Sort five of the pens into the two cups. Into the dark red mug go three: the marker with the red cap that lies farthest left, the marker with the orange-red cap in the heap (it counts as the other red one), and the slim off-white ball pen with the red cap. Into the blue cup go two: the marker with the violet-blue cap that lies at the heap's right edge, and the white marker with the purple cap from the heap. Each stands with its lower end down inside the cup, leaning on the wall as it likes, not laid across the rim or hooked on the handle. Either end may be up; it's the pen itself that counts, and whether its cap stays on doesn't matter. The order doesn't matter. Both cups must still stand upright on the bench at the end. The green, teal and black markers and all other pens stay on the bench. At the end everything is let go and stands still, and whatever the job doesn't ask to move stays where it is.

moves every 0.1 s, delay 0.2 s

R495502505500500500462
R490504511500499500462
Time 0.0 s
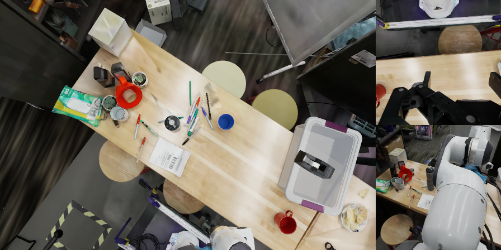C586 R521715167493597479423508564084e469657077

R480509521499498501466
R473514530499497501475
R478512527499499500485
R476513529499499500495
R474514531499499501500
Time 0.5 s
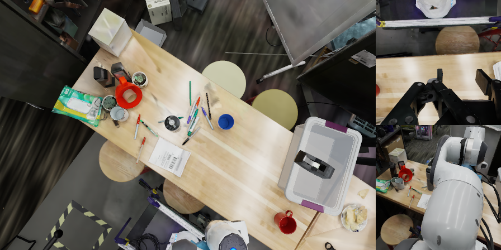C586 R515718173493597477421509560046e471656080

R470515535499498501500
R468515538499497501500
R467515540498497502500
R466515540498497502500
R475510532
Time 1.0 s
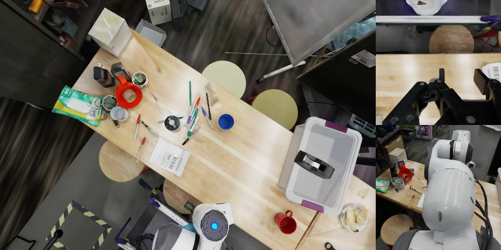C586 R505725183494597475418509556046e474652086

R475510532499499501500
R473511534499499502500
R468513537499498502500
R473510530
R472511531498499501500
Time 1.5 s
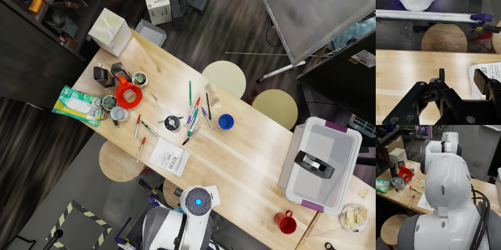C586 R496730193493596473415509552046e478649095

R471512534498499501500
R467514538498499502500
R473510531
R472512532499499502500
R470512533499499502500
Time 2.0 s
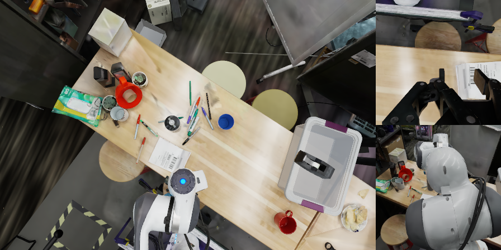C586 R486736203494595470413510548046e482646106

R466515536499498501500
R472511530
R473513531498499501500
R474514533498498500500
R471516537498498500500
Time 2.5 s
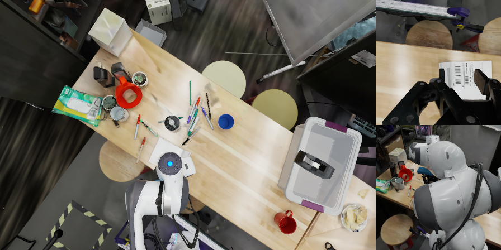C586 R476742212492595469411508545046e487646118

R476513531
R475514532498499500500
R474515534498498500500
R470517537
R475514531499499500500
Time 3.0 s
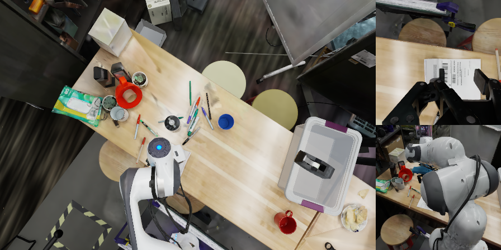C586 R468747222493594466409508542046e491648131

R474516532499498500500
R473517534499498500500
R470519537499498500500
R474515530
R474517531498499500500
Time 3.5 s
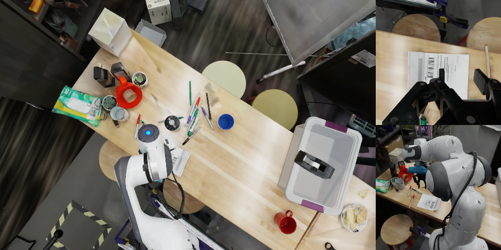C586 R459754231494593464408508538046e495652146

R473519533498499500500
R470521535498498500500
R476517528
R476520528498499499500
R477521528497499499500
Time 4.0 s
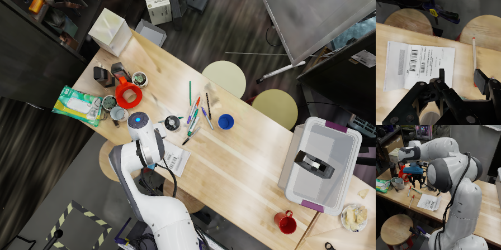C586 R449762241494593463406507534046e496661160

R474524530497499499500
R480519524497499498500
R482524523497499498500
R484526521497499498500
R485527520498499498500
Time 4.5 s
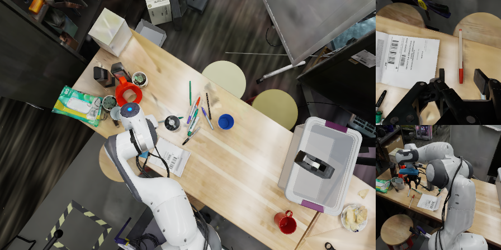C586 R440771248494592461405506531046e494671171

R489520516498500498500
R492518512498500497500
R495515509499501497500
R497514506499501497500
R498512505499501497500
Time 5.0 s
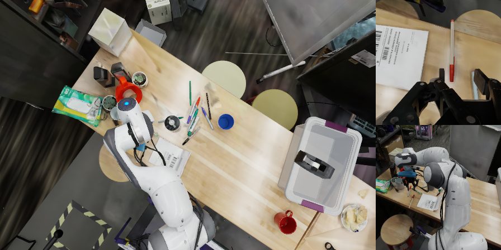C586 R435780253494591459404506529046e492679179

R498511506
R499507506
R500506505501501497500
R500506504501501497500
R501507504501501497500
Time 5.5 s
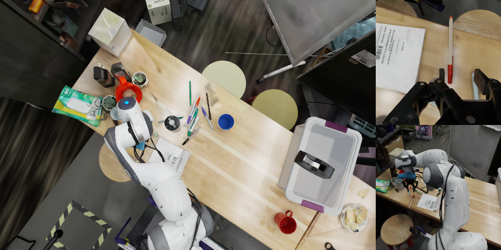C586 R434785252494590458404507528046e491683181

R500508504501501497500
R500507505502501497500
R500505505502501498500
R500503506502501498500
R501501505502501498500
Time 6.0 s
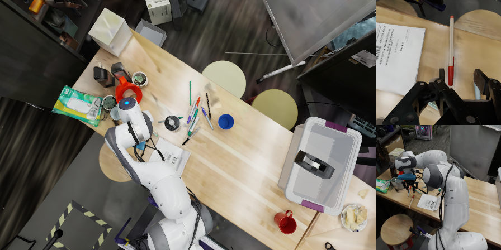C586 R434787252495590457404507528046e491684181

R501501505502501498500
R501501505502501498500
R501500504502501498500
R500499503
R500499502
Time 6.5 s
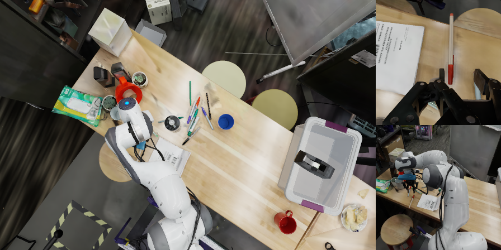C586 R435788253495591458404508528046e490684181

R501498501
hold
hold
hold
hold
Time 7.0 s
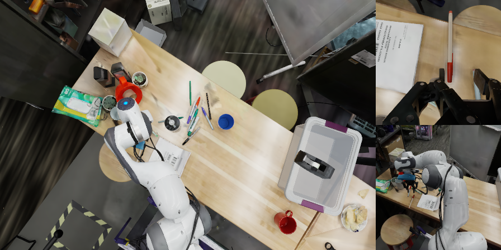C586 R434788254496591459405508529046e490684181

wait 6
R500500498
R500500498
R500500498
R500500498
hold
hold
hold
hold
hold
R501502498499500500494
R502504496499500500494
R502505496
R503507495
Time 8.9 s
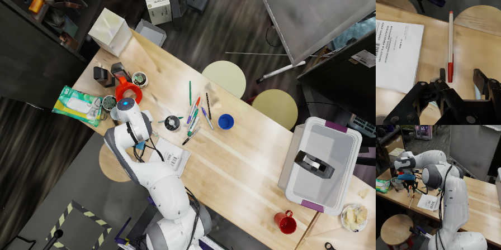C586 R435788253496591459405509529040e490684181

R503507496
R502507497
R502507498
R501508499
R501507500
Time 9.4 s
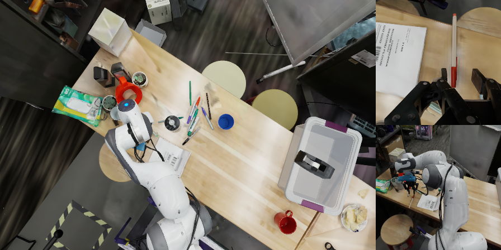C586 R435790251497590457405510528040e490684181

R501508500
R500509500
R500508500
R500509500
R500510500
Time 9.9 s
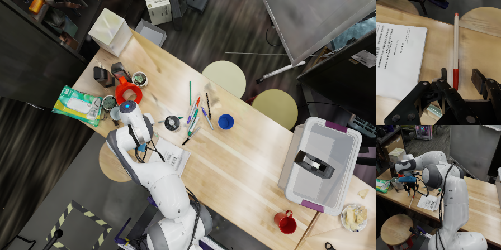C586 R436792249497590457405510528040e490683181

R500509501
R500509501
R499510501
R499509502
R499510501
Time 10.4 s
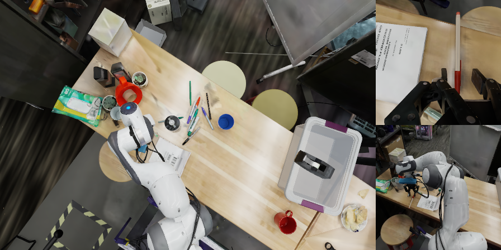C586 R436795248497590457405510529040e491684181

R499511502
R499510502
R498511502
R498512502
R498511503
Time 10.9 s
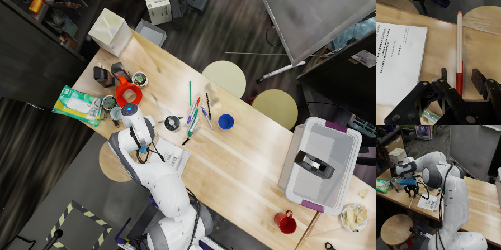C586 R436797247497590457405510529040e491684181

R498512503
R497513503
R497512504
R497513503
R497515503
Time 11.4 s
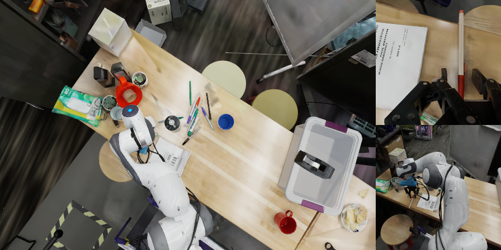C586 R437799247497590457405510529040e491684181

R497514504
R496515504
R496515504
R496515504
R500500500500500500500
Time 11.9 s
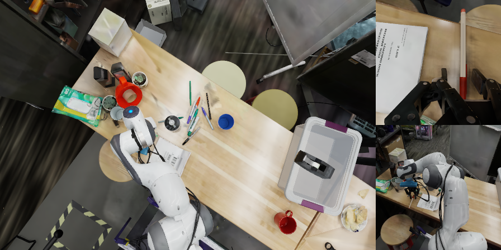C586 R437801246497590457405510529040e491684181

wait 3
R500501500
R500502499
R500502499500500500460
R500502499500500500460
R500502499500500500464
R500503500500500500473
R500503500500500500483
R500502500500500500489
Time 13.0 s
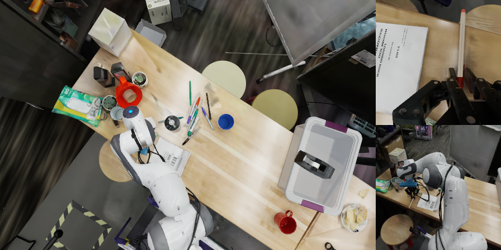C586 R437800246497590457405510529011e491684181

R500502500500500500490
R500502500500500500490
R500502500
R500502500
R500502500
R500502500
R499502500
R499502500
R499502501
R499502501
R499502501
R499502501
R499502501
R499502501
R499495501
R499488501
R499472500
R500456500
R507436494504499499490
R513421487507498499490
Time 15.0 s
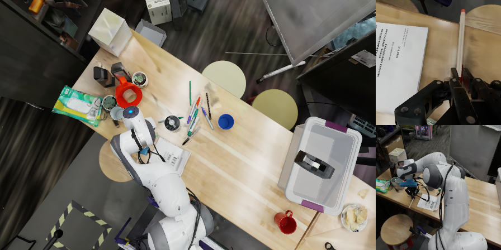C586 R437799246497591458405510529011e492681179

R528419475511496498490
R526438473508497498490
R536445467510496498490
R538458468510495499490
R541464469510495500490
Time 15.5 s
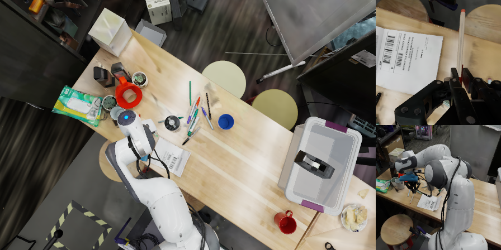C586 R444777243501594467405511528011e494666166

R542467469510495501490
R533472475508496501490
R532473476508496501490
R533474477508495501490
R536473476509495501490
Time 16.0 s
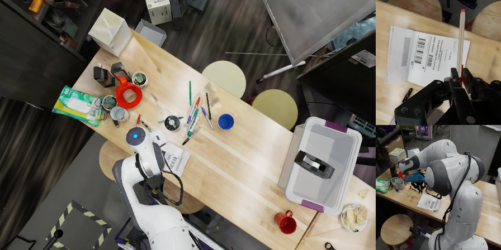C586 R459769235505597477404511526011e494654148

R530476480508496502490
R532475480508496501490
R534475481508496501490
R538475480509495502490
R531477484508496502490
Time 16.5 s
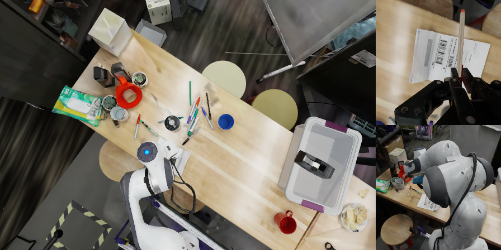C586 R472765228507598483403510523011e491648133

R532477483508496502490
R532477483508496502490
R536477482509495502490
R529479485508496502490
R530478484508496502490
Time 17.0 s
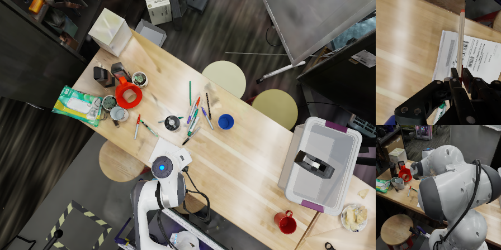C586 R486761222507599490403509522011e488646119

R531478484508496502490
R535478483509495502490
R528480487508496502490
R529480486508496502490
R530480486509495502490
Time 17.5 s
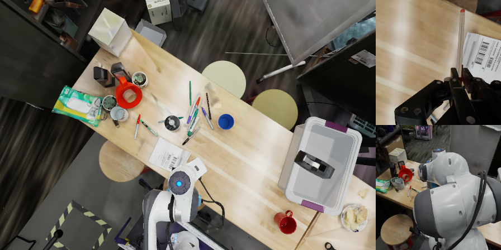C586 R500757216508600496403509521011e485646108

R535480485509495502490
R528481488508496502490
R529481487508496502490
R530481487509495502490
R535480486509495501490
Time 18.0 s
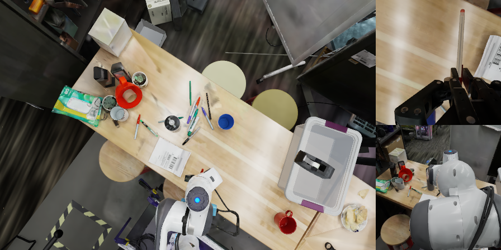C586 R514754210509600502402508520011e483647099

R529482489508495501490
R530482488509495501490
R533482488509495501490
R538481486509495500490
R531482489508495500490
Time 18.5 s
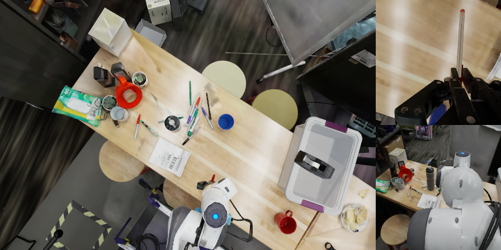C586 R527752204508599508402506518011e482648092

R532482488508495499490
R534482487509495499490
R539482485509495499490
R533483488508495499490
R534483488508495499490
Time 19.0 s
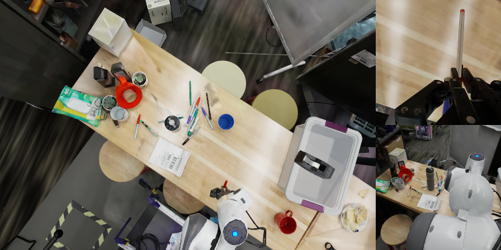C586 R541749198508599515402505517011e481650088

R535483488508495499490
R540483485509495499490
R533484488508495499490
R534484487508495499490
R536484487509495498490
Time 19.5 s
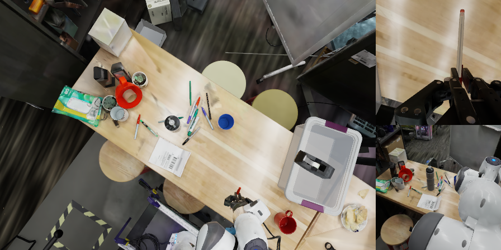C586 R554747191507597522401504516011e481651085

R541483486509495498490
R535484488508496498490
R536483488508496499490
R539482488509495498490
R545482486510495498490
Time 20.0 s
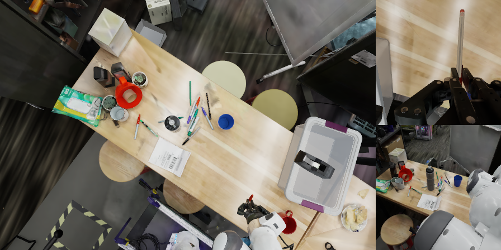C586 R566746184507596529401503515011e483651083

R539483489508496499490
R540485489508496499490
R541485490509496499490
R546486489510496499490
R539487493509496499490
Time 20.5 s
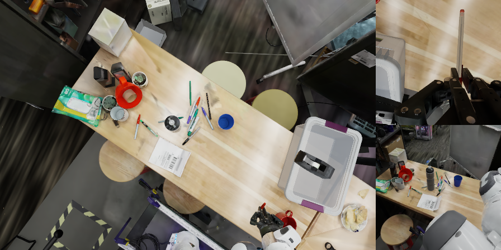C586 R579744177508593536401503513011e486652081

R540487492510496499490
R542487492510495499490
R546487489511495499490
R540488492510496499490
R541489490510496499490
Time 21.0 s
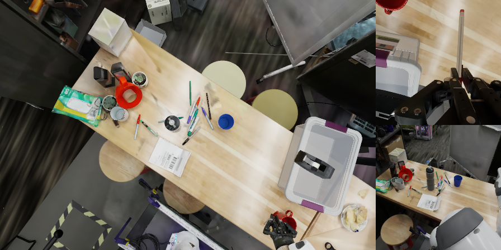C586 R592743169507589544401502512011e491651080

R542490488511496499490
R546490485512496499490
R539490488510496499490
R539492486511496499490
R538493486512495499490
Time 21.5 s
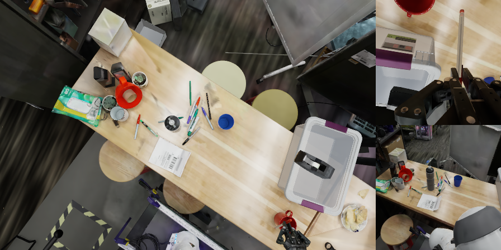C586 R606744161507584554401501512011e499652079

R538495484512495499490
R531493488510495499490
R526495491510495498490
R522496494509496498490
R520498495509496498490
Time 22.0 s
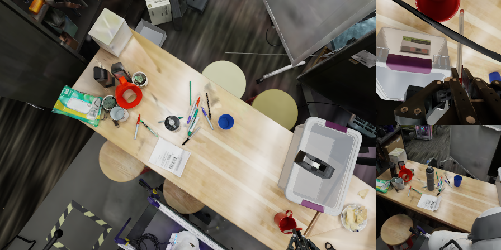C586 R616747154506578562401499511011e506653078

R518497496508496499490
R516495498508496499490
R513491501507496498490
R511491503506496498490
R509492504506497498490
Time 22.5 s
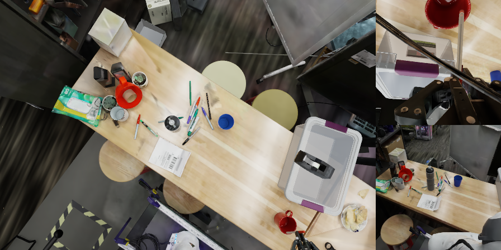C586 R620751150506575566401499510011e511655076

R509494504506497498490
R509496503506497498490
R510495503506497498490
R510492504506497497490
R510489505506498497490
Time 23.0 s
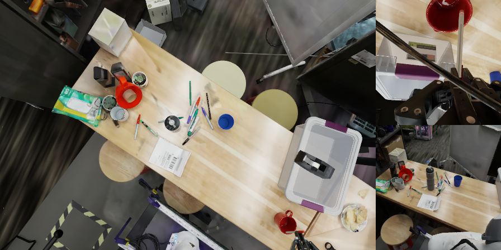C586 R620753150504575566400498509011e513655076

R510487506506498497490
R510487505506498497490
R510487505506498497490
R508489504505498498490
R505492503503498499490
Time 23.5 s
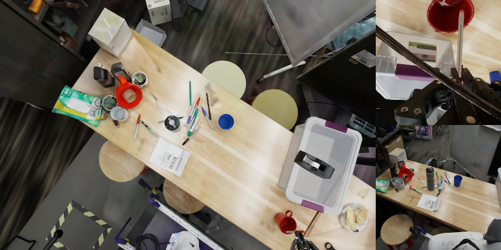C586 R621752150505573568400499509011e514656076

R501495502
R499498501
hold
hold
hold
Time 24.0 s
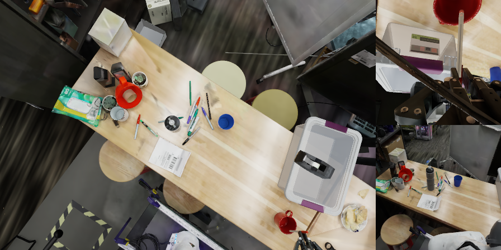C586 R622750151505571570400500507011e515657075

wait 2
R500508499
R500515500
R500527500
R501536500
R502541501
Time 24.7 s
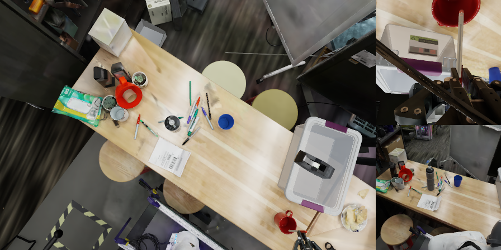C586 R622753151503571570400499506011e517657074

R502539502
R502532503
R502526502501502498490
R503522501500502497490
R503519501500502497490
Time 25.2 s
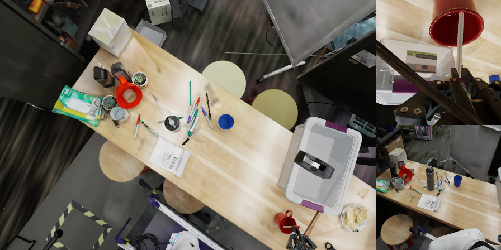C586 R622766151502571570400498506011e523660073

R502517501
R502515501
R502514500
R503513500
R503513500
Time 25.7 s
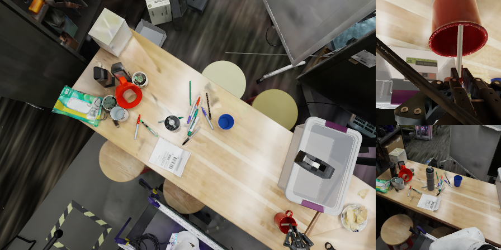C586 R621771151503571571400498507011e526663072

R503512500
R503509500499500497536
R502506500499500497536
R503504500499501497534
R503503499499501498525
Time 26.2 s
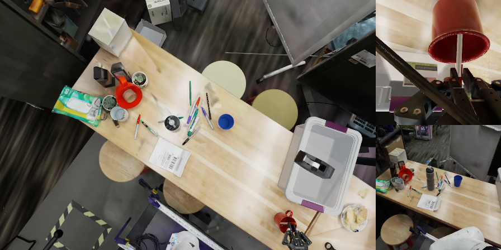C586 R621774151503571571400498506022e527664071

R503503499498501498516
R503503499498501498506
R502503500
R501502500
hold
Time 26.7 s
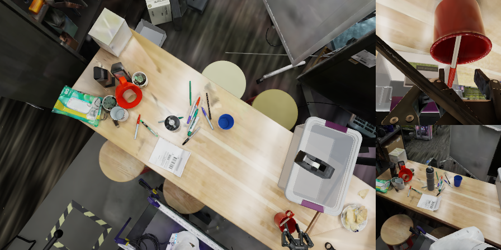C586 R622775151504571570400500507046e528665070

hold
hold
hold
hold
hold
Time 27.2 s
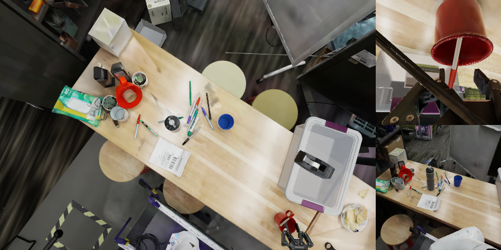C586 R622775151505571570400500507046e528665070

hold
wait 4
R499492497
R499485493
R492473490499500500500
R485464488497499501500
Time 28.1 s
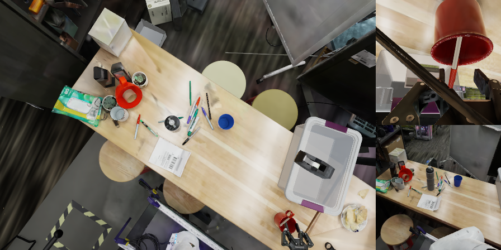C586 R623774151506571570400500508046e525664070

R465462498493499503500
R449465508488499505500
R442479515486499506500
R441494516485499506500
R445504516487499506500
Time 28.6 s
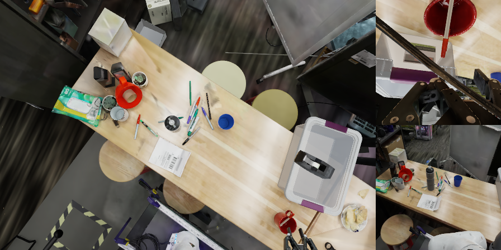C586 R615755154507573568400501508046e512658071

R459507509491500505500
R461505509493500505500
R461503511494501504500
R456500517494501504500
R463500514496500503500
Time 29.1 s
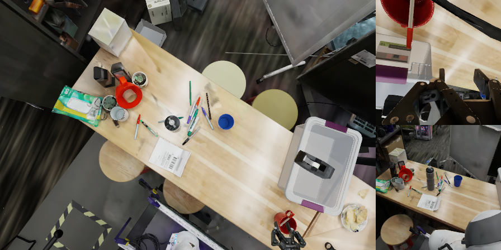C586 R600755160503582557400498508046e500653077

R461500515496500503500
R459500515496501503500
R454500518496501503500
R462501513497501502500
R462502513497501502500
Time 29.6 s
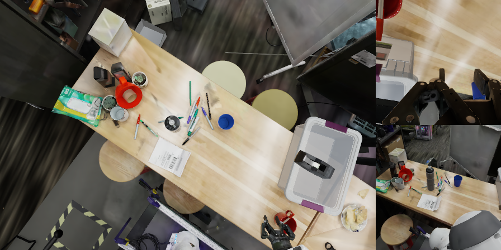C586 R586753169501586552400496508046e493652078

R460502514496501503500
R455503517496501503500
R463504513496501502500
R462504512496501502500
R461505513496501503500
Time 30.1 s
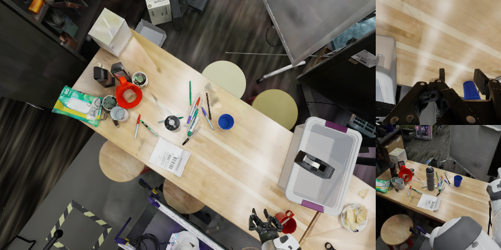C586 R573752177500588548400495508046e487653077

R456505516496501503500
R464505511496501503500
R462506512496500503500
R460506514496500503500
R454506518496500504500
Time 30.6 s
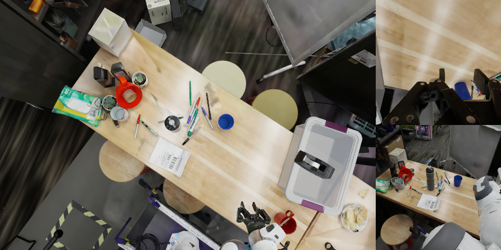C586 R562751183499590544401495509046e483654076

R461506514497500504500
R459506515497500504500
R457506516497501505500
R452507520496501505500
R460507515497501505500
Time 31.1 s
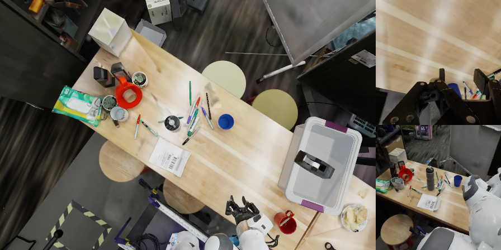C586 R550751190499592540401495510046e482654076

R460507516497500505500
R459508516496501505500
R454509519496501505500e501494512
R462509515496501505500
R462511516495501505500
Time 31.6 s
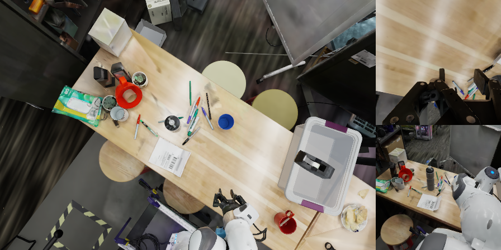C586 R536751198498593537401494510046e482654076

R462511518495501505500
R457511523495501505500
R465510520495500505500
R465511521495500505500
R464511523495501505500
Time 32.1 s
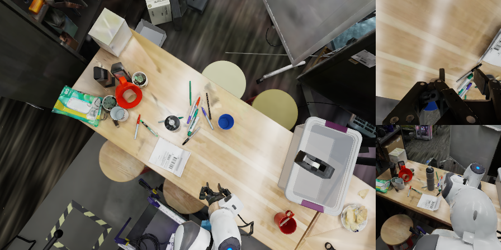C586 R522751205497594534401493510046e482653079

R459511526495501505500
R466511521495501504500
R464512522495501505500
R463513524495501505500
R458513527494501505500
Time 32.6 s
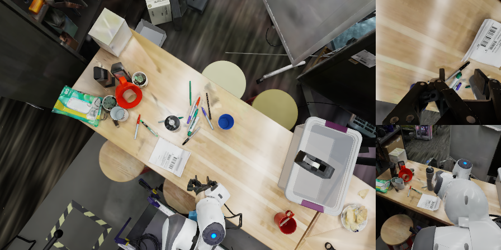C586 R510752212496595531401492511046e484650086

R465513522495501505500
R464514523495501505500
R463514524494501505500
R459515526494501505500
R466514522495501505500
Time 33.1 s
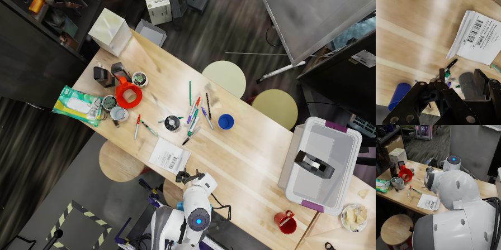C586 R498753220495596528401491511046e485648094

R465515523494501505500
R464515524494501505500
R460516527494501504500
R468515522494501504500
R468517523494501503500
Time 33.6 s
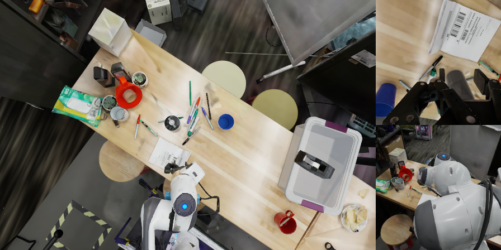C586 R485755229493597525401489512046e486646105

R467517525494501503500
R463518528493501503500
R470517523494501504500
R470518524493501504500
R470519526493501504500
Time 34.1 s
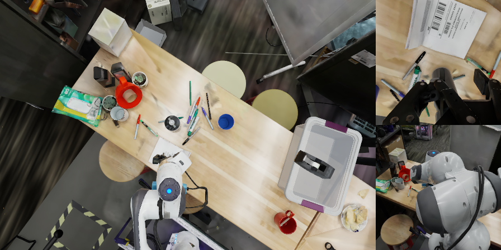C586 R473757238491597522401488512046e488645116

R465520529493501503500
R471519522493501503500
R471520523493501503500
R470521525492501503500
R466522528491501503500
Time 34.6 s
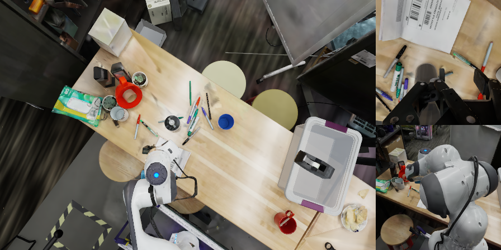C586 R462760247490597520402487513046e490647130

R472520521491501503500
R472522523491501503500
R472524525491501503500
R469525528490501503500
R476524521491501502500
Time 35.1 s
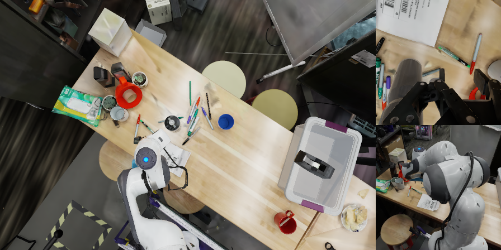C586 R451763257488598518402485514046e492651143

R477527524491501502500
R479529526490501502500
R477531530490501501500
R482529524491501501500
R483533526491501501500
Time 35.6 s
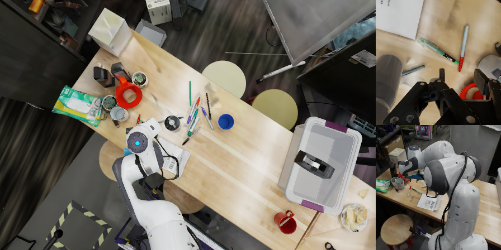C586 R441767267485598514403483515046e493659157

R485536526491501501500
R487536526491501500500
R491532519492501500500
R493532515492501500500
R496531511493500499500
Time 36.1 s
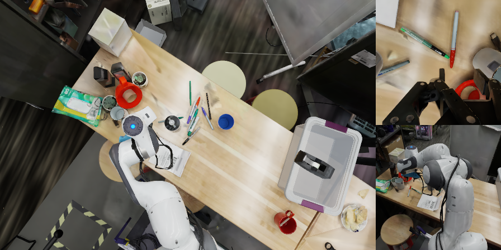C586 R434774278483598510403481516046e492668169

R498530508493500499500
R499529506493500499500
R499527503493500499500
R501522500494500498500
R502521498494500498500
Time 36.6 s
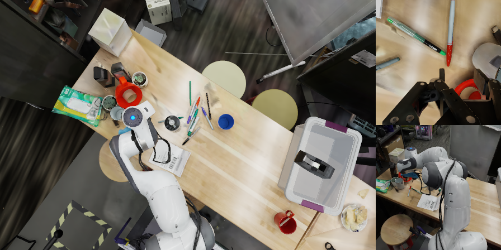C586 R432780282481598508403480517046e490675175

R502521497494500498500
R503523496494500498500
R503524496494500498500
R503523495495500498500
R504520495495500498500
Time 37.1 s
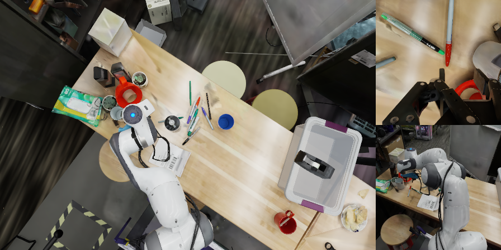C586 R431783284481598507403480517046e490677177

R504517495495500498500
R504515495495500498500
R504515495495500498500
R504515494495500498500
R503514495496500498500
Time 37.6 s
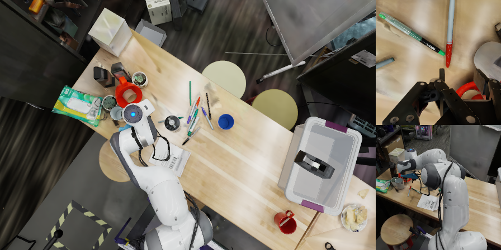C586 R431784284482598506403481517046e489679178

R502509497
R500504498
hold
R500498499
R500498499
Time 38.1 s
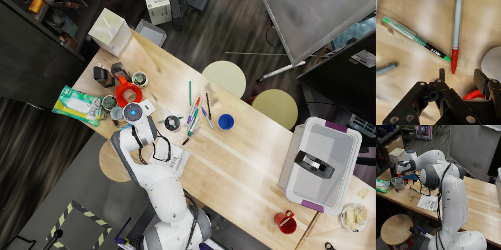C586 R432788283484599503403483517046e488681179

hold
hold
hold
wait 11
R501504504500500501490
R501509509500501502490
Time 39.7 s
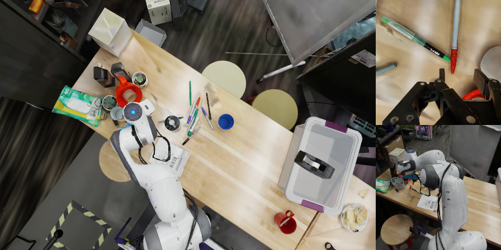C586 R432788283483599503403483517046e488681179

R500518512501501502493
R497525514
R494526515501500503500
R492526515502500503500
R491523515502500503500
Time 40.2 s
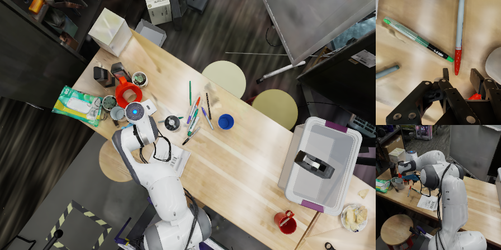C586 R433792283483599501403483519036e489682180

R491520515503499503500
R491517514503499502500
R492516514503499502500
R493513513
R494513513
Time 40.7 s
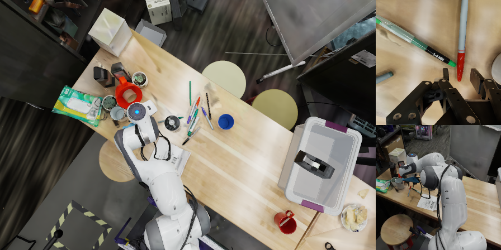C586 R432797283482598502404482520036e488685182

R494512512
R495512512
R495511512
R495510512
R495509511
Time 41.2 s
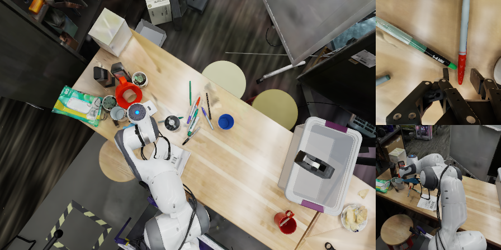C586 R432799283482598502404482520036e488687183

R495508511
R496507509
R497506508502499501464
R497504508501499501464
R498504507501499500468
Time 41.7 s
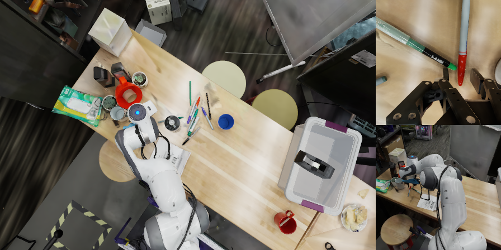C586 R431801284481598503404481520032e488688183

R499504505501499500478
R499503502500499500487
R500503500500499500489
R501503499500499500489
R501503499500500500489
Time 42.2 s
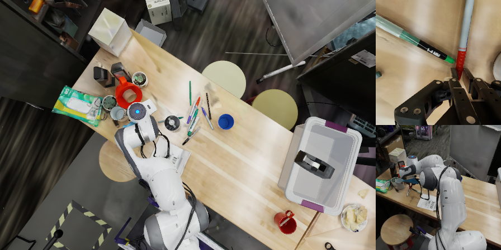C586 R430801286480598504404480519012e487689184

R501503499
R501503499
R501503499
R501503499
R501503499
R501503499
R501503499
R501503499
R501503499
R501503499
R501503499
R501503499
R501496499
R501489499
R501474498
R501459498
R499441490504497498490
R497427480508494496490
R506427462513490495490
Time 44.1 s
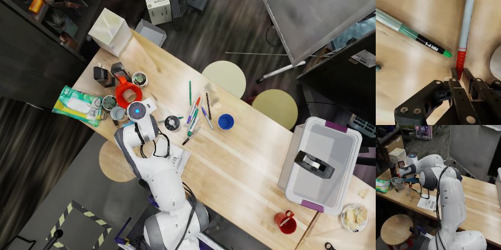C586 R430796289480598507404479518012e487685181

R518434448517488493490
R522456450513491494490
R533470447511493494490
R539478449510493495490
R544480449512493496490
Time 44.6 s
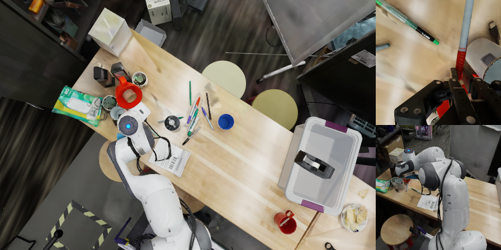C586 R430776282483596522402481503012e488669170

R537483455509494497490
R537482454508495497490
R537481453508495497490
R540481451509495498490
R534484457507496498490
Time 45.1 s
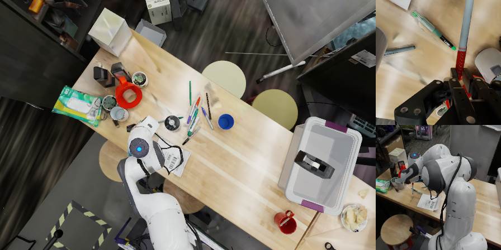C586 R442772272483593532402484493012e492659157

R537485456507497498490
R538485456508497498490
R542485454509496498490
R536488459507497497490
R539488459507497496490
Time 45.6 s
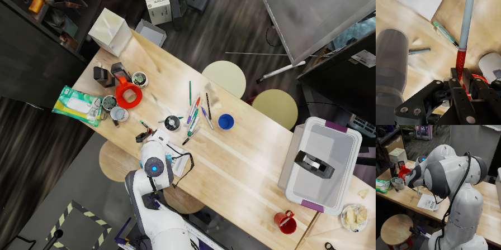C586 R453767263479589541402483486012e493652145

R540488459507497496490
R544488458508497496490
R537490463506497495490
R537489463506497496490
R538489463507497497490
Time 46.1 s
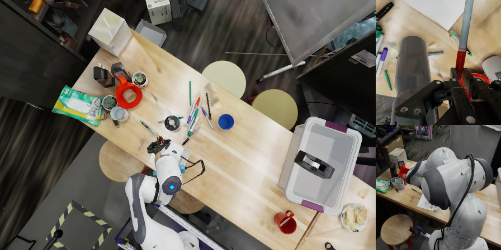C586 R466765254478585547403485481012e491648133

R542488460507497497490
R533489466505497498490
R532488465505497499490
R532488463506496500490
R536488460506496500490
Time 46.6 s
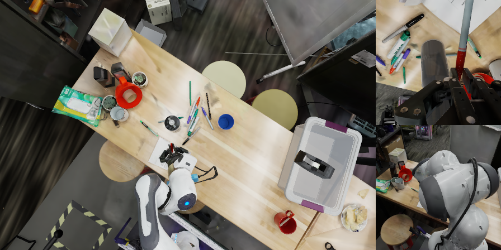C586 R479762246479582553403489478012e489646123

R529489465505497500490
R529488465505497501490
R530488464506497501490
R535488461507497501490
R528490466506497501490
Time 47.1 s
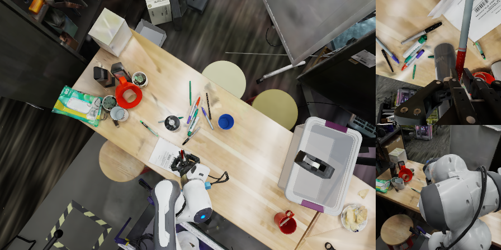C586 R492760238477578557404491474012e489645113

R529489466506497501490e487505456
R531489465506497502490e485506457
R536489463507497502490
R529491467506498501490
R529491466506498501490
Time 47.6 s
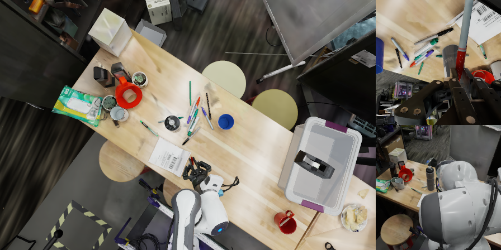C586 R505757230474574562405491470012e489646103

R529492465505497501490
R534491463505497501490
R527493467505498500490
R527493467505498501490
R526493466505497501490
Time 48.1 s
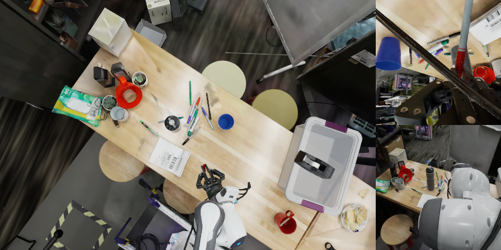C586 R519754222472570566405492469012e488647096

R531492464505497501490
R524494469505498501490
R523494469505498501490
R523494468505497501490
R528493466505497501490
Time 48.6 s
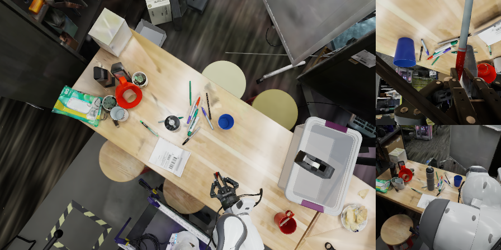C586 R531752214471565570406493467012e487648092

R521493472505497501490
R523491474505497501490
R524491474505497501490
R530491472505497502490
R524493477504497502490
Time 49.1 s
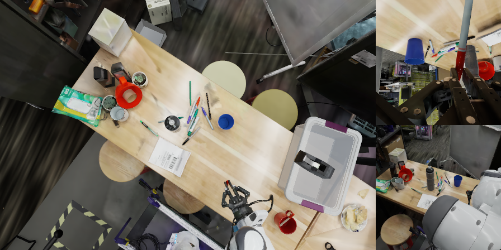C586 R543750204469561573407495464012e488648091

R525495477504497502490
R526496477504497502490
R531495475504497502490
R524496479503497502490
R525496479503497502490
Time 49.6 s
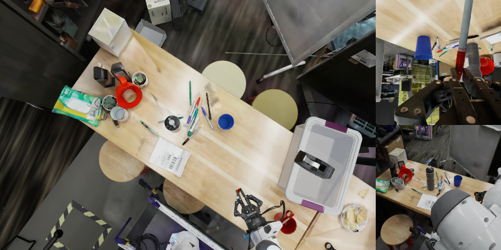C586 R556747196468556576407496463012e491647093

R526495478503496503490
R530494475504496503490
R524495479503496503490
R525496478504496502490
R526495478504496502490
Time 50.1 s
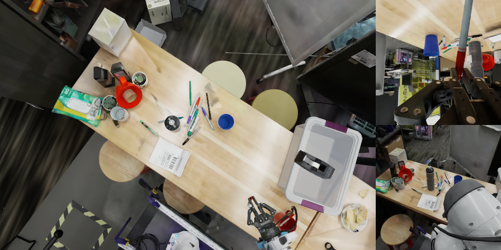C586 R569745188467552579407497462012e497646098

R530494475505496503490
R523495480503496503490
R524496479503496503490
R525495479504496503490
R530494476505496503490
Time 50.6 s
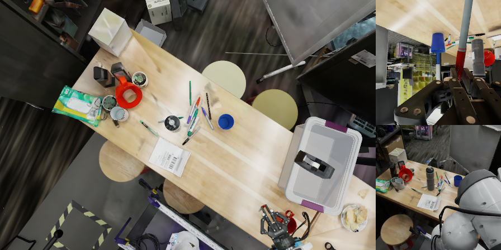C586 R581743180465548580408498461012e506646105

R524494480504497503490
R526494480505497503490
R528493481506498503490
R533492479507498504490
R526494483506498504490
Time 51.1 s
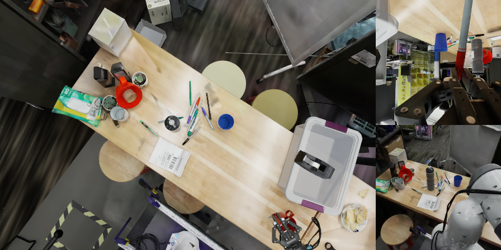C586 R592741172463545581409499459012e516648113

R528495482506498504490
R530495481507498504490
R535493478508498503490
R528494481507498503490
R529496479507498503490
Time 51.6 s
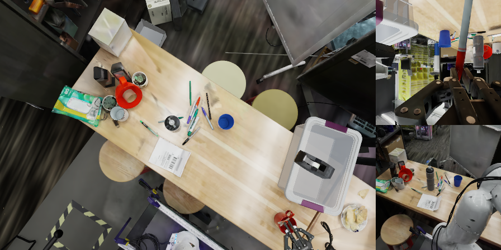C586 R604740164461539583409499458012e529653121

R529496479507498504490
R530496479507498504490
R523496484506498503490
R519499487506498503490
R515499490507498503490
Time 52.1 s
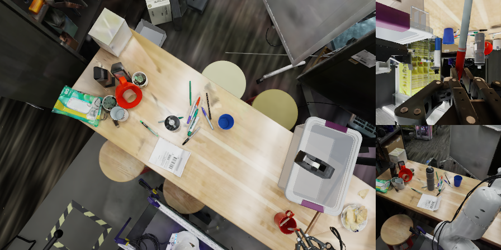C586 R616740156460535585409499458012e542661125

R514498490507499503490
R512498490507499503490
R510496491506499502490
R506494494506500502490
R503494496505500502490
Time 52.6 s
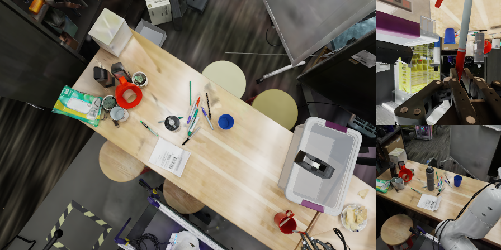C586 R621743152459533585410499456012e550667125

R501495498505500502490
R501497498506500502490
R501498498506500502490
R500497497506500502490
R499494497506500502490e503501487
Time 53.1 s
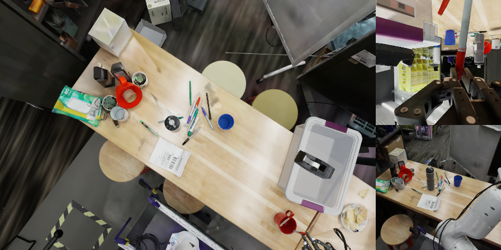C586 R623746151458532585410499456012e552670124

R499491498506500502490e501499487
R498489498505500501490
R498489498504500501490
R497489498504500501490
R496489499503500501490
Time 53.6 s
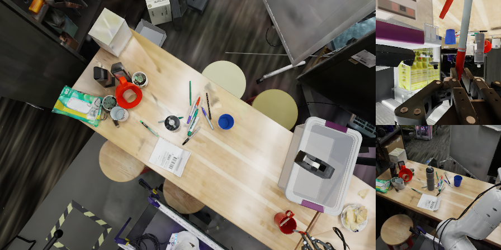C586 R624747151458531586410500456012e554671123

R496491499
R497493500
R497495501
R497497501
R497500501
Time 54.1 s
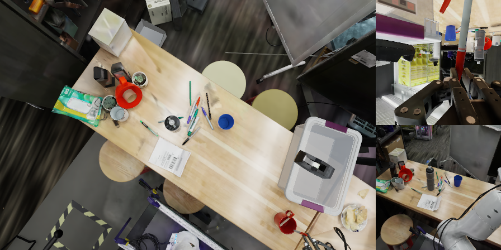C586 R624744150458528586410501456012e554671121

R497501500
R498502500
hold
hold
hold
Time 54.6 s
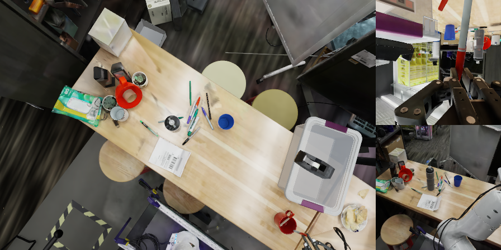C586 R623744150458528586410500456012e553670121

hold
hold
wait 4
R501508501
R502515501
R502524501
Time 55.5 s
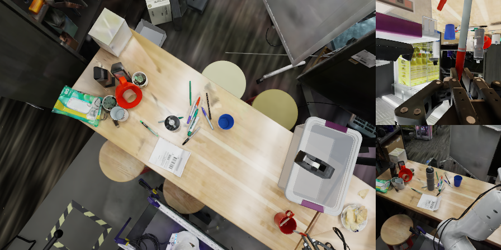C586 R622744150458528586410500456012e553671121

R502531501
R502536500
R502539500
R503540499
R504537499502500498490
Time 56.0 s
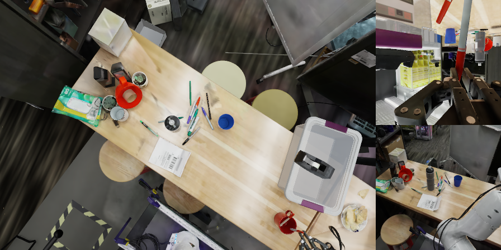C586 R622752151458529586410497457012e555672122

R505528499503500498490e513516495
R506524499503500498490e512514493
R506520498503500497490
R505518496503500497490
R504517495503499497490
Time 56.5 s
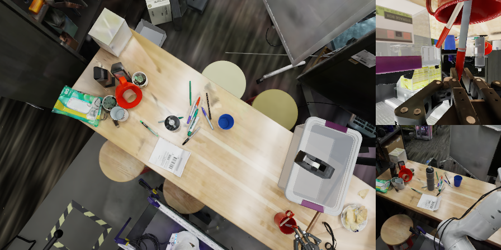C586 R622762152458528586410496457012e558676122

R504516496503499497490
R504516497503499497490
R505516497502499497490
R505517497502499497490
R505515497502499497490
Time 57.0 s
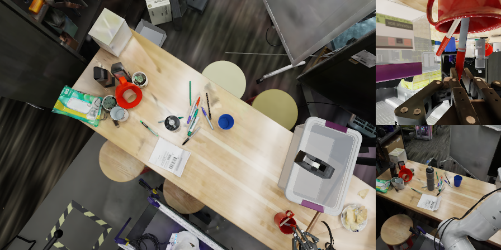C586 R622765152458528586410497457012e559678122

R505512497503499498535e508510492
R505510497503499498535e507509492
R505508496503499498533
R505507494502499497524
R505506494501498497515
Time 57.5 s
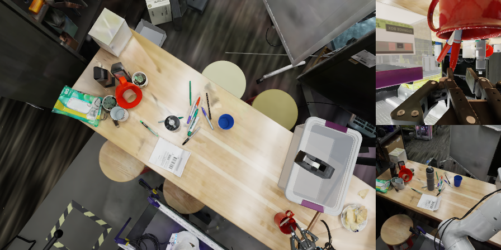C586 R622767152459527587409497458032e560679121

R504506495501498498505
R503505497
R501504499
hold
hold
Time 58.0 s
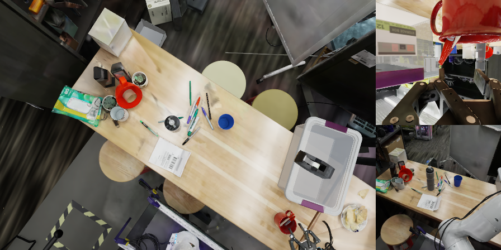C586 R623769151459528587410500457046e561680120

R498497500
R498496500
R498496500
R498497499
R499498499
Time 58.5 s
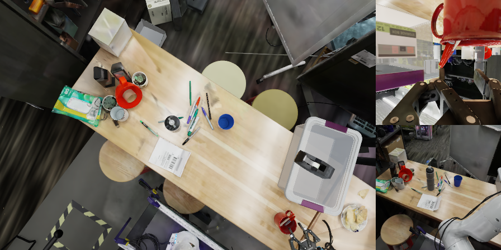C586 R623770151458528586410500456046e562681120

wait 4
R502494495
R505489489
R505475485497502499500
R504463484495504498500
R490455503490507498500
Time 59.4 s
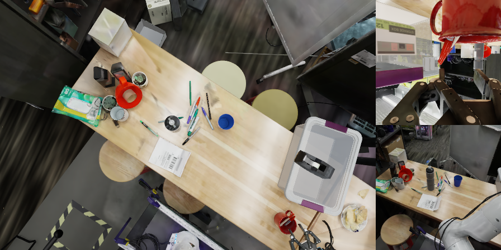C586 R624767149458527586410500456046e560678120

R475450523485510497500
R465460540484511497500e419426506
R459469548485511497500
R457477548487511498500
R464487534491510500500
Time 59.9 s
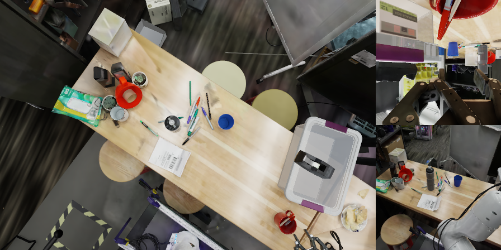C586 R620753153465542584408499462046e547665120

R466492532492510500500
R467495532491510500500
R466495536490510500500
R471495531491509500500
R470494532491509500500
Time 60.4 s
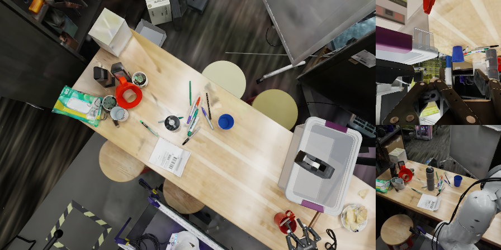C586 R610749166473553580405497470046e527652118

R469495533491509500500
R467495536490509500500
R472496529492508500500
R472497530492508500500
R472499530491509500500
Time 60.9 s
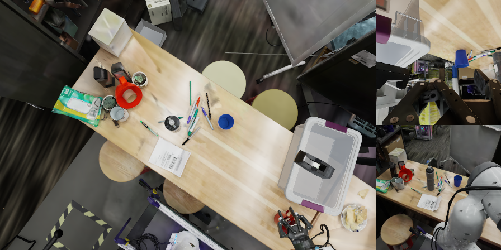C586 R601747180478561576403495476046e513647114

R469500534490509500500
R473500527492508500500
R473500528492508500500
R474501528491509500500
R472502532490509500500
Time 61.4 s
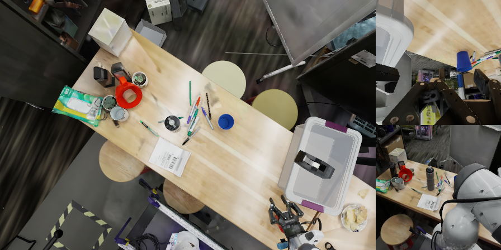C586 R592746192483568571402494482046e505645111

R476502526492508500500
R475503528492508500500
R476504528492508501500
R473504532491509501500
R478504526492508500500
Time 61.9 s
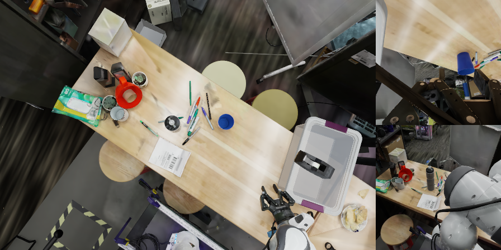C586 R584747205486575564401492488046e500645111

R478504527492508500500
R477505528492508500500
R476506532491509501500
R481506527493508500500
R481507530493508500500
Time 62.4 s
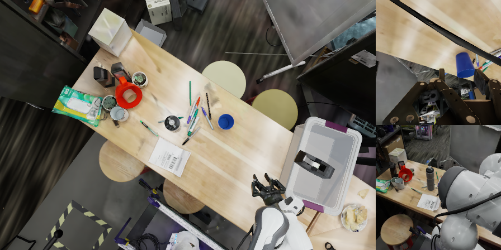C586 R575747217489581557401491494046e498645113

R482509533493508501500
R481510538492509501500
R486509533493508501500
R486509536493508501500
R485510538493508501500
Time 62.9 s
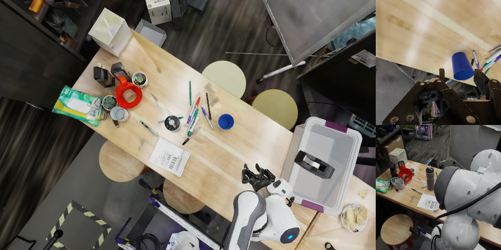C586 R565749228491586550400490500046e498645117

R482510543493508502500
R485509537495507501500
R485510539495507502500
R484511540494508502500
R481512544493508502500
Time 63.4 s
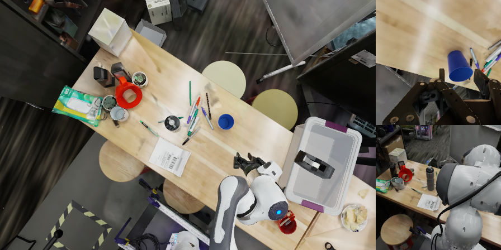C586 R558751239492591542401489506046e501646124

R484511538495507502500
R482512540495507503500
R482512541495507503500
R478513544493507503500
R481512537494506504500
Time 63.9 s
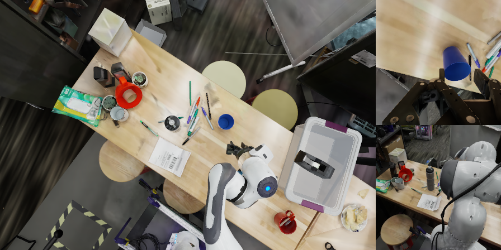C586 R552753251494593535401489512046e505648132

R479512538494506504500
R479513540494506504500
R476514544493507504500
R479513537494506504500
R479515538494506504500
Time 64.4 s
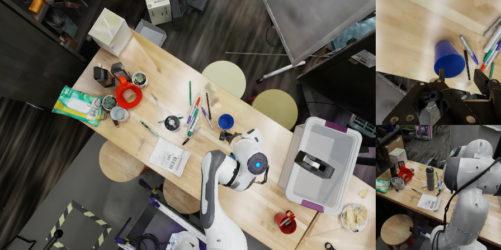C586 R544756264494596528402488518046e509652142

R479516539493506504500
R476517543492506504500
R480515537494506504500
R480517539494506503500
R480519540494506503500
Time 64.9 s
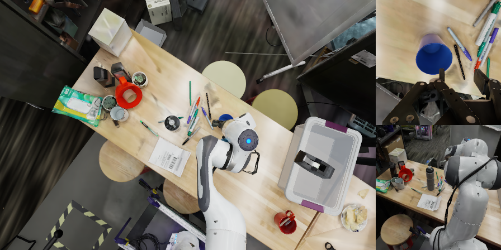C586 R536760276491597522404486522046e512659153

R478521543493506503500
R481518536494506503500
R481521537494506503500
R480523538493506502500
R478526542493506502500
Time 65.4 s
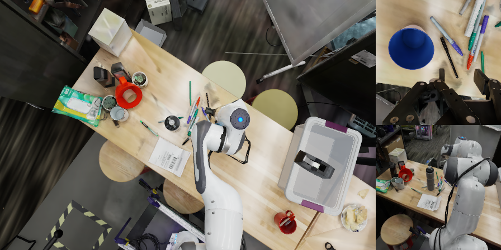C586 R529765288488598516405484527046e514668165

R481522536495505502500
R481527536495505502500
R481529535495505502500
R481530534495505501500
R484525529496504501500
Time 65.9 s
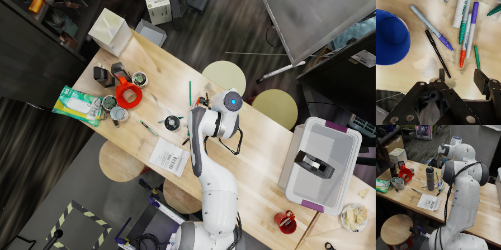C586 R523772298485598510407483532046e514680176

R486525524497504500500
R489523520497504500500
R490521516498504500500
R490520514498503499500
R490518512498503499500
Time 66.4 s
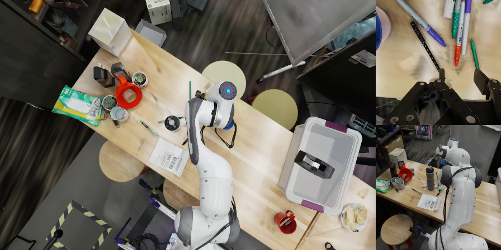C586 R519780305484598507408482534046e513691183

R492513509498503499500
R492512507498503499500
R493512506498503499500
R493513505
R492514505
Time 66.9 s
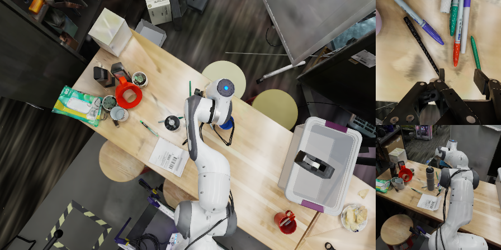C586 R518784308483598507408482535046e512696186

R492513504
R493511503
R493508503
R494506503
R494505503
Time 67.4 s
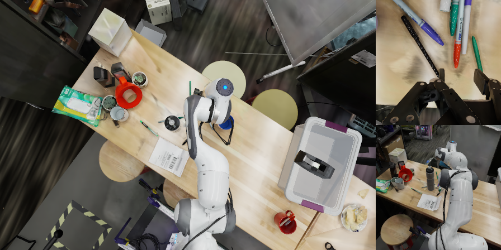C586 R517786308483598506408482535046e511699187

R494505503
R494505502
R495504501
R498502501
hold
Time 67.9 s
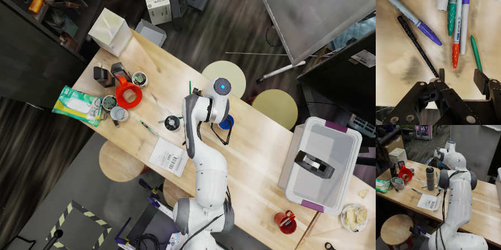C586 R515788309485599506409484537046e510700187

R502499500
hold
hold
hold
hold
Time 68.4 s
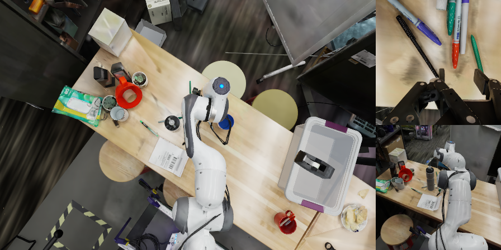C586 R516788309485599505409484537046e510701188

R498506501501499501494
R497512503501499501494
R496521504
R495526506
R495522508
R495520510503499501500
R495516510503499501500
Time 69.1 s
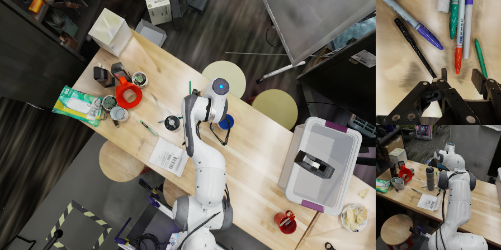C586 R515794308484599503409484538040e510704189

R496512510503499500500
R497511509503499500500
R497510509504499500500
R498508508504499500500
R498507507503499500500
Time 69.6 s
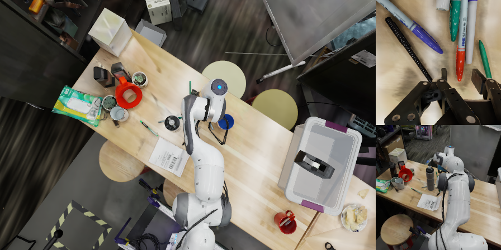C586 R514799309484599503409484538040e510707190

R498506505503499500500
R498505505503499499500
R498505505503498499500
R498505504503498499500
R499504504503499499500
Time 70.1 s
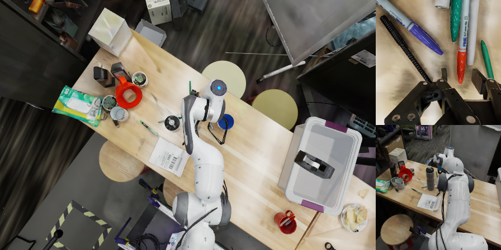C586 R514801309483599504409483538040e510709190

R499504503503499499500
R499504502
R499504502502499500460
R499504501502499500460
R499504500502498500464
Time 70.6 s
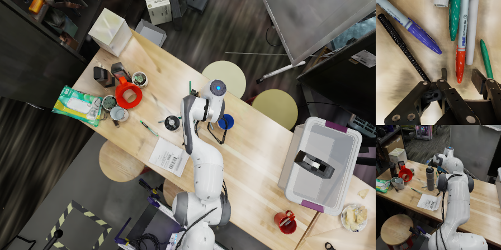C586 R513801310484599505409483538037e509709190

R499504499501498500473
R498504498501498500483
R498504498500498500490
R498504498500498500490
R498504497500499500490
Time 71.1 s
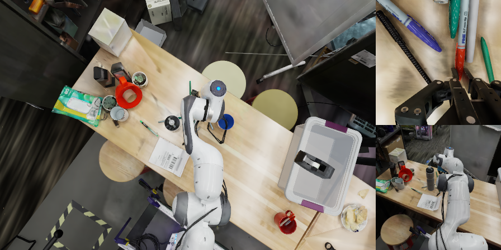C586 R514801311484598506409483538011e509709190

R498504497
R498504497
R498504497
R498504497
R498504497
R498504497
R498504497
R498504497
R498504497
R498504497
R498504497
R498504497
R498496497
R498489497
R499474497
R500458496
R509441486502498498490
R516431473502498498490
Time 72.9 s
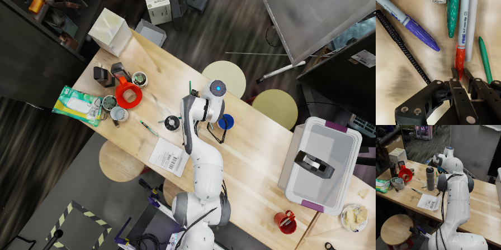C586 R513798312484598507409482538010e509705189

R527431456504497497490
R534436444506497496490
R526456449504497497490
R522469447503497498490
R517476450504497498490
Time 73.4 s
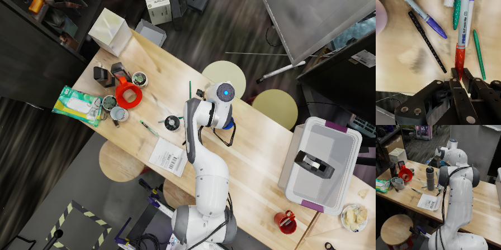C586 R523777305488598514408484535010e510686181

R519478452505497497490
R514480459504497497490
R515478459504497497490e503461460
R516477458506497497490e503462458
R519476456507497497490
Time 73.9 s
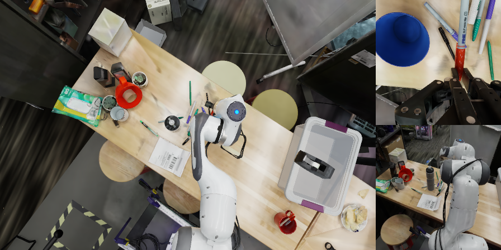C586 R532771292491598519407485534010e512670168

R514479462505496497490
R513479461505496497490
R512478461506496498490
R515478459508496497490
R511480465506496497490
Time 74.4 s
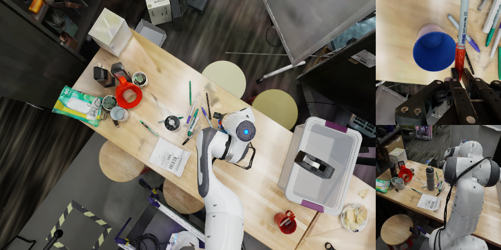C586 R541766280494597525406486532010e512661157

R512481463506496497490
R512480463507496497490
R515480460508496497490
R511482466507496497490
R512482465507496496490
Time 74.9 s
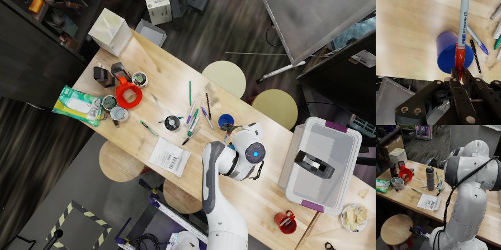C586 R550761267496594533406486530010e511654146

R512482464507496496490
R515481462508496495490
R511483468506496496490
R512483466507496495490
R513483465507496495490
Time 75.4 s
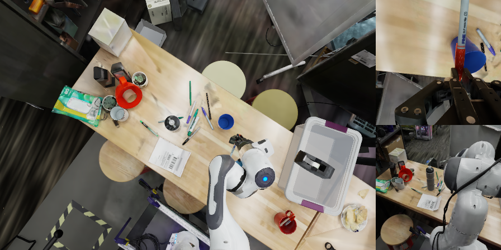C586 R559757255499592540405486528010e508650137

R517483462508496495490
R513484468506496495490
R514484467507496495490
R515483466508496495490
R518483463509496494490
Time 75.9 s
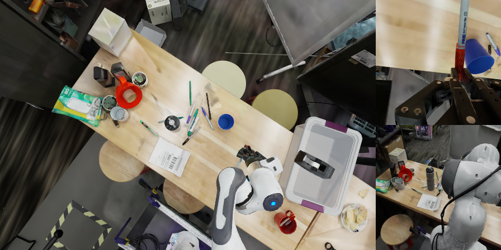C586 R567754243501588548404487526010e505647128

R514485469507496495490
R514484468507496495490
R514484468508496495490
R517483465509496494490
R512485471507496495490
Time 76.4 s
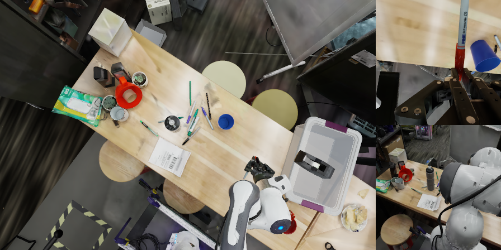C586 R575752230504583556404488524010e502646121

R512484471507496495490
R512484470508495495490
R514483466510495495490
R510484473508494497490
R510483472509494497490
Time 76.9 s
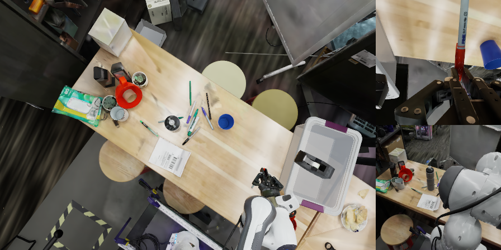C586 R584750217509577563403492524010e500645114

R511482471510494496490
R514482468511494495490
R510484474509495496490
R511483473510495496490
R511483472511494495490
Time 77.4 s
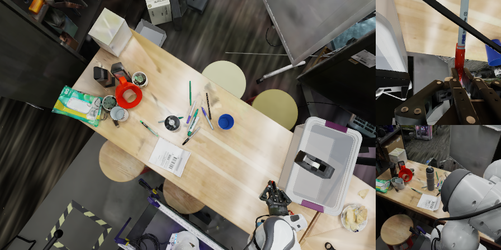C586 R592748203510570570403492522010e499645108

R515483468512494495490
R512484474510495495490
R513484473511495495490
R513484473511495494490
R515484469512495494490
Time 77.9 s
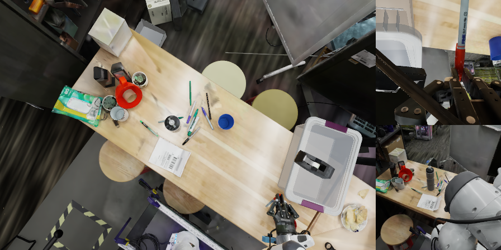C586 R598746190511562578402493520010e499645103

R513485475510495495490
R515485474511495495490
R517486473511495494490
R522487468512495494490
R521490474510496494490
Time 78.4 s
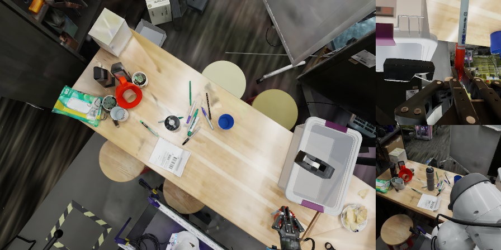C586 R603744178511551585402494517010e500646100

R523492473510496494490
R522494473510496494490
R523495472510495494490
R520496478507495495490
R518498482506495495490
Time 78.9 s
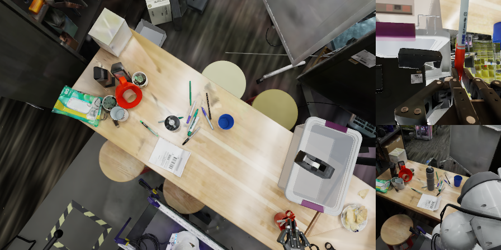C586 R609742164513537592401496516010e505646102

R515499486505495496490
R513499488505495496490
R512499489504496496490
R511499491503496497490
R508497495502496497490
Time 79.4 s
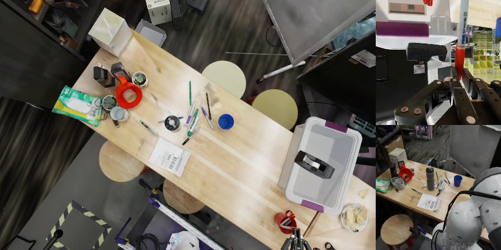C586 R614743156513530595401497514010e513647107

R507498497502496497490
R506498497503496497490
R506499496503496497490
R506500495503496497490
R505500497502496497490
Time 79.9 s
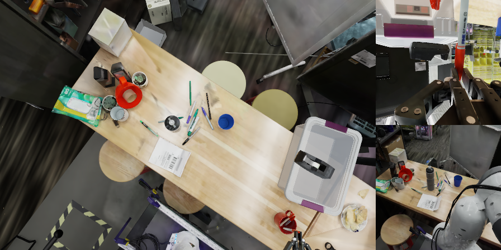C586 R615744154513527595401498514010e518648110

R504498500502496498490
R503497502501496498490
R502495503501496498490
R502494503501496498490
R502494503501496498490
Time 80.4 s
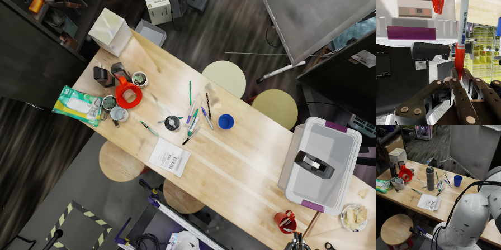C586 R616745152513526596401498514010e521649113

R502496502501497498490
R501499502
R499501502
R499501502
hold
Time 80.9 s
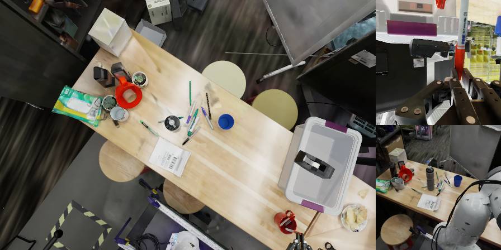C586 R617744152511524596401500511010e522650113

hold
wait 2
R499506501
R498512502
R498521502
R499529502
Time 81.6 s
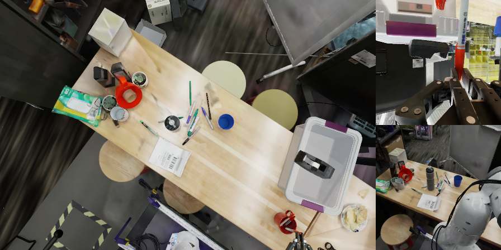C586 R617745153510524596401500510010e524651115

R500533501
R500535501
R501535500
R502532500499500500490
R503524500
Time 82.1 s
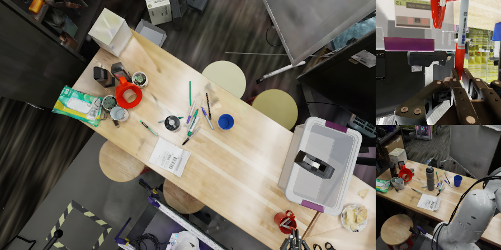C586 R616755153510524597401500510010e531654119

R504519500
R504515500
R504514500
R503512500
R503510500
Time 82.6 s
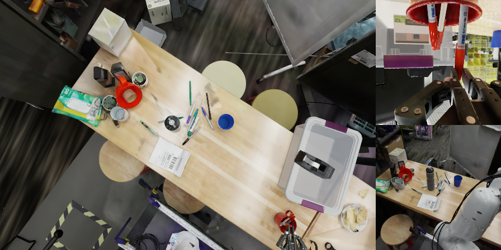C586 R616763153509525596400500509010e537657122

R503509500
R504509500
R504510500
R503508500
R503505500501501500536
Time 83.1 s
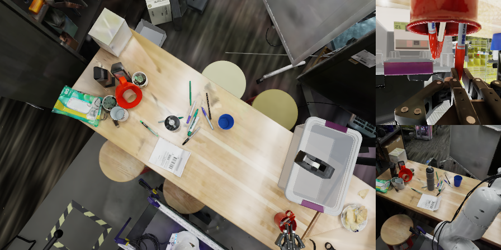C586 R616767153509525596400500509010e540659124

R503502500501501500536
R503501500500501500535
R503500500500501500525
R503500500500501500516
R503500500500501500507
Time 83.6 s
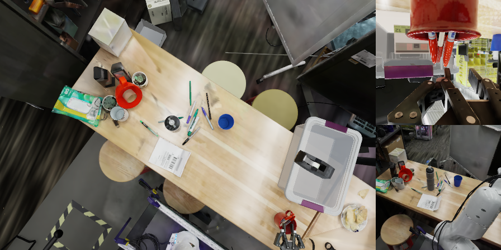C586 R616768153509525596400500509040e541661124

hold
hold
hold
hold
hold
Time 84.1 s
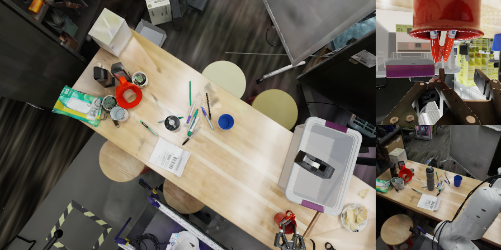C586 R617768153510525596401500510047e540660124

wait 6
R499495494
R498490488
R490478486496498501500
R481466485493496502500
R473462500490495502500
R468461516488495502500
R461465530487495503500
R464474527491496503500
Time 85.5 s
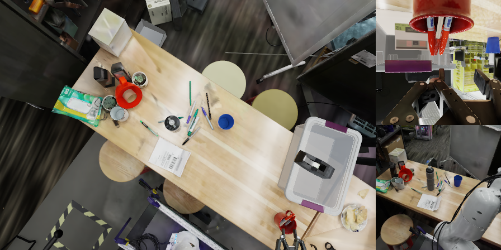C586 R614762150505534594400500505047e533655120

R464479529492497502500
R464484530491497502500
R462487534489496503500
R466488530491496502500
R467488531491496501500
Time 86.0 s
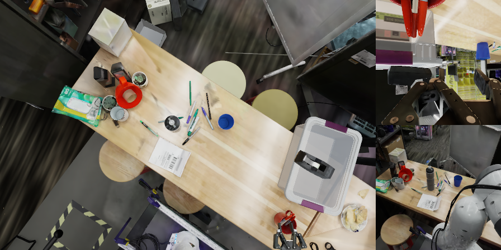C586 R605755162498547588400498499047e515648110

R467491531490496501500
R465492535488496502500
R470494529490496501500
R470495530490496501500
R470496530490496501500
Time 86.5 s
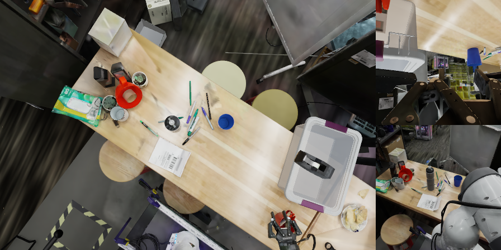C586 R596752176492558581400496493047e505646105

R469497533488496501500
R473498527490497500500
R474499528490497500500
R473500529489497500500
R471500532488496500500
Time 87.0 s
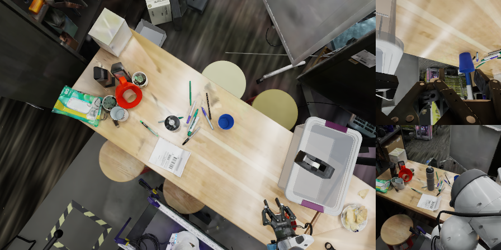C586 R588751189487567573401494488047e502645105

R476499526490497500500
R478499528490497499500
R479499529490497499500
R478500534488496499500
R483501528490497499500
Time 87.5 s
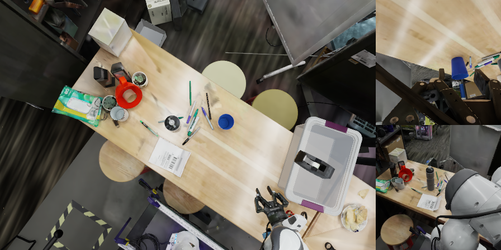C586 R579751201483576563402492484047e500645107

R484503531490497499500
R485506532489497498500
R483507536487496498500
R487506531489497498500
R487507533490497498500
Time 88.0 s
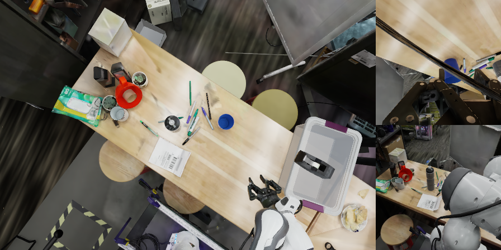C586 R570750214480583553403490479047e501645112

R487507534489497498500
R485508538488496498500
R487507532490497498500
R486508533490497499500
R486508534489496499500
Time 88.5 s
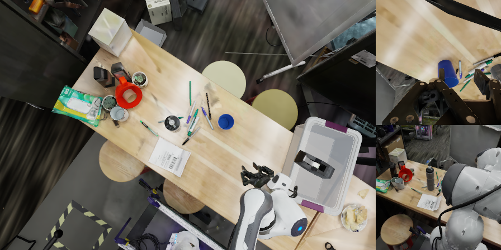C586 R563751228479588542404490475047e503646120

R483508537488496498500
R486507531490496499500
R485507532490496499500
R485508532489496499500
R483508536488496499500
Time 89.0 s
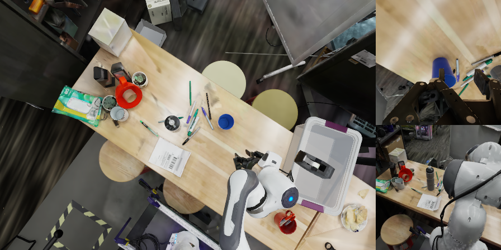C586 R556753241479593532405489471047e506648130

R486508530490497499500
R486509532490497498500
R486510533489496498500
R483511537488496498500
R487509531490497498500
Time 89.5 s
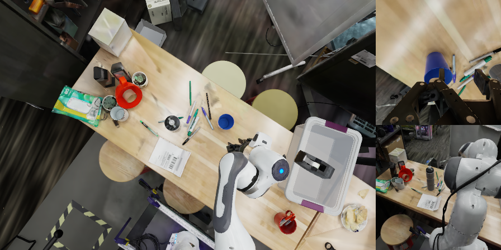C586 R549755253479596521407487467047e509652141

R487511532490497497500
R487512533489497497500
R484512536488496497500
R488511531490497497500
R488513533491497496500
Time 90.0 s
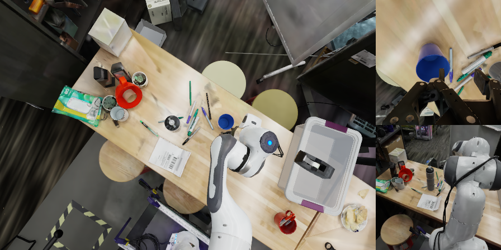C586 R541758265480597510408485463047e511658153

R487515533490497496500
R485516536489496496500
R488514531491497496500
R488517532491497496500
R487520532491497495500
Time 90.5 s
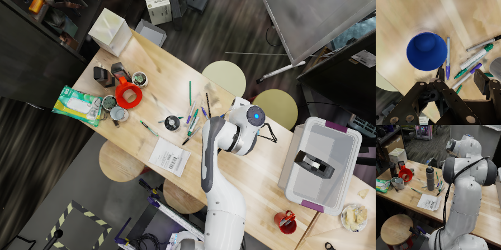C586 R534763278481598500410483460047e512668166

R485522535491497495500
R489519530492497495500
R488524529493498495500
R489527527493498495500
R489528525493498495500
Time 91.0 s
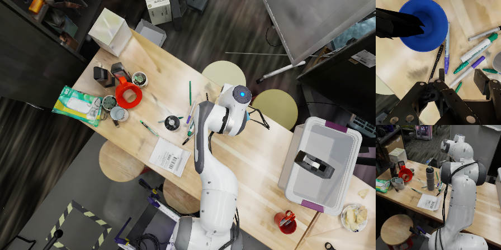C586 R527770288483598491412481457047e512682178

R492523520495498495500
R495522516496499495500
R497520511497500496500
R498517507497500496500
R499515505497500496500
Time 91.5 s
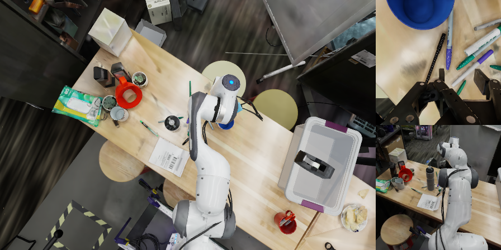C586 R522780295485598486413480455047e510696186

R498512503497500496500
R499508502498500496500
R500506501498500496500
R500506499498500496500
R500507499498500496500
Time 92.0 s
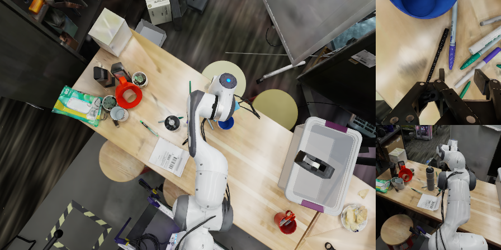C586 R521785296485598486413480455047e510702188

R500509498498500496500
R500509499498500496500
R500506499498500495500
R501504500499500495500
R501502501499501495500
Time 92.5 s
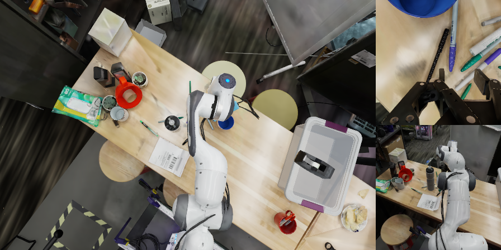C586 R520787296485598484413479455047e510704189

R502501501499501496500
R502501501499501496500
R502501500499500496500
R501501500499500497500
hold
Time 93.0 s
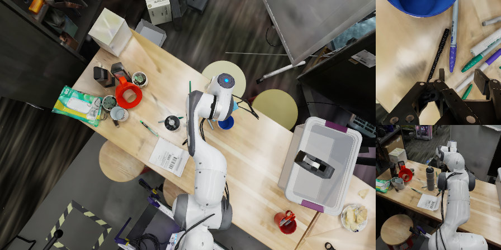C586 R521788296486598484413481455047e510704189

hold
R502500499
R502499498
R502499498
R501499498
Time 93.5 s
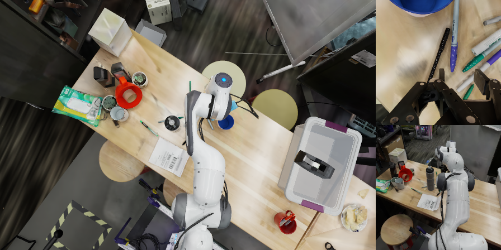C586 R520788296488598484412482456047e509705189

hold
hold
hold
hold
R499506500500500500486
R499512500500501500486
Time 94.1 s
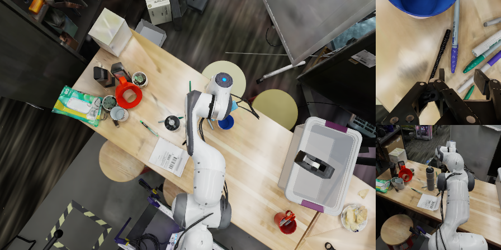C586 R521788296488598484412482456047e509705189

R497521499501501500489
R497527499
R497524500
R497522500
R497518501
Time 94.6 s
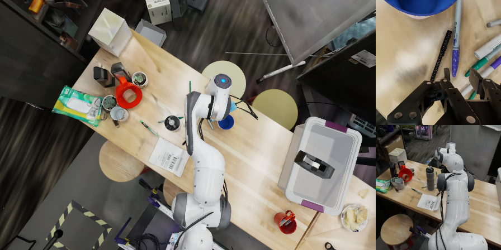C586 R520793295488598483412482456032e509706190

R497514502
R497513502
R498512501
R498510502
R498510501
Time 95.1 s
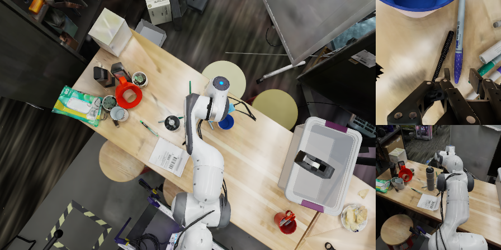C586 R520798294488598482412482456032e509707190

R498509501
R498509501
R498508500
R498506500
R498505500
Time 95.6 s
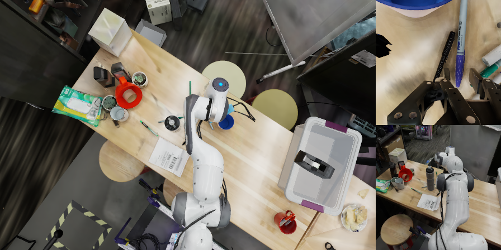C586 R519801294488598483412482456032e509707190

R497505499
R497505499
R497505499501501500468
R497505499501501500468
R497505499501501500471
R497505497501501500481
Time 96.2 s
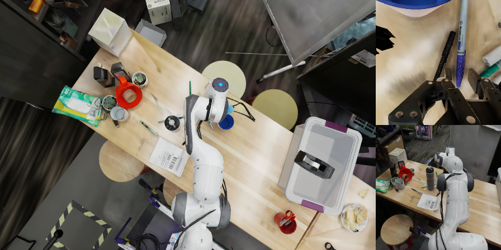C586 R520801294489598483412482456019e509706190

R497504497501501500489
R497504497501501500489
R497504497500500500489
R497504497
R498504497
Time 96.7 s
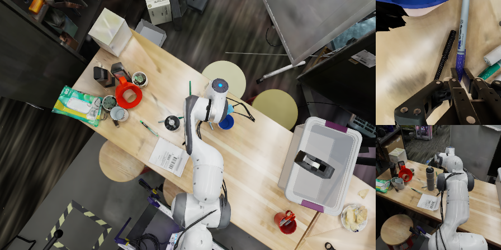C586 R519801294489598484412483457012e509705190

R498504498
R498504498
R499504498
R499504498
R499504498
R499504498
R499504498
R499504498
R499504498
R499504498
R499497498
R499491498
R497477497501501501490
R496463497503501501490
R492451495509502504490
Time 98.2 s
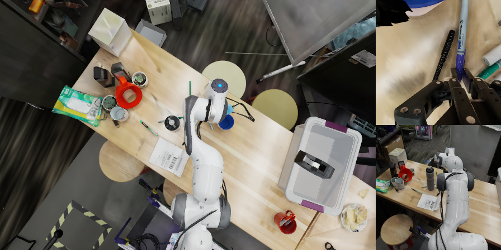C586 R519800294489598484412483456012e509702188

R487444493515504506490
R485442487520505508490
R485443480521504510490
R489444474522503510490
R492445472523502510490
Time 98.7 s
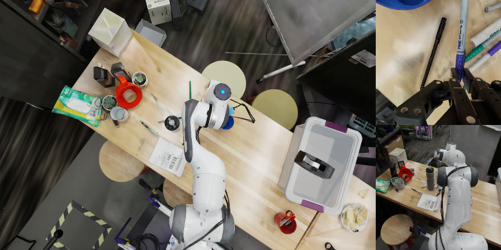C586 R516784298484599505409487460012e509686180

R496446473524501509490
R499446475524501507490
R504446477525501506490
R508445480525501506490
R514446481525500505490
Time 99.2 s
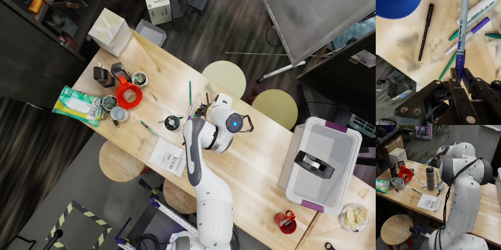C586 R516765294474590536408488462012e510665163

R518447483526500505490
R523449485526500504490
R527451486526500503490
R531456488526500503490
R534459489527500502490
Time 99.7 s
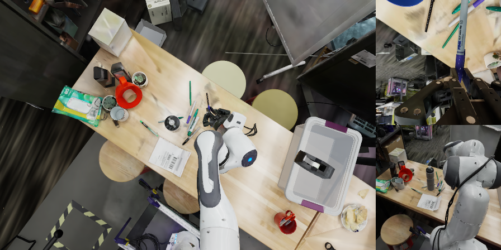C586 R524748288468571563407491464012e511656149

R522469493520498501490
R520475495519497501490
R517478497518497501490
R514480499517497501490
R513485499516497501490
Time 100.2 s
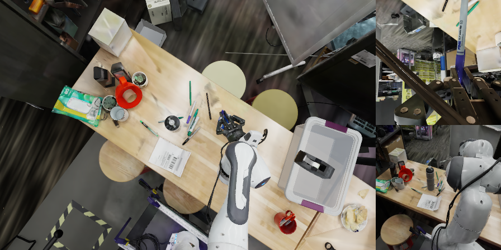C586 R537742283469552579406495467012e513653142

R511487500514496500490
R509489502513496500490
R508490504512497500490
R505490506510497499490
R503492508509497499490
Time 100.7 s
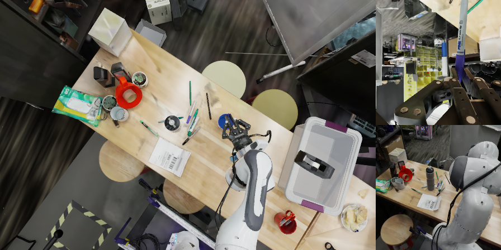C586 R543743280469542585406496467012e515653141

R502493509508497499490
R502494510508497499490
R503495509508497499490
R502492510508497499490
R502490510507497499490
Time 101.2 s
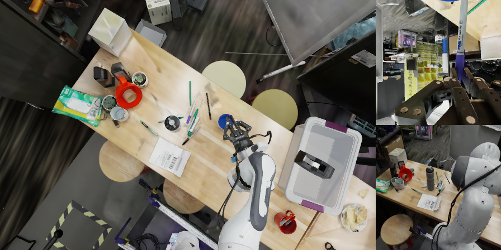C586 R543745279469540586406497467012e516654142

R501487510507497499490
R501485511507497498490
R501485511507497498490
R501485511507497499490
R502487510506498499490
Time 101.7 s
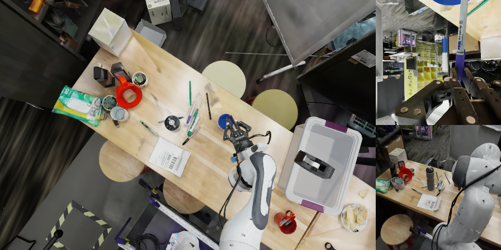C586 R543746279468539586406498466012e517654142

R503491508504499499490
R501496506
R500499504
R498501502
R498501501
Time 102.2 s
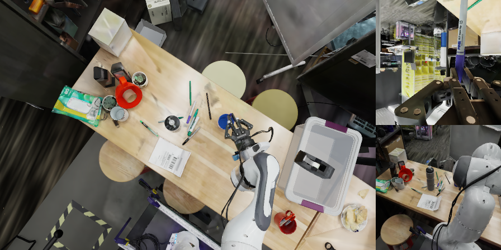C586 R544743282467535588406501465012e518654142

hold
hold
hold
hold
R501508499
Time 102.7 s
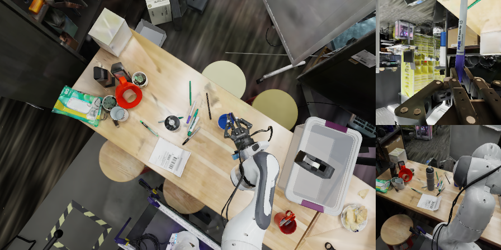C586 R544743282467534588407500464012e519655143

R501516498
R501530498
R501541498
R501548498
R501547499
R501537499
R502529501
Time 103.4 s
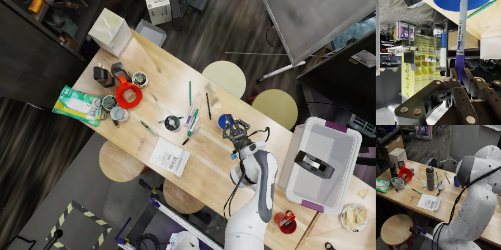C586 R544756281467535588406500465012e523658146

R503522501
R503518501
R503516501
R502514501
R502510501
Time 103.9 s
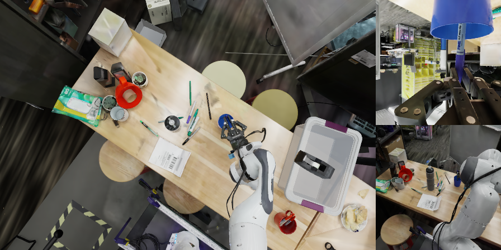C586 R544765281467535588406500465012e528662150

R501509501
R501509501
R501510500
R501511500
R501509500500499500535
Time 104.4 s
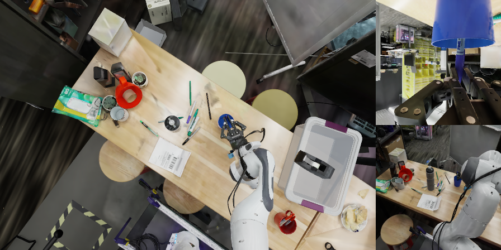C586 R544768282467535588406500465012e529664151

R501506500500499500535
R500503500500499500533
R500502500500499500523
R500502500500499500515
R499502500499499499505
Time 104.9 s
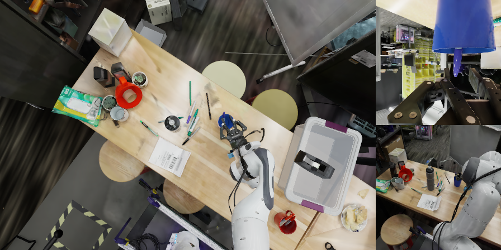C586 R544770282467534588406500465041e530665152

R498502500
R498502500
hold
hold
hold
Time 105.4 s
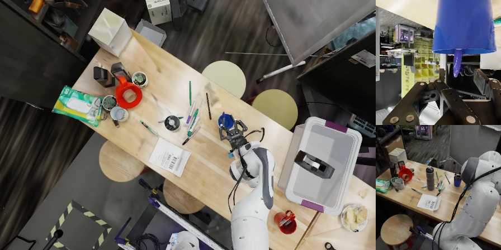C586 R544770282467535588407500464046e530665153

hold
hold
hold
hold
hold
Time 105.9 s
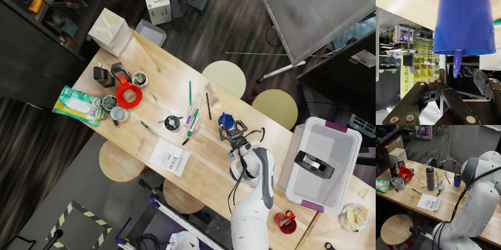C586 R544771282466535587407501464046e529664152

hold
R502494495
R504489489
R504479483495502500500
R502469476491502499500
R495465475485504497500
R488463476480505496500
R479467482476506495500
R473472487475506495500
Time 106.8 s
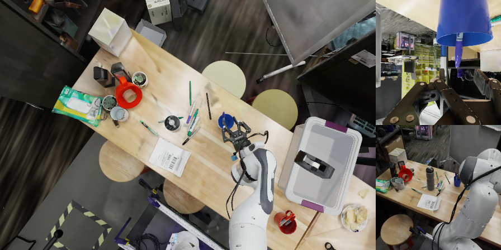C586 R547763278469546583406498466046e524660149

R471480492475507496500
R473487495475508497500
R475494498475510497500
R478499500477510498500
R485502499482509499500
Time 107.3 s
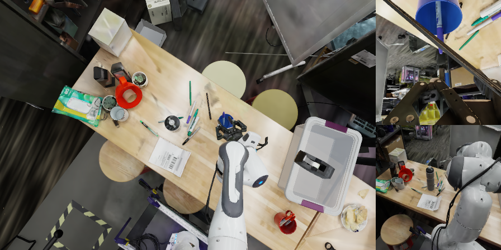C586 R537754278477572566404493473046e512654145

R485503504482510500500
R485504508481511500500
R480508514478511502500
R477512519477512503500
R477518524476513504500
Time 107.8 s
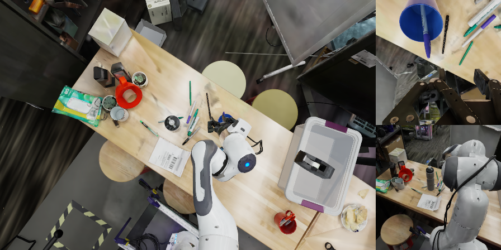C586 R529754280486587547401491486046e509655148

R479523528476514504500
R480529532477515505500
R481533534477515506500
R482538535478515507500
R483540536480515507500
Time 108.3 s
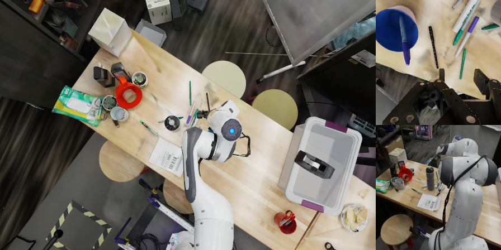C586 R519760288487596523401485507046e508663160

R489534530484512505500
R490536528486511505500
R490536524488510505500
R490535522489509505500
R493526516492506504500
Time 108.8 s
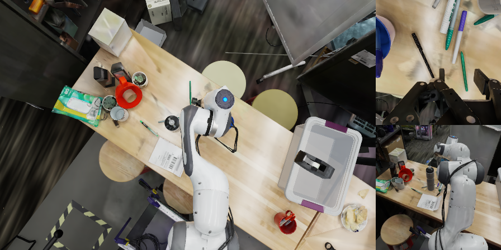C586 R514772298483598507405482525046e508679176

R494523512494505503500
R495520508495504503500
R495518505495503503500
R495516504495503503500
R495515503496502503500
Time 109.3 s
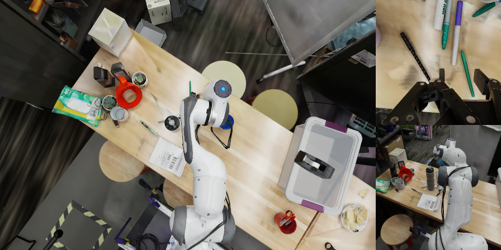C586 R512781302481598502407481532046e509691184

R495511502497502502500
R495510500497501502500
R495509499497501502500
R496510498497501502500
R496512498497501502500
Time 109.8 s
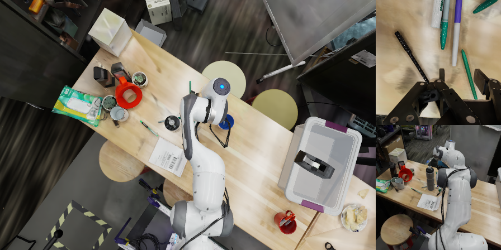C586 R511784304480598501408481534046e509695186

R497510497497501502500
R497508497497501502500
R497505497498501502500
R497503497
R497502497
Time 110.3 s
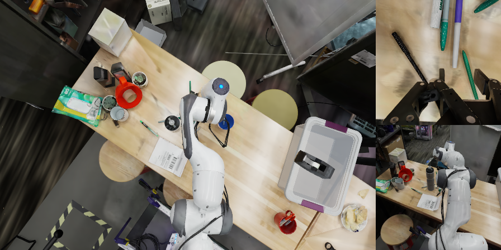C586 R511787304480598500408481534046e508697187

R497502497
R497502497
R498502498
R498501499
hold
hold
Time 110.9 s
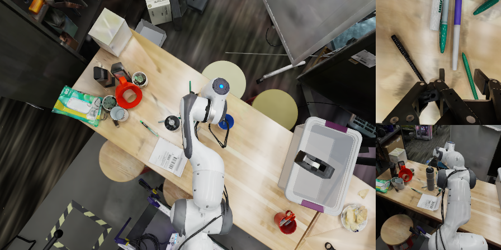C586 R510787303479598499408480535046e508697187

hold
hold
hold
hold
R501507502500500500487
R501513504500500500487
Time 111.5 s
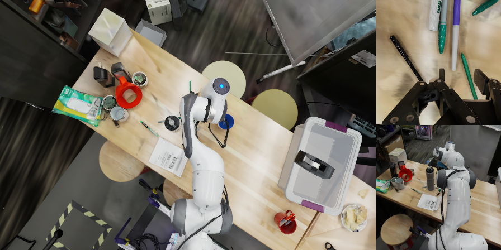C586 R510787303478598499409480535046e508698187

R499521505500500500490
R498525506
R498522506
R498519506
R499516506
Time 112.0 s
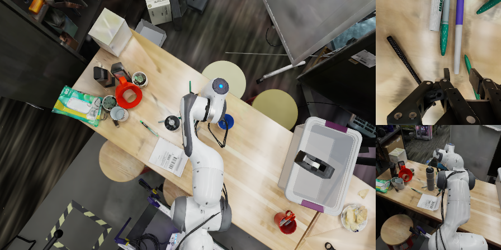C586 R509794303478597497409480536033e508702188

R499512507
R500511507
R500510507
R500508506
R500507505
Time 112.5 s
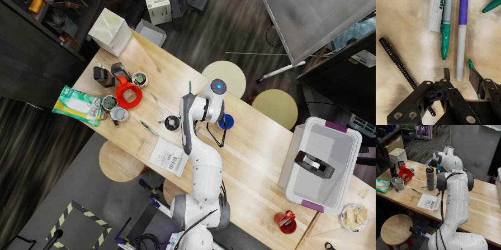C586 R508799303478597496409480535033e508705190

R500507505
R500506504
R501506503
R501505503
R501505502
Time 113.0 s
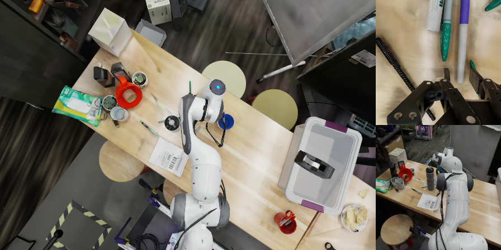C586 R508801304478597497409480535033e508706190

R501505502
R501505501
R501505501502500499467
R501505501502500499467
R501505501502500499471
R500504501502500499480
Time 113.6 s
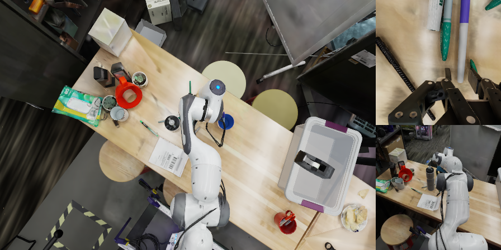C586 R508801304478597497409480535020e508706190

R500503500501500499490
R500503499501500499491
R500503498501500500491
R500503498501500500491
R500503498
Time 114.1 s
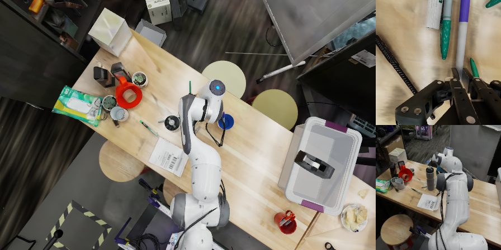C586 R508801304478598498409480535010e508706190

R500503498
R500503498
R500503498
R500503498
R500503498
R500503498
R500503498
R500503498
R500503498
R500503498
R500503498
R500496498
R500489498
R501473497501499499491
R502458496501498499491
R508438489506493497491
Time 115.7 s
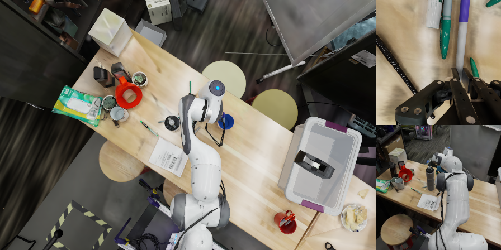C586 R508800305478598499409480535009e508703189

R513426481510488495491
R520420472514484493491
R524420464515481492491
R526425458517481492491
R524431456518481492491
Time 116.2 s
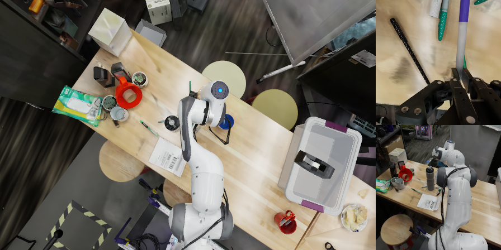C586 R513777306483598512405481522009e508687181

R521438456520481494491
R518443457521482495491
R517449460523483496491
R518452462524484496491
R518458465524485497491
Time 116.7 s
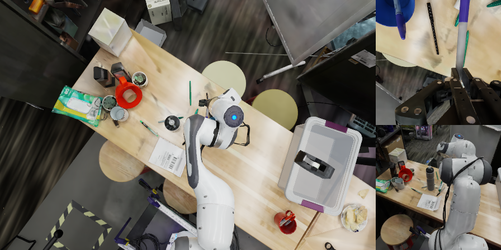C586 R524754298486592536401485499009e510665163

R518461468524486497491
R518466472525487497491
R517470475526488497491
R517474478526489498491
R517477481526490498491
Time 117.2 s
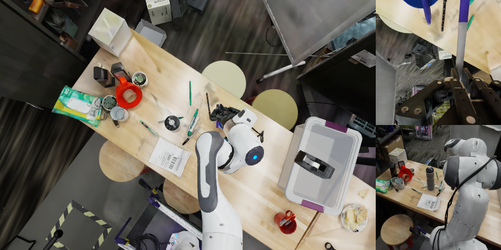C586 R534741290479575562402487482010e511655148

R517481485527490498491
R515483488527490499491
R513487490527489500491
R511490493526490501491
R505490497520492500491
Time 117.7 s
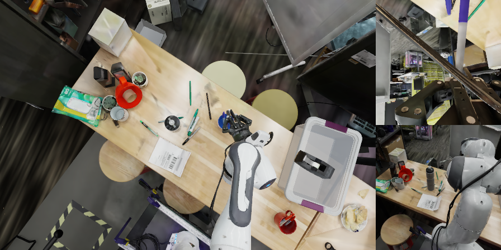C586 R544739284472551581404493472010e514653142

R502494501517493500491
R498495504514494499491
R498496505514494500491
R498495504511495499491
R498495504509495499491
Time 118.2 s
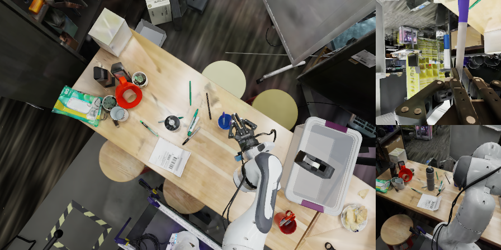C586 R548741281468535588406496467010e518654141

R497495504508496499491
R496495505508496499491
R496496505508496499491
R497494504507496499491
R497492504507496499491
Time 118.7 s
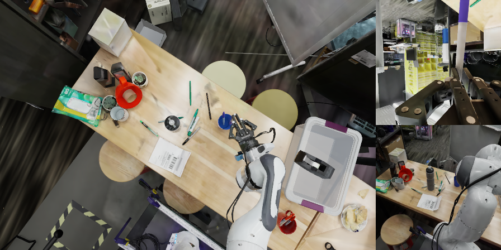C586 R549744281467531589406497466010e521656143

R496489505506497498491
R496487505506497498491
R495486505506497498491
R495486505505497498491
R497488504504497499491
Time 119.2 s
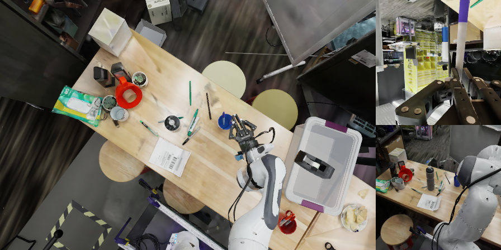C586 R549745281466529589406497465010e522656143

R498490503503498499491
R499493502
R499497501
hold
hold
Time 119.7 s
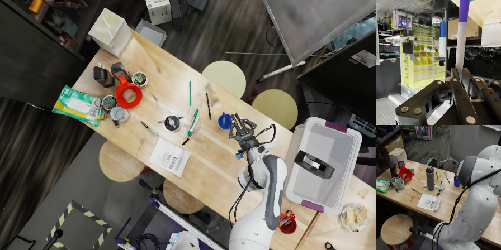C586 R549742282464526590407500463010e523656143

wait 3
R500509499
R499517499
R499528499
R499536500
R500541500
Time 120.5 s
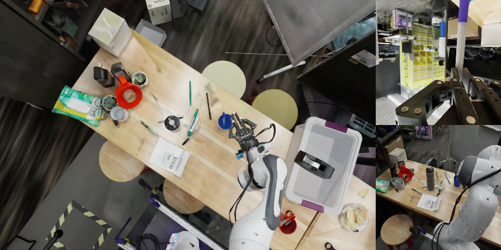C586 R548743282464526589407500462009e524657144

R501542501
R502541502
R503537503
R505527504
R505523505
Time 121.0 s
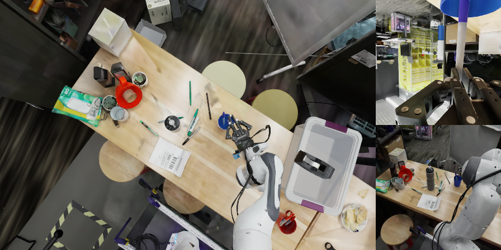C586 R547758281463527589408500462009e529661147

R505520505
R504518505
R504517504
R504515504
R504514505
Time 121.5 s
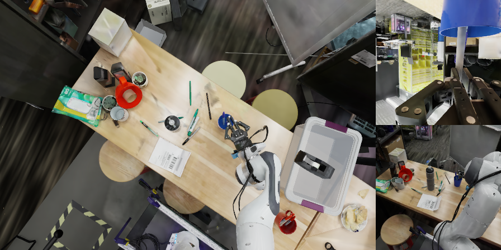C586 R547764281463527589408500462009e532665150

R503513505
R503514505
R503514504
R503512504500501500537e499506510
R503509504500501500537e498505509
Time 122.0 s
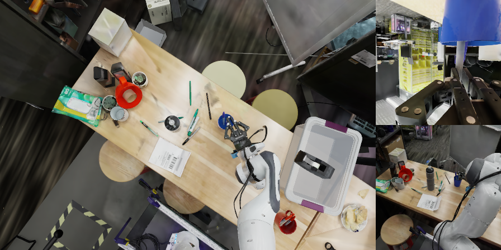C586 R547768281463527589408500462009e534666151

R502507505500501500535
R501505505500501500526
R501505505500501500517
R501505504500501500508
R501505503
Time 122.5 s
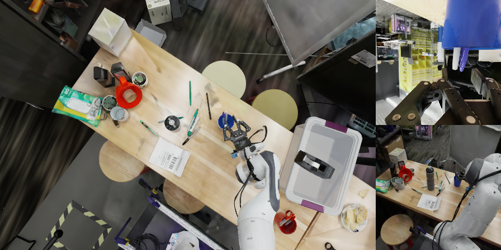C586 R548769281463527589407500462047e534667152

R500504502
R501502501
hold
hold
hold
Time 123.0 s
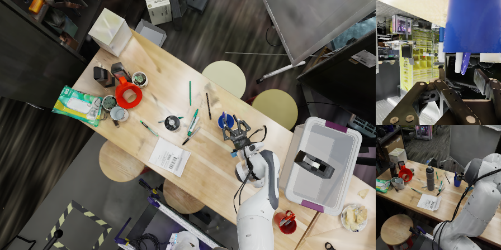C586 R548770282464527589407500463047e533667153

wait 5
R501495495
R503491491
R506482483
R509473475
R509463468
R508456463
R504456465497499501538
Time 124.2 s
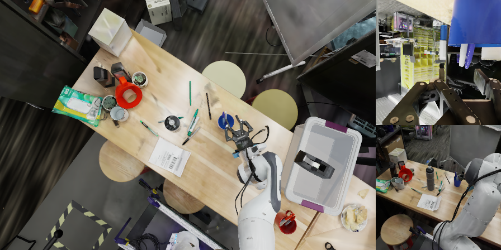C586 R552765280465525590407502463047e532665150

R500458468497499502538
R496467473496499502534
R494475477496499502525
R494486481496499502516
R494494484496499502507
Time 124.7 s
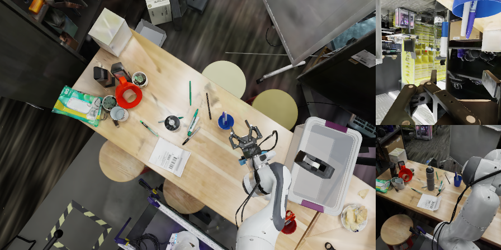C586 R555751273466524591407503464077e526658143

R495499486496499502500
R496500488497499502500
R497500489497499502500
R497499489497499502500
R497498491497499502500
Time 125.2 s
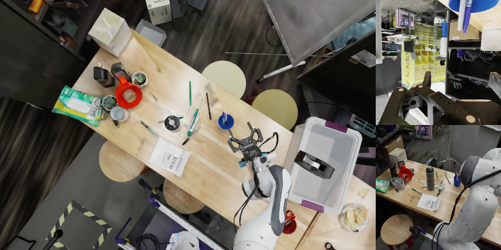C586 R554749272465525590407502464084e524656141

R498497494
R498498497
R498499499
hold
hold
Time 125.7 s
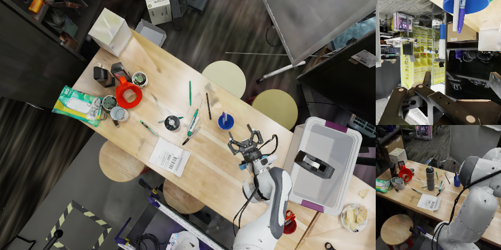C586 R553749269464527589407500463084e522655140

R500501502
R500501502
R500501502
R500501502
R500501502
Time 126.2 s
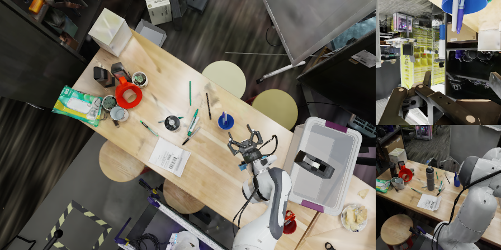C586 R553749269464527589407499463084e522655139

R501501502
R501501502
R501501502
R502501502
R502501501
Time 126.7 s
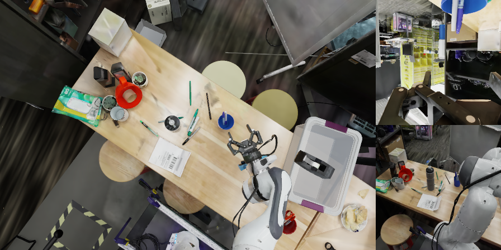C586 R553749269464527589407499463084e522655139

R502501501
R502501501
R501501502
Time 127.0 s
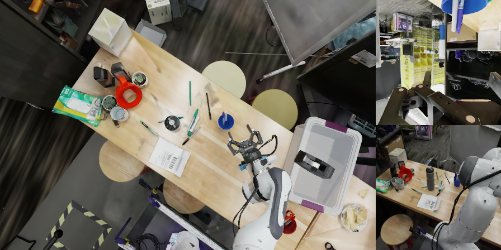C586 R553749269464527589407499463084e522655139

done
